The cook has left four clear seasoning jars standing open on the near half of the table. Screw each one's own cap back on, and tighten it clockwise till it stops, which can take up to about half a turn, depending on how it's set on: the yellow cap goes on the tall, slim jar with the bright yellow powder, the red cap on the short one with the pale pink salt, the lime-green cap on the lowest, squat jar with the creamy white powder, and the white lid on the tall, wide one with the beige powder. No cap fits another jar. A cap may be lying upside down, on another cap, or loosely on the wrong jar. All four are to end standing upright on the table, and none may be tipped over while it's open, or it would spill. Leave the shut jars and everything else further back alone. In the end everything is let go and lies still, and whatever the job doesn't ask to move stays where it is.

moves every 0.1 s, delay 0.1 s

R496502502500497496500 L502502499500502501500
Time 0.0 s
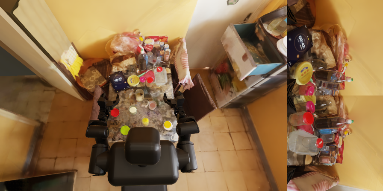C565 R551739374481526595598500519094e570769256 L438740371511526596599497489095e431771250

R492504503500495492500 L504504499500504502500
R484510506499490483500 L509509497499508504500
R477515508498485476500e562476522 L513513495499511505500e466492483
R472520508498480468500e573461534 L517517491499513505500e461489477
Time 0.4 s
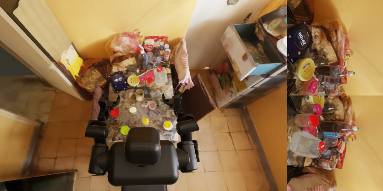C565 R546742376476531592594484530094e581764260 L441742370519526595598501480095e425770247

R470524508499477464500 L517521489499514506500
R469525504498476464500 L521521486499514505500
R473526501497477465500 L522521484498513503500
R478522497497479468500 L522520483498513502500
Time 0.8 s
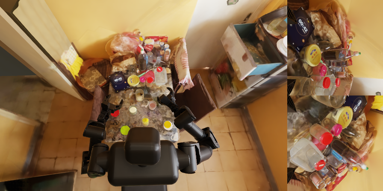C565 R534752378467548581561446557094e606745276 L449748366535528589592508461095e412765239

R482521494497481471500 L521518483498512502500
R487519491498482473500 L520518483498511501500
R490519488498483474500 L520516483499510501500
R493518484498483474500 L519517482499510501500
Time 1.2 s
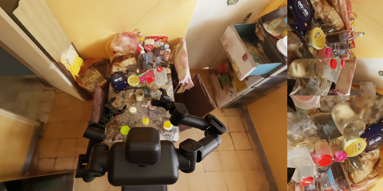C565 R527760375469565570518432571094e612724293 L458754359549530582584509446095e407761233

R495518482498482474500 L521516481498510500500
R499518479499479473500 L521517480498510500500
R500519476499475473500 L522517478499511500500e488489490
R504521472499471472500 L523519477498512500500
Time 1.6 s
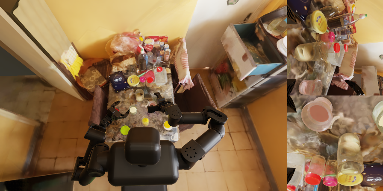C565 R525768367477577560472436571094e611708301 L466759351561531573575509434095e403758228

R508522471500468471500 L524519476498512499500
R513522472499467473500 L523517476499511499500
R516521473498467475500 L522518476498510499500
R519517476499467478500 L521517478498510499500
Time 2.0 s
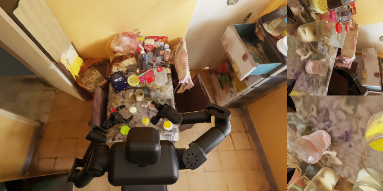C565 R526776354483585549421458545094e613695302 L475766342572531562563507423095e399754225

R518515476498467481500 L520516479499509498500
R520514476497468483500 L519516480499509498500
R521513476496468484500 L519516480498509498500
R523512475494467485500 L518515481499508498500
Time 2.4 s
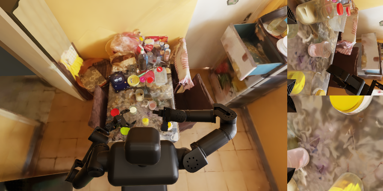C565 R533783342485592537401484500094e616688298 L483771334580530552553505415095e398753224

R524510474492466486500 L519515481499508498500
R526507473490466487500 L520517482498508498500
R527505472488466487500 L520516484499507498500
R524503477489472489500 L517514488499506498500
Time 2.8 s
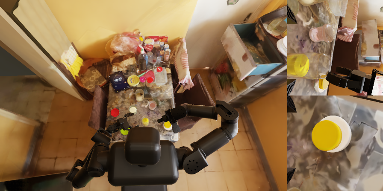C565 R543787329490598517412499452094e614682299 L491777326586528542543502410095e398753224

R521501481490477491500 L514512491499505498500
R515500487492485493500 L509508496500503498500
R510498494495491495500 L506506497
R504499498498496498500 L503503498
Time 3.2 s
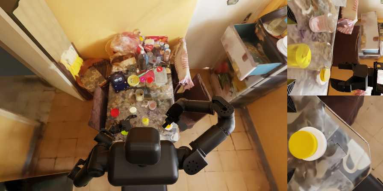C565 R550788321499600501430500429094e608677304 L496781323589526537538501407095e400755226

L502501499
hold
hold
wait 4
R499504498500500500481 L509501501
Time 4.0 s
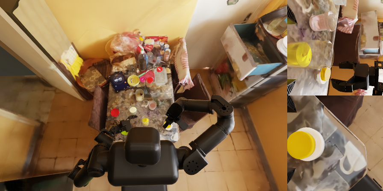C565 R551788321500600500431500427094e607677304 L496782323590526536538500407095e401755226

R497507496500500500481 L517502501
R497511493500499500484 L523504503499501500500
R497513492500499500492 L524505505
R499512493 L519504506
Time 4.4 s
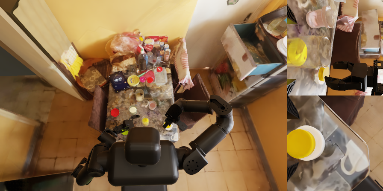C565 R550791321500600501432501427076e607678305 L503783324590526536537500407095e404758228

R500509495 L513503504
R500506497 L505502502499500500460
R500504498 L501501500499500500460
R501503499499500500469 L503500499500501501460
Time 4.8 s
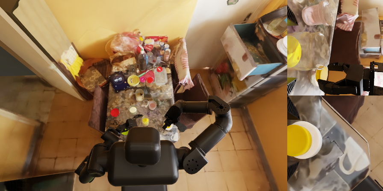C565 R549794319500600501432500427075e607680306 L507784325590526536537500407083e407761231

R501502499499500500469 L506498498500502501468
R501498498499500499475 L512494495499505502484
R501494498500500499486 L517491493499507503484
R501489499500500500486 L522490492500508503484
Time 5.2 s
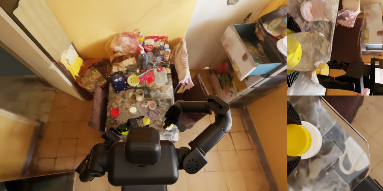C565 R550794319500600501432500427059e606680306 L511784324590529531533499406060e407762233

R500485498500500500486 L525493490500509504490
R498483499 L527495489499510504490
R497482500 L528495489499511504490
R509472497500496501490 L527497490499510504490
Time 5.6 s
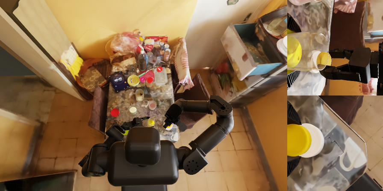C565 R549788319500600501431501427059e608677304 L520782320592535519520500402060e410764242

R522464493500492501490 L526498490498510504490
R512453497498487506490 L523502491498509504490
R497445500495484510490 L520504493499507503490
R476447502495489507490 L514504494499505502490
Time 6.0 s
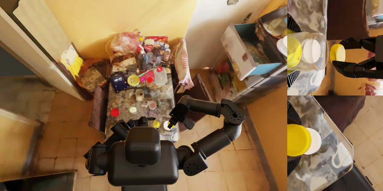C565 R554772316495600496443493418059e613673296 L530782316591540506508498400060e414766252

R462454498496495503490 L509503496499504502490
R459475496500499504490 L504501499
R461493500505503505490
R473503496504503505490
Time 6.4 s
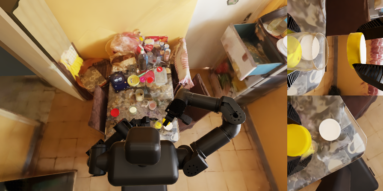C565 R539758316487599493448488415059e607665298 L533783315591542502503497400060e417767256

R484505496503502503490
R493504497
R498502496
R500501497
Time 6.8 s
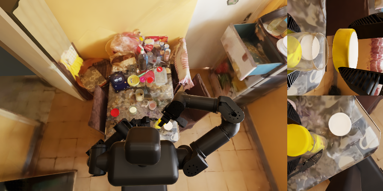C565 R533759316483599498446489416059e606664299 L533783314591542502503497400060e417767256

R500501497
R501501497
R501501498
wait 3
R498504499
R496508498499500501490
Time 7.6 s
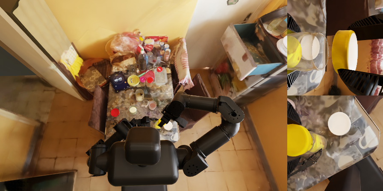C565 R533759316483599498446489416059e606665300 L533783314591542502503497400060e417767256

R495512498
R495512498
R497511499
R498509499
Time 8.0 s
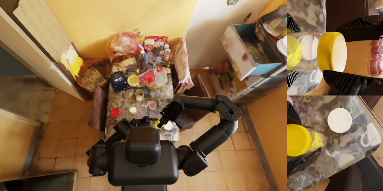C565 R531763315482598497446487417059e605667302 L533783314591542502503497400060e417767256

R498508500
R499507500
R499506499
R498505498
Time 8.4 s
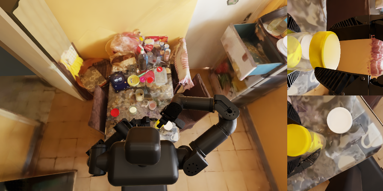C565 R531766315483598497446488416059e605668303 L533783314590543501503497400060e417767256

R498502498
R499501499
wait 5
R499501499
R499504499
R499505499
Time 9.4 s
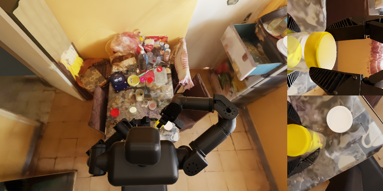C565 R530768315482598497446488417059e605669303 L533783314590543501503497400060e417767256

R500504498
R501503499497511499490
R501503499495522499490 L501498499
R502503500495526499490
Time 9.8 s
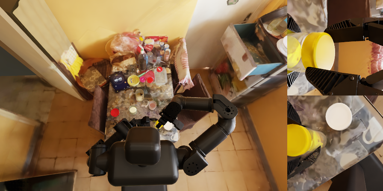C565 R529768315482598497438486423059e605670303 L533784314590543501503497400060e417767256

R503502500495526499490
R504501500495527498490 L501498500
R504501500495527498490 L501498500
R504502500495526498490
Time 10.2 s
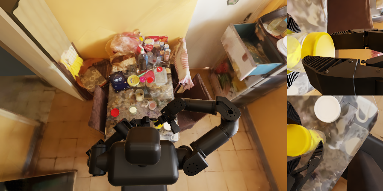C565 R530768315482598496413482454059e610672300 L533784314590543502503497400059e417767256

R503503500495526498490
R503503499495526498490
R503503499495526499490
R503503499495526499490
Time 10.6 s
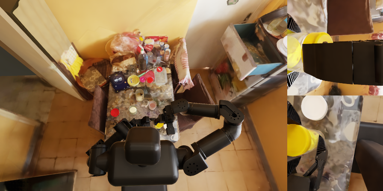C565 R530769315482598496402482491059e614675296 L533784315590543502503497400059e417767256

R503503499495526498490
R503503499496526498490
R503503499496526498490
R503503499495526498490 L499502500
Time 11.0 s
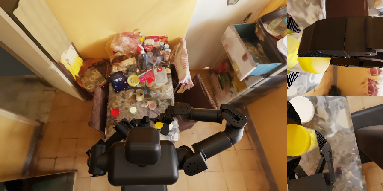C565 R530769315482598497406484530059e618679292 L534783314591542502503497400059e417767256

R503503499495526498490
R503503499495527498490
R502503499495527498490
R502502499495526498490
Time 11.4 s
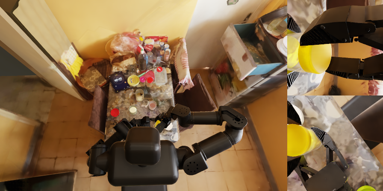C565 R530770315482598497425488565059e618680292 L533784314590543502503497400059e417767256

R503500499495526498490
R503499499495526498490
R503500499495526498490
R502501499495526498490
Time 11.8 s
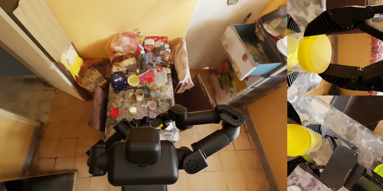C565 R530770314482598497454494589059e615682297 L534783314591542501503497400059e417767256

R502501500494526498490
R502501500494527499490
R500500500500500500490
R500500500500500500490
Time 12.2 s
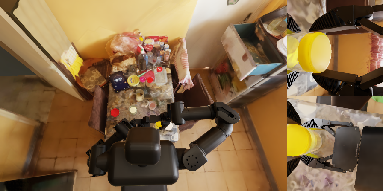C565 R530770315482598498485499599059e612687302 L533783315591542502503497400059e417767256

R502501495499503499490 L500500497
R501500498
hold
Re501493498
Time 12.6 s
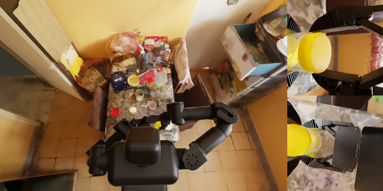C565 R530770314482598498486499599059e611688303 L533783314591542502503497400059e417767256

Re501493498
hold
hold
hold
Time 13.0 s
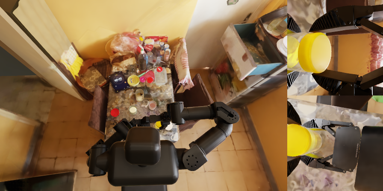C565 R530770314482598498486500599059e612687302 L533783314591542502503497400059e417767256

R501498500501493500490
R502496500503486501490
R502496498502491500490
R502497498 L500503499
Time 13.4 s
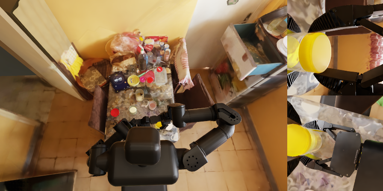C565 R531769314482598498476498597059e613686301 L533783314591542502503498400059e417767256

R501498500498513500490 L499503501
R500499501495527500490 L499503501
R499498502497519500490e491498509 L498503502
R499498502498507500490e495492504 L499503502
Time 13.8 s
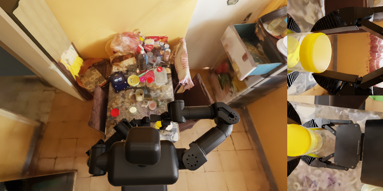C565 R531769314482598498494501600059e612687302 L534783314591542501502497400059e417767256

R500498502 L499502502
R499498501 L499502502
R499498501 L499502501
L499502501
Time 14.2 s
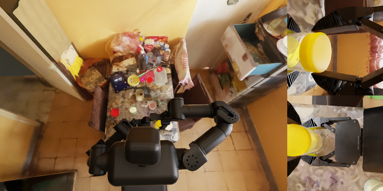C565 R531769314482598497497502600059e611686303 L534782314591542501503497400059e417767256

L498503501
L498503501
L498503501
L499503500
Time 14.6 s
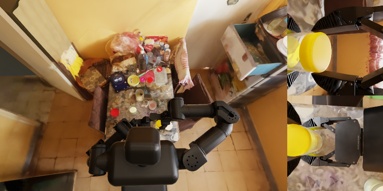C565 R531769314482598497498502600059e611686303 L534782314591541501503498400059e417767256

L499503500
R498502500 L498503500
R497506501 L498504500
R497507501499506500490 L499503500
R498507500498512499490e494494505
R499506499497519499490e495491504
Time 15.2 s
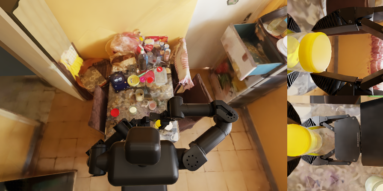C565 R530770315482598498504503600059e610686304 L533784314590543502503497400059e416767256

R500504499496524499490 L501498499
R502503498494525499490 L502498499
R502501498494526499490 L502497499
R502503498494526499490 L502497500
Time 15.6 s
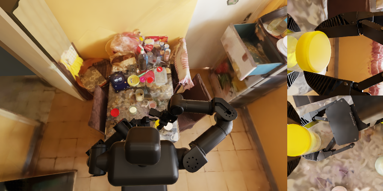C565 R529770315481598499537508593059e609683304 L533784314590543501503497400059e416767256

R502505498494526499490 L500498501
R500500500500500500490 L500498502
R500500500500500500490 L500498502
R500500499499505499490 L500498500
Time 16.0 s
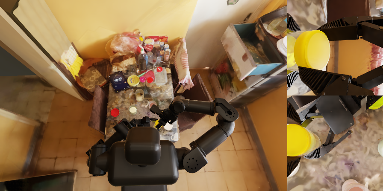C565 R529770315481598499554512583060e611682303 L533784314590543502503497400060e417767256

R501502498499504500490
R501502499
R501502499
R501502499
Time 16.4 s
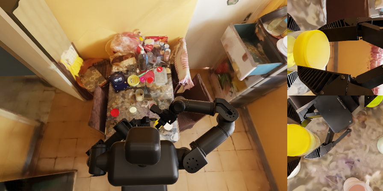C565 R528770315480598499558513581060e611682302 L533783314591542502503497400060e417767256

R501502499
R501501499500500500514
R501500499500500500514
R502497499499499499512
R502493500500499499506
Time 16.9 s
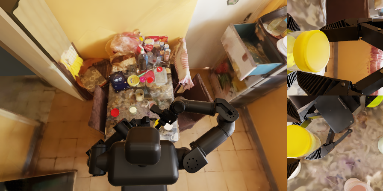C565 R529770314480598498558513580069e611682302 L533783315591542502503498400060e416767256

R503486503 L499501499500500498490
R504481504 L499502498501500496490
R503478507503500501500 L496505498501500495490
R502477510506500501500 L496504498501500494490
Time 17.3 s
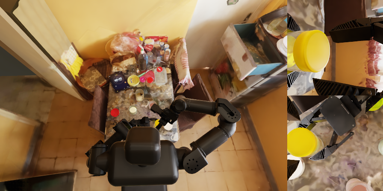C565 R530765313481598497557514581073e611680301 L533783314592539502503499400060e416767254

R499480513509499502500 L496505499501499495490
R497484516512498503500 L497504499500500497490
R494490520515498504500 L498502499500500498534
R491493521517498504500 L498500500500500499535
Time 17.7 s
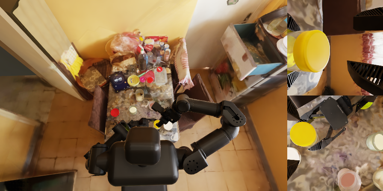C565 R529758319477597510556505583073e614678297 L532784314594533503503500400062e414766251

R489496521517497505500 L491499499500500500530
R489498522518497505500 L484496499500499500514
R488500521518496505500 L469491499500500501500
R487501520518496505500 L458487499500501502500
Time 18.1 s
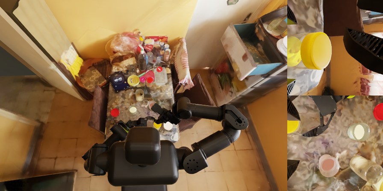C565 R525757329470590533554487583073e617681294 L527782314594533503503500400094e410765250

R487502519517496505521 L445488509500503513500
R488502519516496504521 L438491515500507523500
R489502518515496504517 L436489528505507532500
R489502517515496504508e504521497 L436493533506507538500
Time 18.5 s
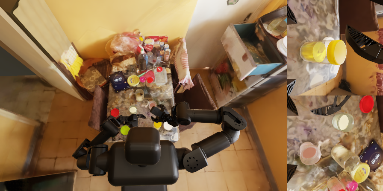C565 R520757338462576553550469581089e619687293 L504780317584555496496498400094e397755258

R489502515514495504500e503521497 L439495532508508538500
R489501514514495504500 L439500534511509537500
R491500513514496503500 L438505531511513533500
R492502511514496503500 L436509530510515531500
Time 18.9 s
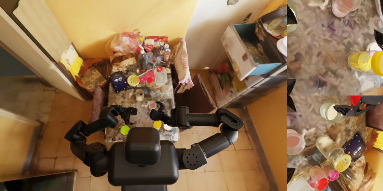C565 R515757346455561565547454575094e620694292 L479779330544590497483505402094e388737283

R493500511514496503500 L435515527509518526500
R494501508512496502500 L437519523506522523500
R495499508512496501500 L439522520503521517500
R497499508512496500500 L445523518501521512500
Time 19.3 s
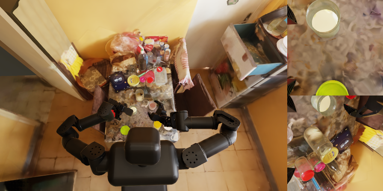C565 R512756350449546572545442569094e620698291 L457784339512599502457507410094e382723287

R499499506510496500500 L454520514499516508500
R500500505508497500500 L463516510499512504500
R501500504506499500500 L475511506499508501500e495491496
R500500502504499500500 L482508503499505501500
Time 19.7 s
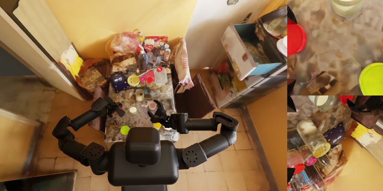C565 R511756352444534575541432561094e621701290 L438792346501600501434501425094e378719283

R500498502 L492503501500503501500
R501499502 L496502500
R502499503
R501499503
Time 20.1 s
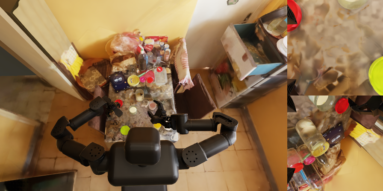C565 R510756352443532575540431560094e621702289 L435793346500600501432501427094e377717283

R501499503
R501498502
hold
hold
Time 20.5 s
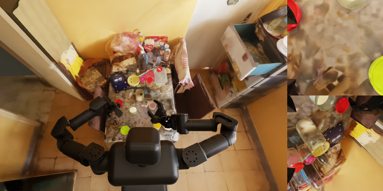C565 R511756352443532576541431560094e621702289 L434793346500600501432501427094e377717283

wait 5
R499499501503499499500 L501500503
R498497502507498499500 L502499506
R497495502513496497500 L505499513500499499500
R496494502518495496500 L506498519
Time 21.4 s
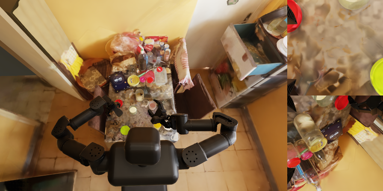C565 R510753354442526577538425554094e621702289 L435794348500600500432500427094e378718284

R497493500523492495500 L507498525500499498500
R499493498526490494500 L508497529
R502495496527489493500 L508498531
R504493496527488492500 L508497530500500500500
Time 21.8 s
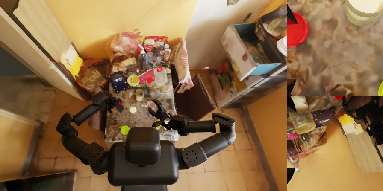C565 R508748354433502574526407526094e621703289 L438794357502600500432501426094e383719291

R505495496523489493500e505501491 L506498525500501501500
R506495497520490494500e504501491 L505498522
R505498497514493495500 L503499515500500501500
R504498499509495496500 L502499510
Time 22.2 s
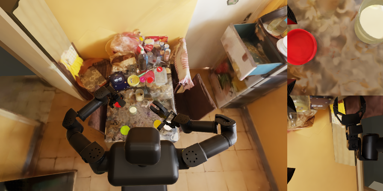C565 R510744352421487560515401497094e622703287 L440793367501600500432501427094e389720298

R501499499504498499500 L501499504
hold
R500502498
R500502498
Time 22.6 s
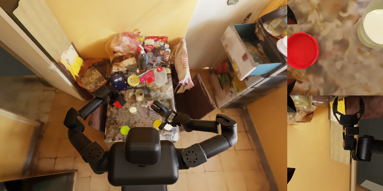C565 R510743352419485557513401491094e622703287 L440793368501600500432501427094e391720299

R499502498
R499501499
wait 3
R500499499501499499500 L502504500500501501495
R501499499502498499500 L503509499500501501495
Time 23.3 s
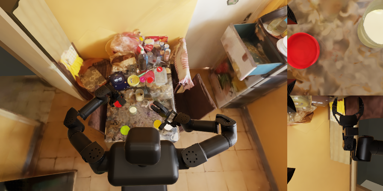C565 R510744351419485557513401492094e622703287 L440793369500600500432500427094e391720299

R502497499505497498500 L503513498
R503497500507496497500 L501515498
R503496499508495497500 L501514498
R504495499510494496500 L500511498
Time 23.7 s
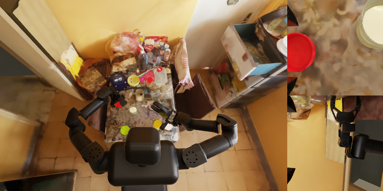C565 R510743350416483551511402486094e623702286 L441797368500600500431500427090e392722300

R504496499510494495500 L500508499
R505496499510494495500 L500505499
R504496498510494496500 L500503499500500500469
R504496500509494496500 L500502499500500500469
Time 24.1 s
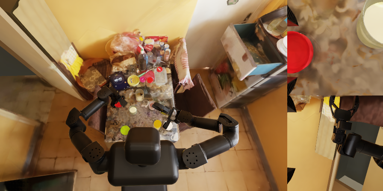C565 R511741349411482541507404473094e623700286 L442800368500600500431500427088e392722300

R504496499509494496500 L499495500500500501474
R503496499509495496500 L499488500499500501484
R503497499508495496500 L505472499501501496484
R503497499508494496500 L511460499503503492484
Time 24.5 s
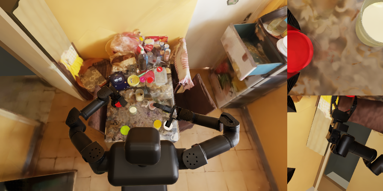C565 R512740348407483531505408462094e623699286 L442796367500600499431499428076e392721300

R504497500509495495500 L526454495506506482490
R503496499508495495500 L541454490507509474490
R503496499508495496500 L546458485507508471490
R504496500508495496500 L550461483506506469490
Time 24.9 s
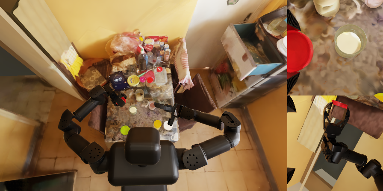C565 R513739346403486522503412453094e623697286 L455778365529596506428525435075e385718294

R503497499508494496500 L550464482504504468490
R503496499508494496500 L550466482502503468490
R503496500508495495500e501499499 L551467481500502469490
R503496500508495495500e501499498 L551467480498501470490
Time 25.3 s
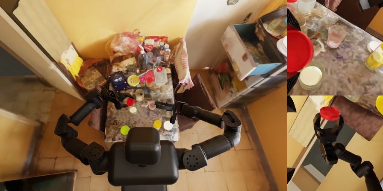C565 R514738345401489512502417444094e623696287 L476763358569572507445559441075e382720288

R504497500507495496500 L551468480496501470490
R504497499507495496500 L552468480495500470490
R503496500508495495500 L550469482493500471490
R503496500507495495500 L548469481492500473490e520534498
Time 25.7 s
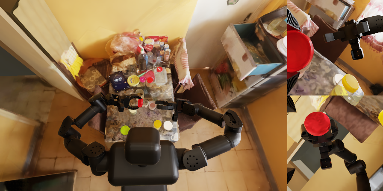C565 R515737344400495504502423436094e623695287 L498748350593535504475574438075e384728287

R503497500506496496500 L540474485493499477490e520532498
R502497500505496497500 L533478487493499481490
R501498500503497498500 L521485492495500487490
R501498501503499499500 L514490494497500491490
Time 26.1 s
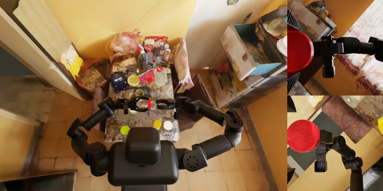C565 R516736344400499497502428431094e622693287 L513738344600506503498572431075e391738286

L506496499498499496490
hold
hold
hold
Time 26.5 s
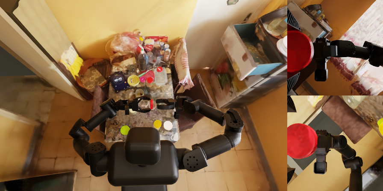C565 R516736344400500497502429430094e622693288 L516736343600501503502571429075e393740286

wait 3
R495500500500500499495
R489500499500500499495
R484500498
R483501498
R486502498
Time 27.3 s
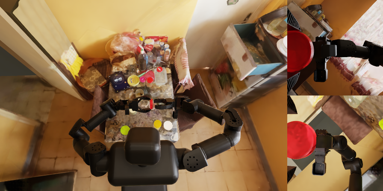C565 R512735344400501497502430429090e621692289 L516736343600501503502571429075e393740286

R490501498
R495501499499500500469
R498501499499499501469
R500501500499500500473
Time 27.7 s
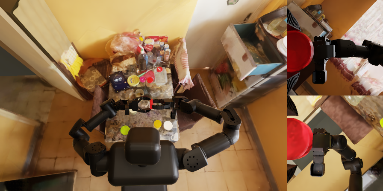C565 R509735343400501497502429429081e620692291 L516736343600500503502571429075e393740286

R499501499500500500484
R499501499500500500484
R499500499500500500484
L499501500500500500519
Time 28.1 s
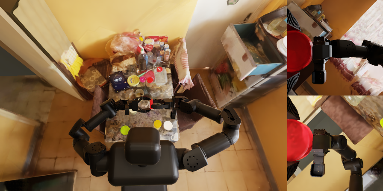C565 R509736344400500497502429429075e620693291 L516736343600500503502571429075e393740286

L498501500500500500519
R506500499 L492500500500501500516
R512500501499500500490 L486499498501501500509
R522505505504498495490 L476504500494497499500
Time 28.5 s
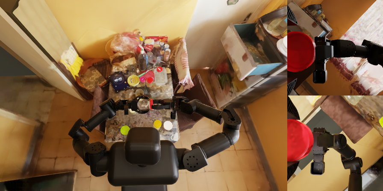C565 R510735343400500496503429430075e621692291 L514736343600501503502571429092e392740285

R528511508509496490490 L470510500486495498500
R523519513516492481490 L481523501475489496500
R514527514521488473490 L494531503467484495500
R506526516524486471490 L506539498466483494483
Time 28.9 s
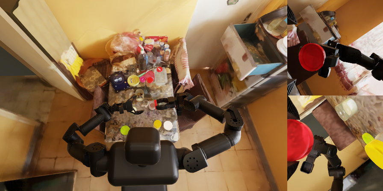C565 R518743344403523487497441419075e620689291 L505741346599498517515549414094e386738278

R504525516524485471490 L510540499468481494483
R503525515524483471490e479481522 L514542498472480496485
R502525515523483472490e477482522 L516542498476480498493
R500525514523482473490 L517543499480479500500e520529484
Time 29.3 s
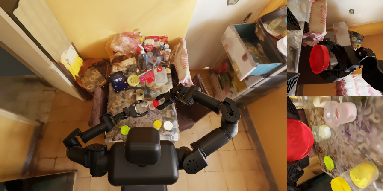C565 R521755350427566482500474403075e612680300 L508758349589505546545509411078e386743270

R501525512523481473490 L516544499483478502500e527533485
R503524512522480474490 L514542502488478504500
R503524511520480476490 L513543503491480507500
R503520509517483480490 L509539503494484507500
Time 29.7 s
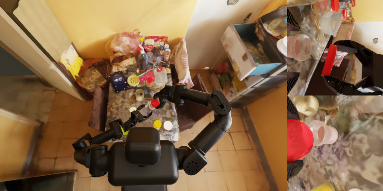C565 R522766356462592493523502403075e600671309 L513776351568522570572495431077e396754265

R504516506514485484490 L506534504496487507500
R503511505509490489490 L503525504498492505500
R502507503505493493490 L503516502499495503500
R502503503503497497490 L500508501499497502500
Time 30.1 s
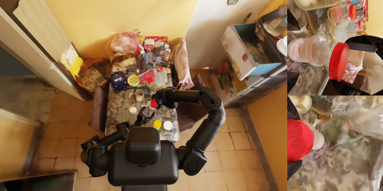C565 R522772358482598504543512410075e591667313 L514788353553530579583499444077e406761264

R501500502 L502503498
Le502502496
R501499502
R501499502
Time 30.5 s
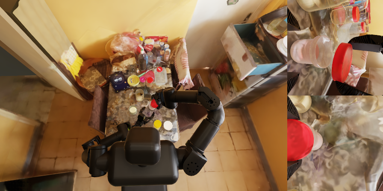C565 R523772358484599505545512411075e589666314 L514790353551532580584500446077e407762264

R501499502 L501498500
L501498500
hold
hold
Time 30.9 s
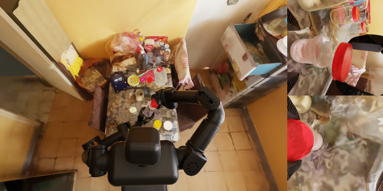C565 R523772358484599506545512411075e589666314 L514790353552532580584500446077e408762264

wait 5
L505503508501500500500
L510505515
L512506522
L514507524501501499500
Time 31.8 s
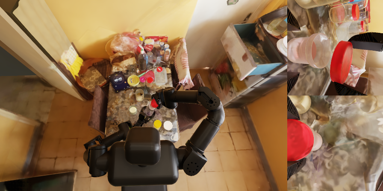C565 R523772359484598506545513411075e589666314 L517791357552531580584500445077e411763265

L510505519
L505504514
L503501507500499501462
L501500504501499500462
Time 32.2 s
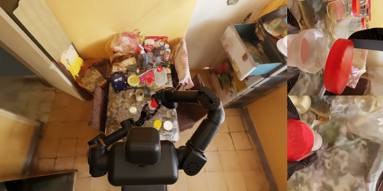C565 R523772359484598506545513411075e590666314 L521793363553531579583499445074e416764269

L500500501501500500469
L499501500500500500486
L499500500500500500486
L500501500500500500486
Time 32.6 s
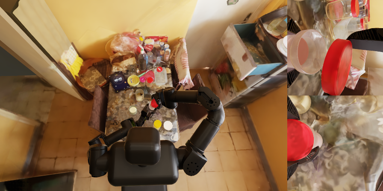C565 R523772359484598506545513411075e590666314 L521793364552530580584500445054e417764270

L500500500500500502490
L500499500501500503490
L501497499502500506490
L501496499503500508490
L502496499503501508490
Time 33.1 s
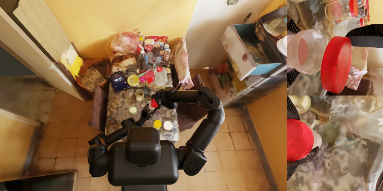C565 R523772359484598506545513411075e590666314 L521793363550532580584506446054e417764271

L503496500503501507490
L503496500502500506490
L502497500502500504490
L502497500
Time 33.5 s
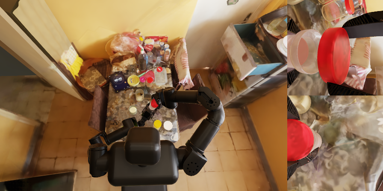C565 R523772359484598506545513411075e590666314 L522792363547534581582515446054e417763273

hold
hold
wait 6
R499505500
R498510500
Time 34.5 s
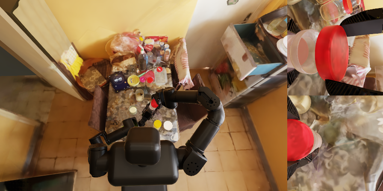C565 R523772359484598506544513411075e589667314 L522792363547534582582517446054e418763273

R498515499
R498515499
R498513499
R498511499
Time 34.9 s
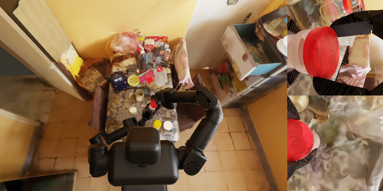C565 R522776359484598506544513411075e588668315 L522792363547534582582517446054e418763273

R498510500
R498509500
R498507499
R499507499 L500498501
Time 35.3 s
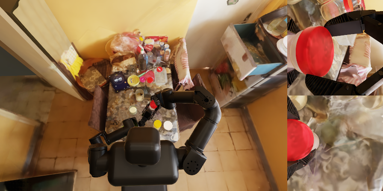C565 R521780359483598506544513411075e587670317 L522792363547534581582517445054e418763273

R500505501
R501503501
R501501501
hold
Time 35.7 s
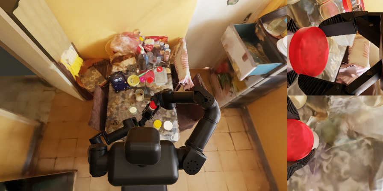C565 R521781359483598506545513411075e587671317 L522791363547533581582517445054e418763273

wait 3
R501502501
R500505501
R500506501
R500505500
R501504501498511500490
R501505501496522501490
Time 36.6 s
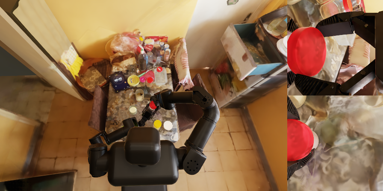C565 R520783359483598506542512410075e586672318 L522792363547534581582517445054e418763273

R500504501496526501490
R500504501496527501490 L500498500
R500503501496526500490 L501498500
R501502501495525500490 L501498500
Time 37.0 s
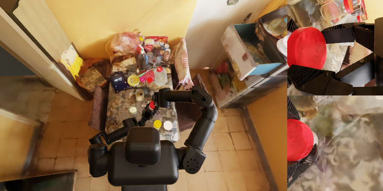C565 R520783359484599506506507400075e584676320 L522792363547534581582517445054e418763273

R501501501495525501490 L501498500
R501500501495525501490 L501498500
R501502501495526501490 L501498500
R501504502496526501490
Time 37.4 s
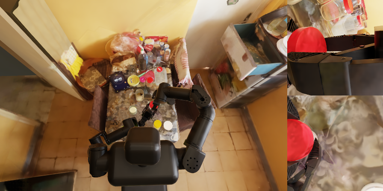C565 R520783359484599504469499405075e583680321 L522792363547534581582517445054e418763273

R501504502496526501490
R501504502496527501490
R502503502496527501490
R502502502496526501490
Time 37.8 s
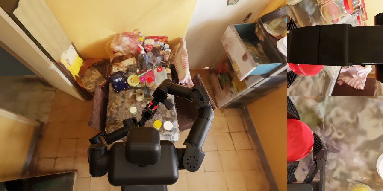C565 R520783359484599504435493424075e583683322 L522792363547534581582517446054e418763273

R502503502496526501490
R502504502496526501490
R502505502497525500490
R500500500500500500490
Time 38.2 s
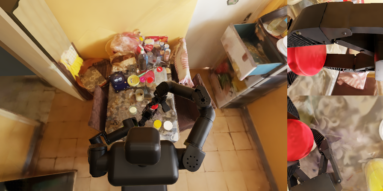C565 R520783359484599504413488453076e585685321 L522792363547534581582517445055e418763273

R500500500500500500490 L500499499500500500484
R500499500499505499490 L500500499500500500484
R500500500500504500490 L500501500499500501484
hold
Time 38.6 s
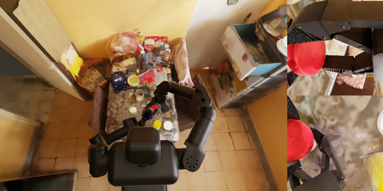C565 R521783359485599503411488457076e586685321 L522792363547534581582517445056e418763273

hold
hold
hold
R499497501501493500490
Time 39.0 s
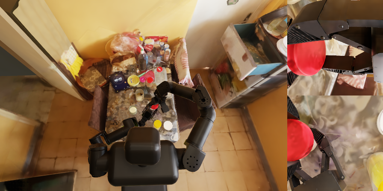C565 R521783359485599504411488457076e586685321 L522792363547534581582517445056e418763274

R500495501502486500490
R500495500502490499490
R500496500 L499502499
R499497499498509500490 L499503499
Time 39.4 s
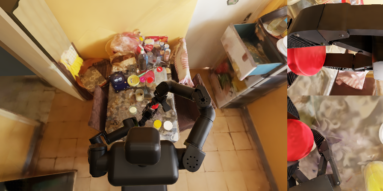C565 R521782360485599504416489447076e585684321 L522791363547534582582517446056e418763274

R499498499497518501490 L499504499
R499499500498512501490 L499504499
R499499500500503501490 L498503500
R499498500 L498503500
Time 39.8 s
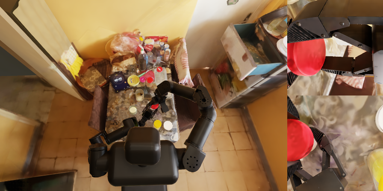C565 R521782359485599504409488461076e587684320 L523791363547534581582516445056e418763274

R499498500 L499502500
R499498501 L499502500
R499498501 L499502500
R500498500 L499502500
L499502500
R500498500500500500514 L499502500
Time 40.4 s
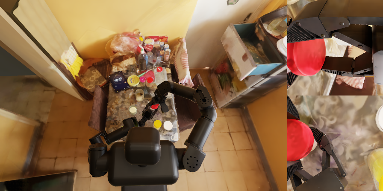C565 R521782359485599504409487461076e587684320 L523791363547534581582517445056e418763274

R500497500500500500513 L499502500
R500495500500500500511 L499503500
R501495499499500500506 L502498499
R502489498 L502499499500500496490
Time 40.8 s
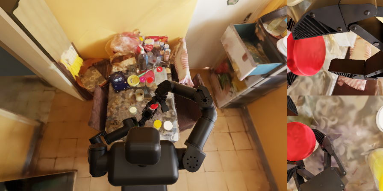C565 R521780360485599504409487461087e588683320 L522792364546535582582517446056e418763274

R503483499 L501501499499500493490
R503479498 L498504500497500491490
R503478495501500501500 L497503502496500490490
R503479493501501502500 L497503502497500492490
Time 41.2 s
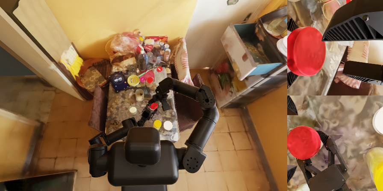C565 R522773360484599504408487462088e589679318 L522792363550532580583507445056e417764271

R503480492500502503500 L497503501499499495490
R502481491501502505500 L497502500499499498522
R502481491501503506500e523501486 L498502499499500499522
R501484489501503506500e523504485 L495498494500500500518
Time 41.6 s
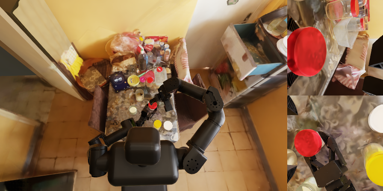C565 R524764357479598506408482465088e596676313 L521793363552530580584500445063e416764269

R499486488502503507500 L492494489500499500508
R499489487502502507500 L486489476500501500500
R499488489502502507500 L481486466501503500500
R499490489502502507500 L479482454503513502500
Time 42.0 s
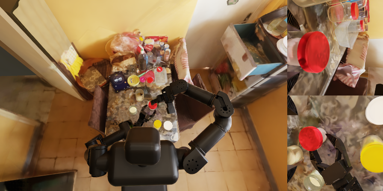C565 R524757354470595511408474469088e605677306 L516791356552531580583501445076e409761266

R499491490502502507500 L480479444505522504500e443467481
R498492490502502507506 L472481447509529510500e437451487
R498492490502502507506 L467484451512534514500
R498492489503501508505 L461488463514535518500
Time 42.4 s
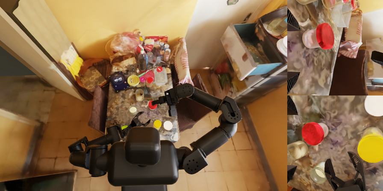C565 R524753351461591515410466472090e612679299 L506785335574531560558514420076e387747260

R497492490503501508500 L461491469515535520500
R497493490503501508500 L463495476516534522500
R497493490503500507500 L464497480515534523500
R497494490502500507500 L466499484515533524518
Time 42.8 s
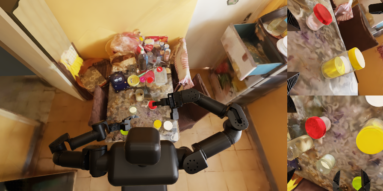C565 R523749348451585521414457472094e619682292 L491783320585547524503542409076e373725260

R496494490502500508500 L466500489516532525518
R496495490503500508500 L470501489515531526515
R496495490503500508500 L471503491514531527507
R495495490502500508500 L475504491513531527500
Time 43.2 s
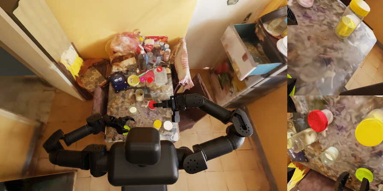C565 R522745345442578525419449470094e623685285 L476786313566575499445547431093e371718264

R495495490502500508500 L477505493514530527500
R495495491503499508500 L479507492513529527500
R495495491503499507500 L481509491511528527500e518524524
R496497492502499506500 L487509492509523523500e518523521
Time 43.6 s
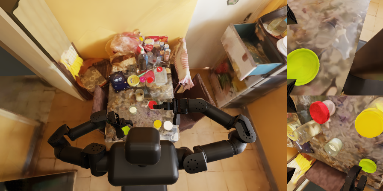C565 R521742343434570528425443468094e626688278 L466789310533594493411528465094e374721271

R496498493501499505500 L492507493507518518500
R497500495500499503500 L494505495505513513500
R497501495500499502500 L497502497504509508500
R498502496 L498500499502504504500
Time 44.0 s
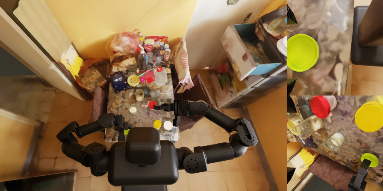C565 R520740341429564530429438466094e628690275 L460793307502600499400502494094e380729279

R498502496 Le500496504
R499502497 Le499495503
R499502497
R499502498
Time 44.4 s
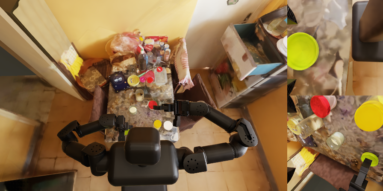C565 R520740341429564530430438466094e628690274 L460793307499600500400499496094e381729280

R499503498
R499502498
R499501498
R499501498
hold
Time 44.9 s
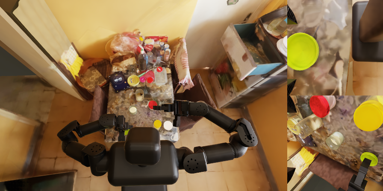C565 R520740341429564529430438465094e628690274 L460793307499600500400499497094e381729280

hold
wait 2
R499499500501500501500 L500506500
R499498499501500502500 L500511499
R498496496502500505500 L499515498
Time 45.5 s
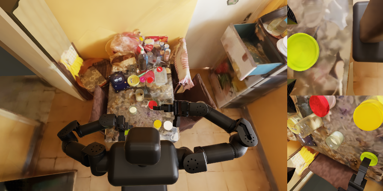C565 R519740340428563530430437465094e628691273 L460794307500600500400500496094e381729280

R496494495503499507500 L500516498500501499500
R495493493503499509500 L500514499e499498501
R494491494503499510500 L499512499e500497502
R494492493503498509500 L498508501
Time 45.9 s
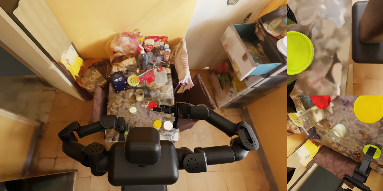C565 R517737338422554531438432461094e629693269 L461799306501600500400501497094e381729279

R495492493504498508500 L499505500
R495493494504498508500 L499502500500500500470
R494493494503498508500 L500501500500500500470
R494493494503498508500 L499494500500500501474
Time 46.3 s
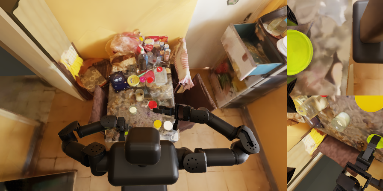C565 R515734336415542531448427456094e630695265 L460801307501600500400501497084e381729280

R494493494503497508500 L498487499500501501486
R493493494503496508500 L504473505500497497487
R493493495503496507500 L509463510499492495487e495483507
R493493495503496507500 L521455518498483490490e497485509
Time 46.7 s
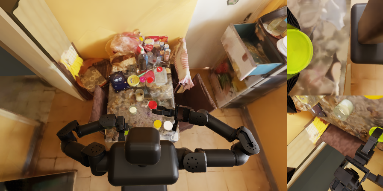C565 R512731333409531528459424450094e630696263 L461793306503600498400503494078e380727280

R492493495503496507500 L531452522497478486490
R491494494503495507500 L536451523496477484490
R491493494504494507500 L538450520495478483490
R491493495504494507500 L538449518493480480490
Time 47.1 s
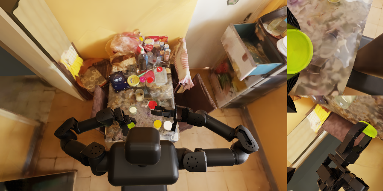C565 R508728331405520523471423444094e630696265 L474775313524597495409520463078e380723284

R491493496504494506500 L537447518491483478490
R491494496504493505500 L533446518491486473490
R492494496504492505500 L530445518491488468490
R492494497504493505500 L523447516493490464490
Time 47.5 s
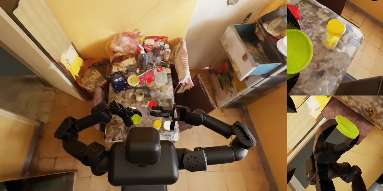C565 R504724328401510514484424437094e629695270 L490752319559580490432542440078e380723284

R492495498504493505500 L519447515495492461490
R492495497504493504500 L511454511497493461490
R493496498503493503500 L507460509499493462490
R495496498503494503500 L502471505499493468490
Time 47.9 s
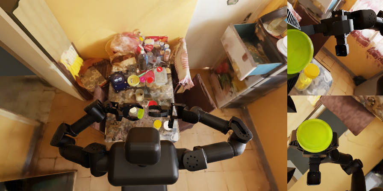C565 R501722326400503503496427432094e627694276 L498730324594535495471567431078e377726274

R496496500503496502500 L500479502498494474490
R497497500502498501500 L499487501499496483490e505517486
R498498500502498501500 L499492501499497489490e505514490
L498495501500498495490
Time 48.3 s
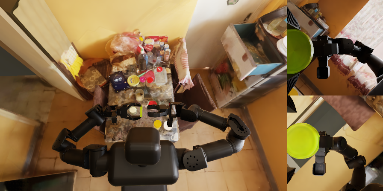C565 R499721326400500498501429430094e626694280 L499721325600503502500571429078e377732267

R501499502
R501499502
hold
hold
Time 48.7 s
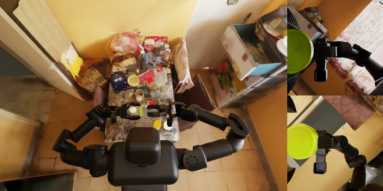C565 R499721326400500497502429429094e625694281 L498721325600500503502571429078e378733266

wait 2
R494499499
R487499498
R482499496
R480499496
R484499497
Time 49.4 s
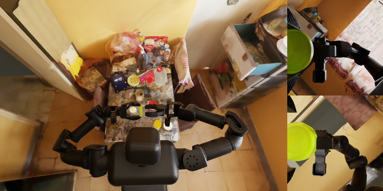C565 R494720326400500497502430429094e624693285 L498720325600500503502571429078e378733266

R489499497
R495500498499500500470
R498500498499500500470
R499500499500500500474
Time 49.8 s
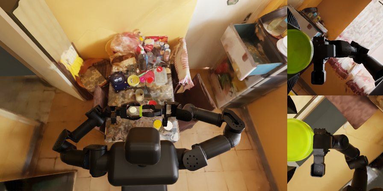C565 R490720326400500497502430429084e622693288 L498720325600500503502571429078e378733266

R499500499500500500486
R499500498500500500487
R499500498500500500487
hold
L500500500500500499517
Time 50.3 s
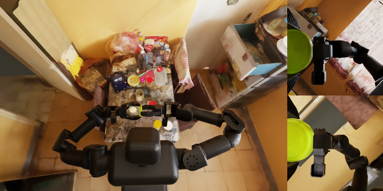C565 R490720326400500497502430429078e622693288 L498721325600500503502571429078e378733266

L499500500500500499517
R506500499 L491501500499500500514
R513500501499500500490 L484500499499500500507
R516508502505497496490 L476508504509499500500
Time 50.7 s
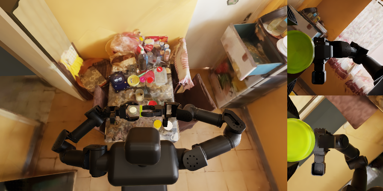C565 R492720325400500497502429429078e623693287 L496720325600499503503571429093e377732265

R516516505511494492490 L471515508518499500500
R504528507519488484490 L478530519525493504500
R491538508526484478490 L488539525530488508500
R484539507530480476490 L494544527521483511500
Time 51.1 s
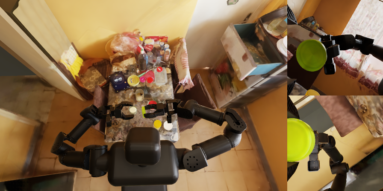C565 R495730325403519485502445416078e620690290 L488729330600502510502589454094e377732262

R484541506531479475490e465482542 L497546530512478512500e501508476
R486540505532478476490e463482538 L496549524498475508500e501508468
R488538503532477477490 L493549520486473501500
R493536502532476478490 L488554513474473495500
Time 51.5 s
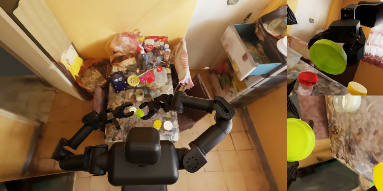C565 R489748327424561476518485403078e606682306 L485749343589514542503593464094e378736253

R496534500532474480490 L485553509468473490500
R501533497529472483490 L483552505464477485500
R504531495526472485490 L482548501463480480500
R507529495523472488490 L480547500465483478500
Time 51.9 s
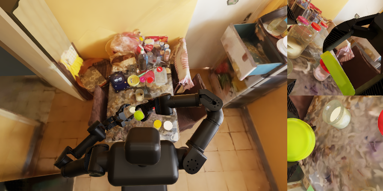C565 R488762328452587487554517418078e591673316 L479769347573526562535564432094e382742241

R509526494520472490490 L481546498467485476500
R509521495515477492490 L485540498473488479500
R508517496511481493490 L489533497479491482500
R507511498507487496490 L493522498487494487500
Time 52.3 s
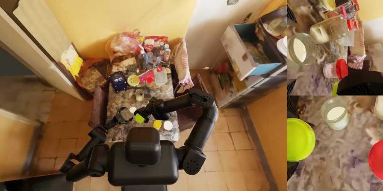C565 R490772326467594497582527450078e582669318 L473786346571531563562515423094e388748234

R506507498504492497490e498500501 L494515499491496491500
R503503500502496498490 L497506499496498495500
L498502500
hold
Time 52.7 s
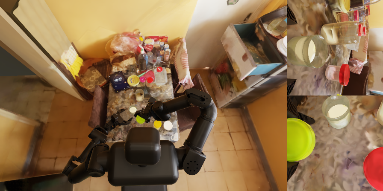C565 R492774325471596499588526460078e580668319 L471791346571530563566500425094e392750232

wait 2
L506503506
L512506512500499501500
L518508516
L520507517
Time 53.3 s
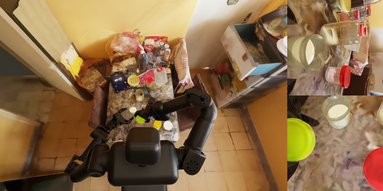C565 R492774326471596499588526460078e580668319 L474792349570531564567500426094e394753234

L515506514
L511504510
L505502505500500500460
L503501501500501500460
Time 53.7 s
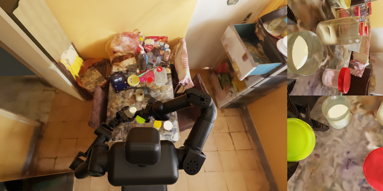C565 R492774326471596499588526460078e580668319 L479794354570531564567500426092e398757239

L501501500500500501461
L501501500500500500476
L501500499500501500486
L501500499500501500486
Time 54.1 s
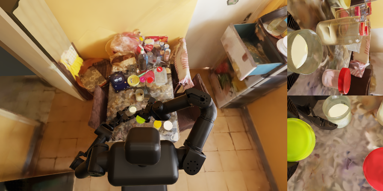C565 R492774326471596499588526460078e580668319 L479794354570531564567501426065e398757239

L501500500500500500486
L502499497500501501490
L502498495
L504495491500504503490
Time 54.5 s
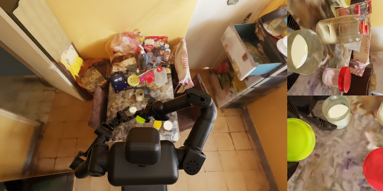C565 R492774326471596499588526460078e580668319 L480794353571531563567501425066e398757239

L506494487499505504490
L509492483500507506490
L511492479500508506490
L512494477499508507490
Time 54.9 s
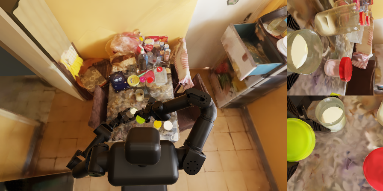C565 R492774326471596499588526460078e580668319 L482792348573537558561505421066e394754240

L512496476498509507490
L512496475499509507490
L511496477499509507490
L512498477498509507490
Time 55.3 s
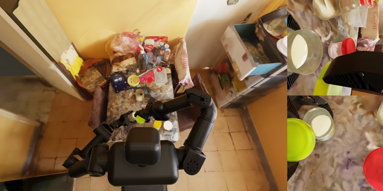C565 R492774326471596499588526460078e580668319 L486791338575546548550508414066e389750241

L511499480499508507490
L510500482499507505490
L508502484499506504490
L505502490499504503490
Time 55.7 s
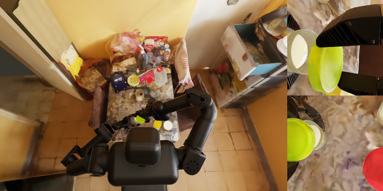C565 R492774326471596499588526460078e580668319 L490792330575554538540510409066e387748244

L504501493500503502490
L502499497
hold
hold
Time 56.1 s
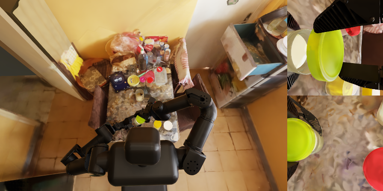C565 R492774326471596499588526460078e580669319 L492793327575556536536510407066e386748245

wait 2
R499505499
R498510499
R498513500
R498514500
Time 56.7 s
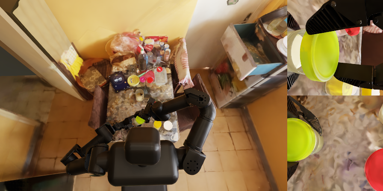C565 R491776325471596499588526461078e579669320 L492792327575556536536511407066e386748245

R498512500
R499510500
R499508501
R499508501
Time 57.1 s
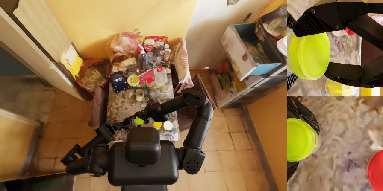C565 R490780325471596499588526461078e577672321 L492792327575556536536511407066e386748245

R499507501
R500506500
R500504500
R501502500
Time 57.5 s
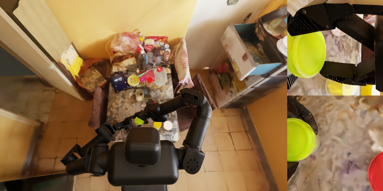C565 R489783325471596499588527461078e575674322 L492792327575556536536510407066e386748245

hold
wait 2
R501502500
R500505500
R499506500
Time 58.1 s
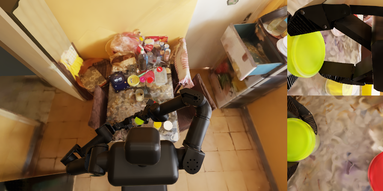C565 R489783325471596499588527461078e575674322 L492792327575556536536510407066e386748245

R499505500
R500505500497511500490
R499505500494522500490
R499504500492526499490
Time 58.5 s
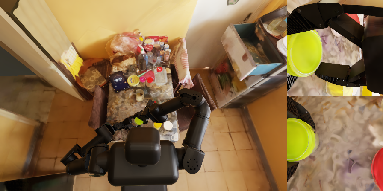C565 R488785325470595500583526451078e574676323 L491793327575556536536510407066e386748245

R499503499492526499490 L501498500
R499503499492525500490 L502497500
R499503499492525500490 L502497500
R499503499491526500490 L502497501
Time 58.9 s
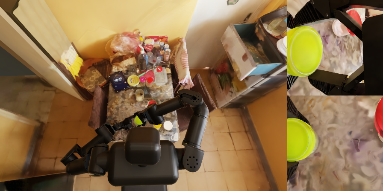C565 R488786326471596500559518421078e574683325 L491794327574557535536510407066e386748245

R499502500491525499490 L502497501
R500500500491524498490 L502497501
R500500500491524498490 L502497501
R499501500491525499490 L501498500
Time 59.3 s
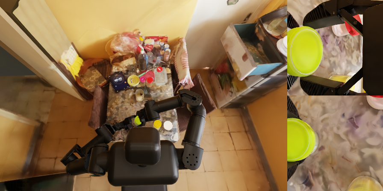C565 R488786326472596499526506404078e573691326 L491793327575556536536510407066e386748245

R499501500493525500490
R499500501496525501490
R499501501495525501490
R499503501491523500490
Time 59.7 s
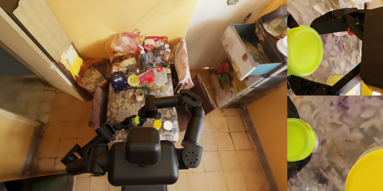C565 R488785326472596501490498400078e574696326 L492793327575556535536510407066e386748245

R500503501489521499490
R500503502492522499490
R500500500500500500490
R500500500500500500490
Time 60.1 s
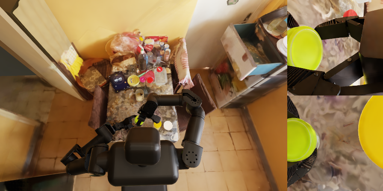C565 R488785326472596498465488407077e575698325 L492793327575556536536510407066e386748245

R500499499499504499490
R499500500499503500490
hold
hold
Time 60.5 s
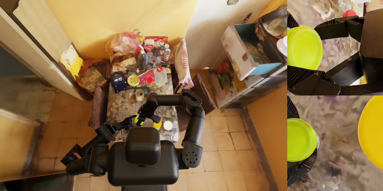C565 R488785326472596498464488408077e575698325 L492792327575555536536510407066e386748245

R500498500502494500490
R501495500504487500490
R501495499503490500490
R501495499501497500490 L499503500
R500497499496512500490 L498504500
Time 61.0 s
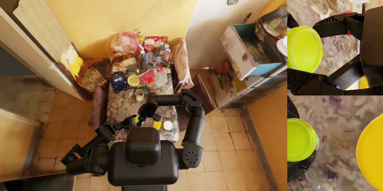C565 R489784326472596498474491404077e574697325 L492792327576555536536511407066e386748245

R500498499493524500490 L498504500
R499499500495516500490 L497505500
R499499500498505500490 L497504501
L497503501
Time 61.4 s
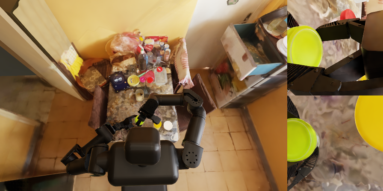C565 R489783326473596498456486412077e576697325 L493791327576555535535510407067e387748245

L497503501
L497503501
L497503501
L497503501
L497503501
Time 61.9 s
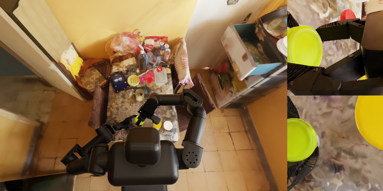C565 R489783326473596498455486412077e576697325 L493791327576555535536510407067e387748245

R500499501500500501517 L497503501
R500498501500500501517 L497503501
R501496501500500500514 L497503500
R501495500500499500507 L502498498
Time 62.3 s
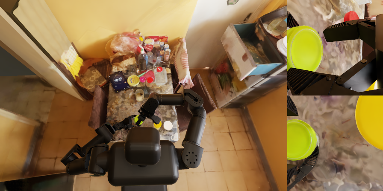C565 R489783326472596498454485412086e577697325 L491793328574556536537511408067e386748245

R503489501 L503498498500501496490
R504484501 L502499499500501494490
R511477499501497498500 L498504499500500490490
R517474497500495494500 L498505499500500486490
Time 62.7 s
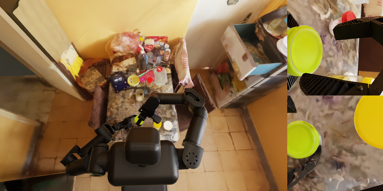C565 R490777326473596497455484412093e577692325 L492792327579550536536509407067e387748243

R524475494499492489500 L496509499499499486490
R530479492498489484500 L497507500499499487490
R534484490499491481500 L498505499499500491490
R535487489499494480500e476470498 L498504500500500494490
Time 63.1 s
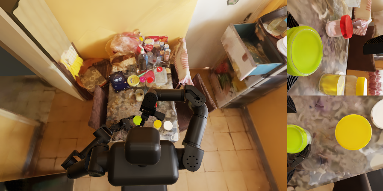C565 R499769321487599491463487408093e574682325 L491793327586536536537503407067e388749239

R539492488500497480500e479470495 L499500500500500497528
R539495488502500480500 L499500499499500499528
R540499488505504481500 L492497496500500499524
R541503488507507483500 L484496492500500500512
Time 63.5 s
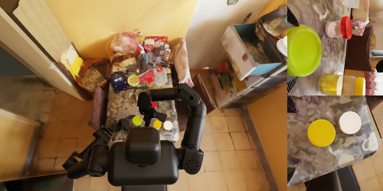C565 R515764314518598490463497407093e565668322 L490794327588531536537500407086e388748237

R542508488509509486500 L469491489500499500500
R541512489511510489500e514492494 L458484488500498500500
R539518491510508494500e529505498 L454487508503491500500
R536524491509506499500 L456490527506484500500
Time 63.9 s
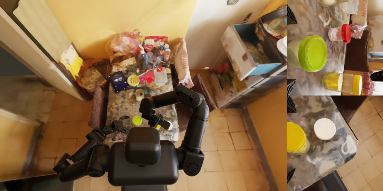C565 R531767311534594500452518414093e567661319 L477789325587530539541502409094e382740234

R531528496507503505500 L467495543506478498500
R527529499505501509500 L477496553507475496500e527530488
R520529501502499511500 L494496560506476495500e540545498
R516527502499497511500 L504495565505477494500
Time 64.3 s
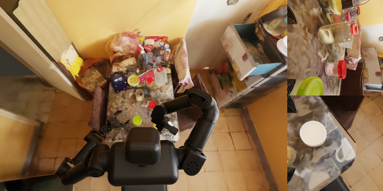C565 R542778311527596509446523419093e584667316 L465787343570523567568507427094e387744231

R515524505497496511500 L523492562502486494500
R514522507496496511500 L536493557499495496500
R511520509496496510500 L538489548497505499500
R510518510495496509500 L537489539496511501500
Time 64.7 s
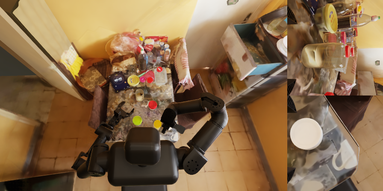C565 R548787314510599507449511415093e599676311 L474786367560520578579503439094e401759241

R508514509495497507500 L527490531496511502500
R507510508497498505500 L522492523496511501500
R504507505498498503500 L513495515497508501500
R504505503498498502500 L508496510499504501500
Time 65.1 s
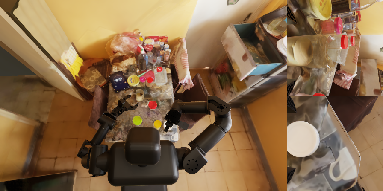C565 R551792317501600501452501412093e606681306 L484783378570525567569501427094e404761258

R502503502 L506499503
R501501501 L504500500
L502501499
hold
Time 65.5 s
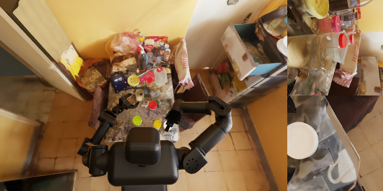C565 R551793318499600500453499412093e607682306 L485782379572526565567501426094e405761262

hold
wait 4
R501505500 L507503505
R500510500 L514505511
R500513499500501500500 L519506515
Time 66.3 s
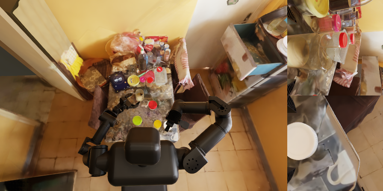C565 R551794318499600500453500411093e607682306 L487783381572526565567500426094e407761263

R500515499 L519507518
R500513499 L515505514
R500511499 L510502510
R500507500 L504500506500500500465
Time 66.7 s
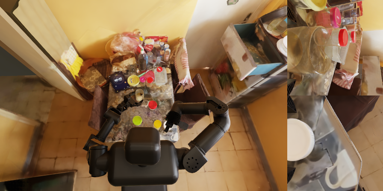C565 R551799318499600500453499412093e606685307 L494786386572526564567500425094e413763269

R501505500 L501499502500500500465
R500502501501500499469 L500499500501500501469
R500501500500500499469 L501498499501500503483
R500493499500500500473 L502497499503500506484
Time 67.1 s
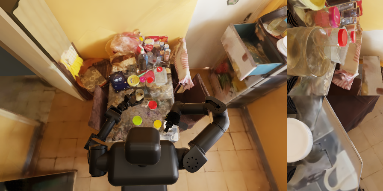C565 R551801318500600500453500412090e606686308 L495786387572526564567501425076e414763270

R500486498500501500486 L504495499504500508484
R499474507502499500487 L505495498505500510490
R498465517505497501487 L505494498505501511490
R493463537510495502490 L505495498505501510490
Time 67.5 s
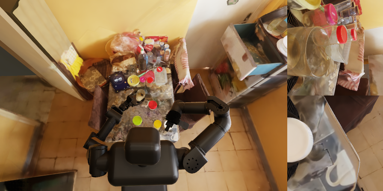C565 R552794319500600501453501411077e606682307 L496785386568532566566513426076e412762271

R489466550514493502490 L504495498505500509490
R481470557514490502490 L504496498504500507490
R475473555513488502490e486492510 L503496499503500505490
R469475553512486500490e480493515 L501496500
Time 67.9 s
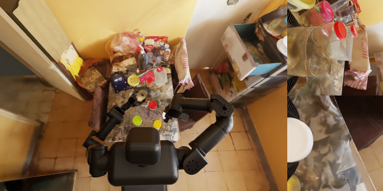C565 R546781339496598518464516408077e604675307 L498785385564537568563525427076e411761272

R465476548509485500490 L501497500
R461475546507484499490 L500497501
R460474545507483499490 L500497501
R455472542505480499490 L500497501
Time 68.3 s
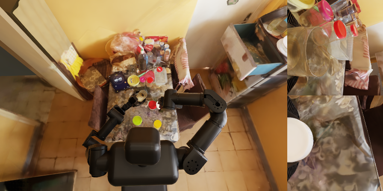C565 R532771358492596528486527405077e594671313 L498785385563537568563526427076e411761273

R455472538502479499490 L500497501
R454477534499477501490 L500497501
R454483530496475502490 L500498501
R461493523495478502490
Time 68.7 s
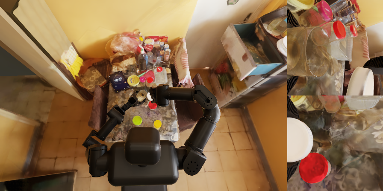C565 R512761373481595524519527406077e582666317 L498784385563537568563527427076e411761273

R468501518496482503490
R480506510497487502490
R488505507498492501490
R494503503499496500490
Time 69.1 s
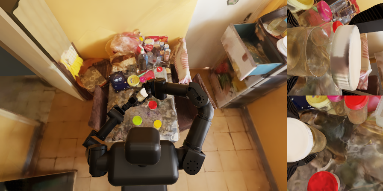C565 R500761379474596514540524412077e575668320 L498784386563537568563527427076e411761273

R498502501
hold
hold
R499505501
R499510501
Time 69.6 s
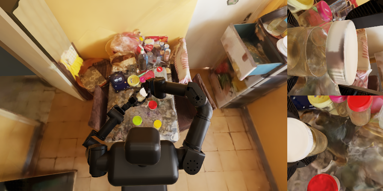C565 R499762379474596513542523412077e574670321 L498784386563537568563527427076e411761273

R498513502
R497513502
R497511502
R498510501499500500490
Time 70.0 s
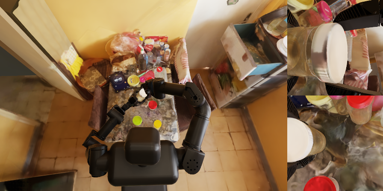C565 R498766380474596512542523412077e573672322 L498784386563537568563527427076e411761273

R498508502
R498508501
R500508501 L501498499
R501507501
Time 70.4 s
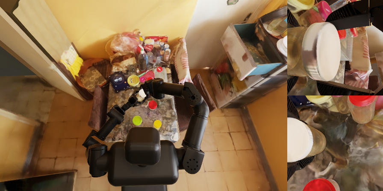C565 R497769380473596512542522412077e571674323 L498784386563537568563527427076e411761273

R501504501
R502502501
R502501501
R502501501
R502501501
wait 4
R500501500
R499504500
R499505501
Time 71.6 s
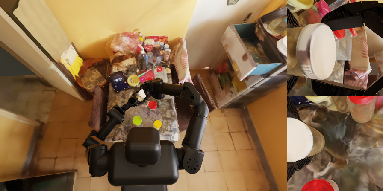C565 R497771380473596512542522412077e571675324 L498784385563537568563527427076e411761273

R499505501
R499505501497511502490
R499505500494521503490
R500504500492525503490 L501498500
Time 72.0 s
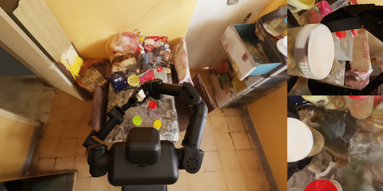C565 R496772381473596511532520407077e569676324 L498784385563537568563527427076e411761273

R500504500491525502490 L501498500
R500504500491524502490 L502498500
R500504500492524502490 L501498500
R500503500492525502490 L501498500
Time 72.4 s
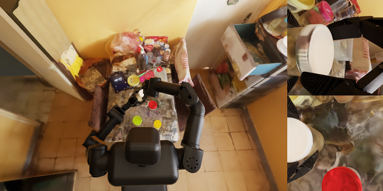C565 R497772381473596509496508400077e566679326 L498784385563537568563527427076e411761273

R500503500492525502490e493518504 L501498500
R500501500492525502490e494518504
R499502500492524503490
R499502501491522503490
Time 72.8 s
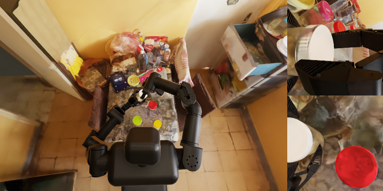C565 R497772380473596508461496408077e563684327 L498784385563537568563527427076e411761273

R499503501490522502490
R499504501492524501490
R499504502493526502490
R499504501492525503490
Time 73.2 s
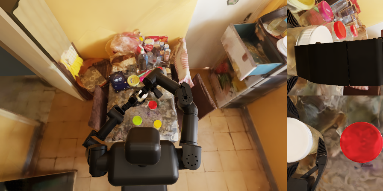C565 R497772380472596505433484428077e559689328 L498784385563537568563527427076e411761273

R500503501492523503490
R500505502493523501490
R500500500500500500490
R500500500500500500490
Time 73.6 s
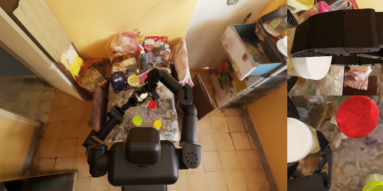C565 R496772380471595504416476451077e560694328 L498784386563537568563527427076e411761273

R499498499499504499490 L500502499
R499500500499504501490 L499503500
L499503500
L499503500
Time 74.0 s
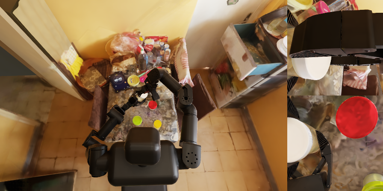C565 R497772380472596504415477452077e560694328 L498783385564536568563527427076e411761273

R498500501 L498503500
R498500501 L498503500
R499497501502493500490 L499502500
R500495501504486500490 L499502500
R501494499503491499490 L500502499
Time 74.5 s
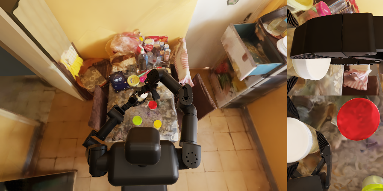C565 R497772380471596504419477447077e560694328 L498783386563536569563527427076e411761273

R500494499501497499490 L500502499
R500495500497510500490 L499503499
R499496500494521501490 L499504500
R500498501496515502490e509501500 L498504500
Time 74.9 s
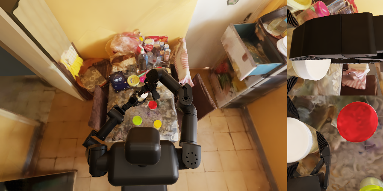C565 R497771380473596504416478451077e560693328 L499782385564536568563527427075e411761273

R500499501499504501490e503495500 L498504500
R500497501
R500497501
R500497501
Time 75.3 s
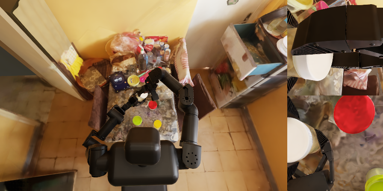C565 R497772380471596504412475459077e562694328 L498783386563536568563527427074e411761273

R500497501
R500497501
R500497501
R500498501
L500502499
L500502499
L499502499
L499503499
L499503499
R499503501502493500490 L499503499
R498507501504486500490 L500503499
R498508501502491498490 L500502499
R498508499499496497490 L502499499
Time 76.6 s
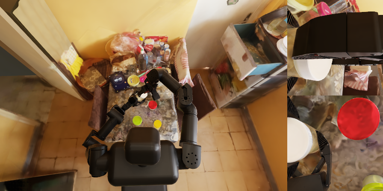C565 R496772380471596503417477449077e559693328 L497784386563537569563527428074e411761273

R499508499499495499490 L503498499
R499508499500497500490 L504498498
R500508498 L504498498
R501509497496512499490 L504498498
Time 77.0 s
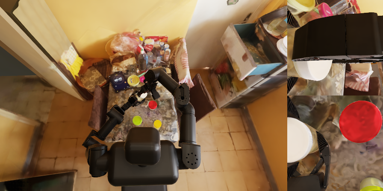C565 R496773380472596502420477445077e556693328 L497784386562537569564527428074e411761273

R501509496492522500490 L504498498
R501510497490525501490 L503498499
R501510498492524499490e519511499 L503498499
R500500500500500500490 L502499500
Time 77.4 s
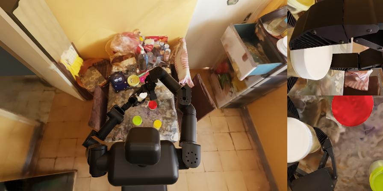C565 R495773380472596501408473473077e559696328 L497784386563537568563527427073e411761273

R500500500500500500490
R499500500498506499490
R498503500498504501490 L498501500
R498503500
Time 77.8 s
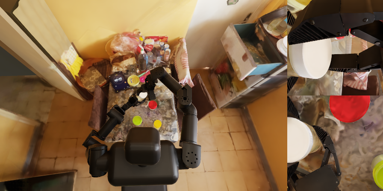C565 R496772380472596501407473476077e561696328 L498783386563536568563527427073e411761273

R499503500
R499503500
R499503500
R499502500
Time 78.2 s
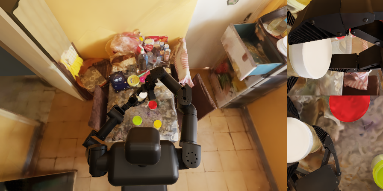C565 R495773380472596501407473476077e560696328 L498784386563537568563527427073e411761273

hold
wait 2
R500499500502494500490
R501498500504487500490
R501497500503490499490
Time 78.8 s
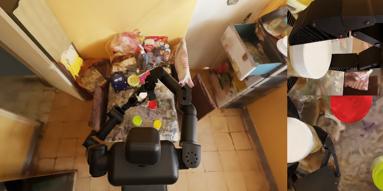C565 R495773380471596501408473471077e560696328 L498784386563537568563527427073e411761273

R501497500
R500498500497510500490
R500498500494521500490
R501501499496514500490 L500503499
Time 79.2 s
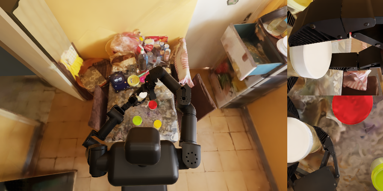C565 R495772380472596501407473476077e559696328 L498783386563536568563527427073e411761273

R501502499499504500490 L500503499
L499503500
L499502501
L499502501
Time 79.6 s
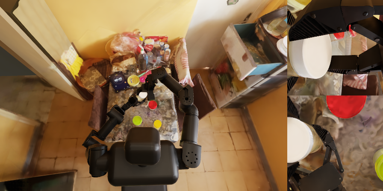C565 R495772380472596501405473484077e563697328 L498783385564536568563527427074e411761273

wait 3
R500498500500500500516
R500498500500500500516
R502493499500499500513
R503488497500498500506 L501498499
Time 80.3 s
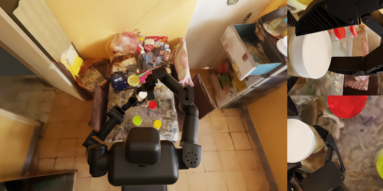C565 R496772381472596502405472485085e564697327 L498784386563537568563527427074e411761273

R506478497 L500499500499501497490
R507472496 L499500501498501494490
R507470497 L495501503496500490490
R507472497 L493503503494499487490
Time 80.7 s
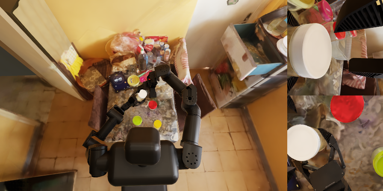C565 R499762381471596502405472486092e567693327 L498784386566535567564521426074e411761272

R505480497 L492504504494499486490
R503487497 L493504504494499487490
R501496496 L494504503496499491490
R500500496 L495503502497500495490
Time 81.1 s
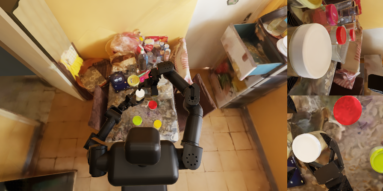C565 R501755381471596502405472485092e568689327 L496785387571527564566504425074e413763270

R500502496 L496503500498500497521
R500501496 L497502500499499499521
R500501496 L494500495500499500518
R500501496 L490496491500500500509
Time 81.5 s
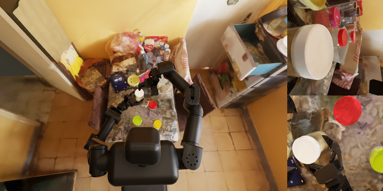C565 R501754381471596502405472485092e568689327 L494786386572526564566500425088e412763269

R500501497 L479493482
L472490476
L470491474
L472492475
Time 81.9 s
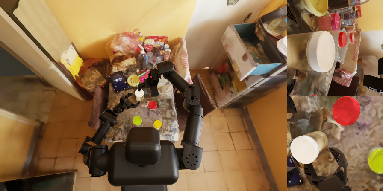C565 R500755380471596501405472484092e568689327 L486782379572526564566500425094e405761262

L480493481
L486495487
L494497494
L497499498
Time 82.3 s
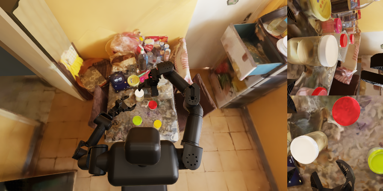C565 R501755380472596501405472484092e568689327 L479780373572526564566500425094e399758255

hold
hold
hold
hold
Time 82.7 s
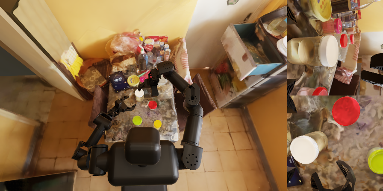C565 R501755380472596501405472484092e568689327 L478780372572526564566500425094e398758255

hold
hold
hold
hold
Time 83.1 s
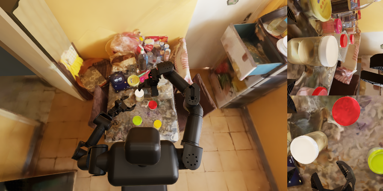C565 R501755380472596501405472484092e568689327 L478780372572526564566500425094e398758255

hold
hold
hold
hold
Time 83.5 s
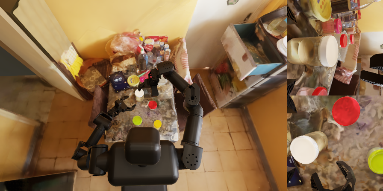C565 R501755380472596501405472484092e568689327 L478780372572526564566500425094e398758255

done
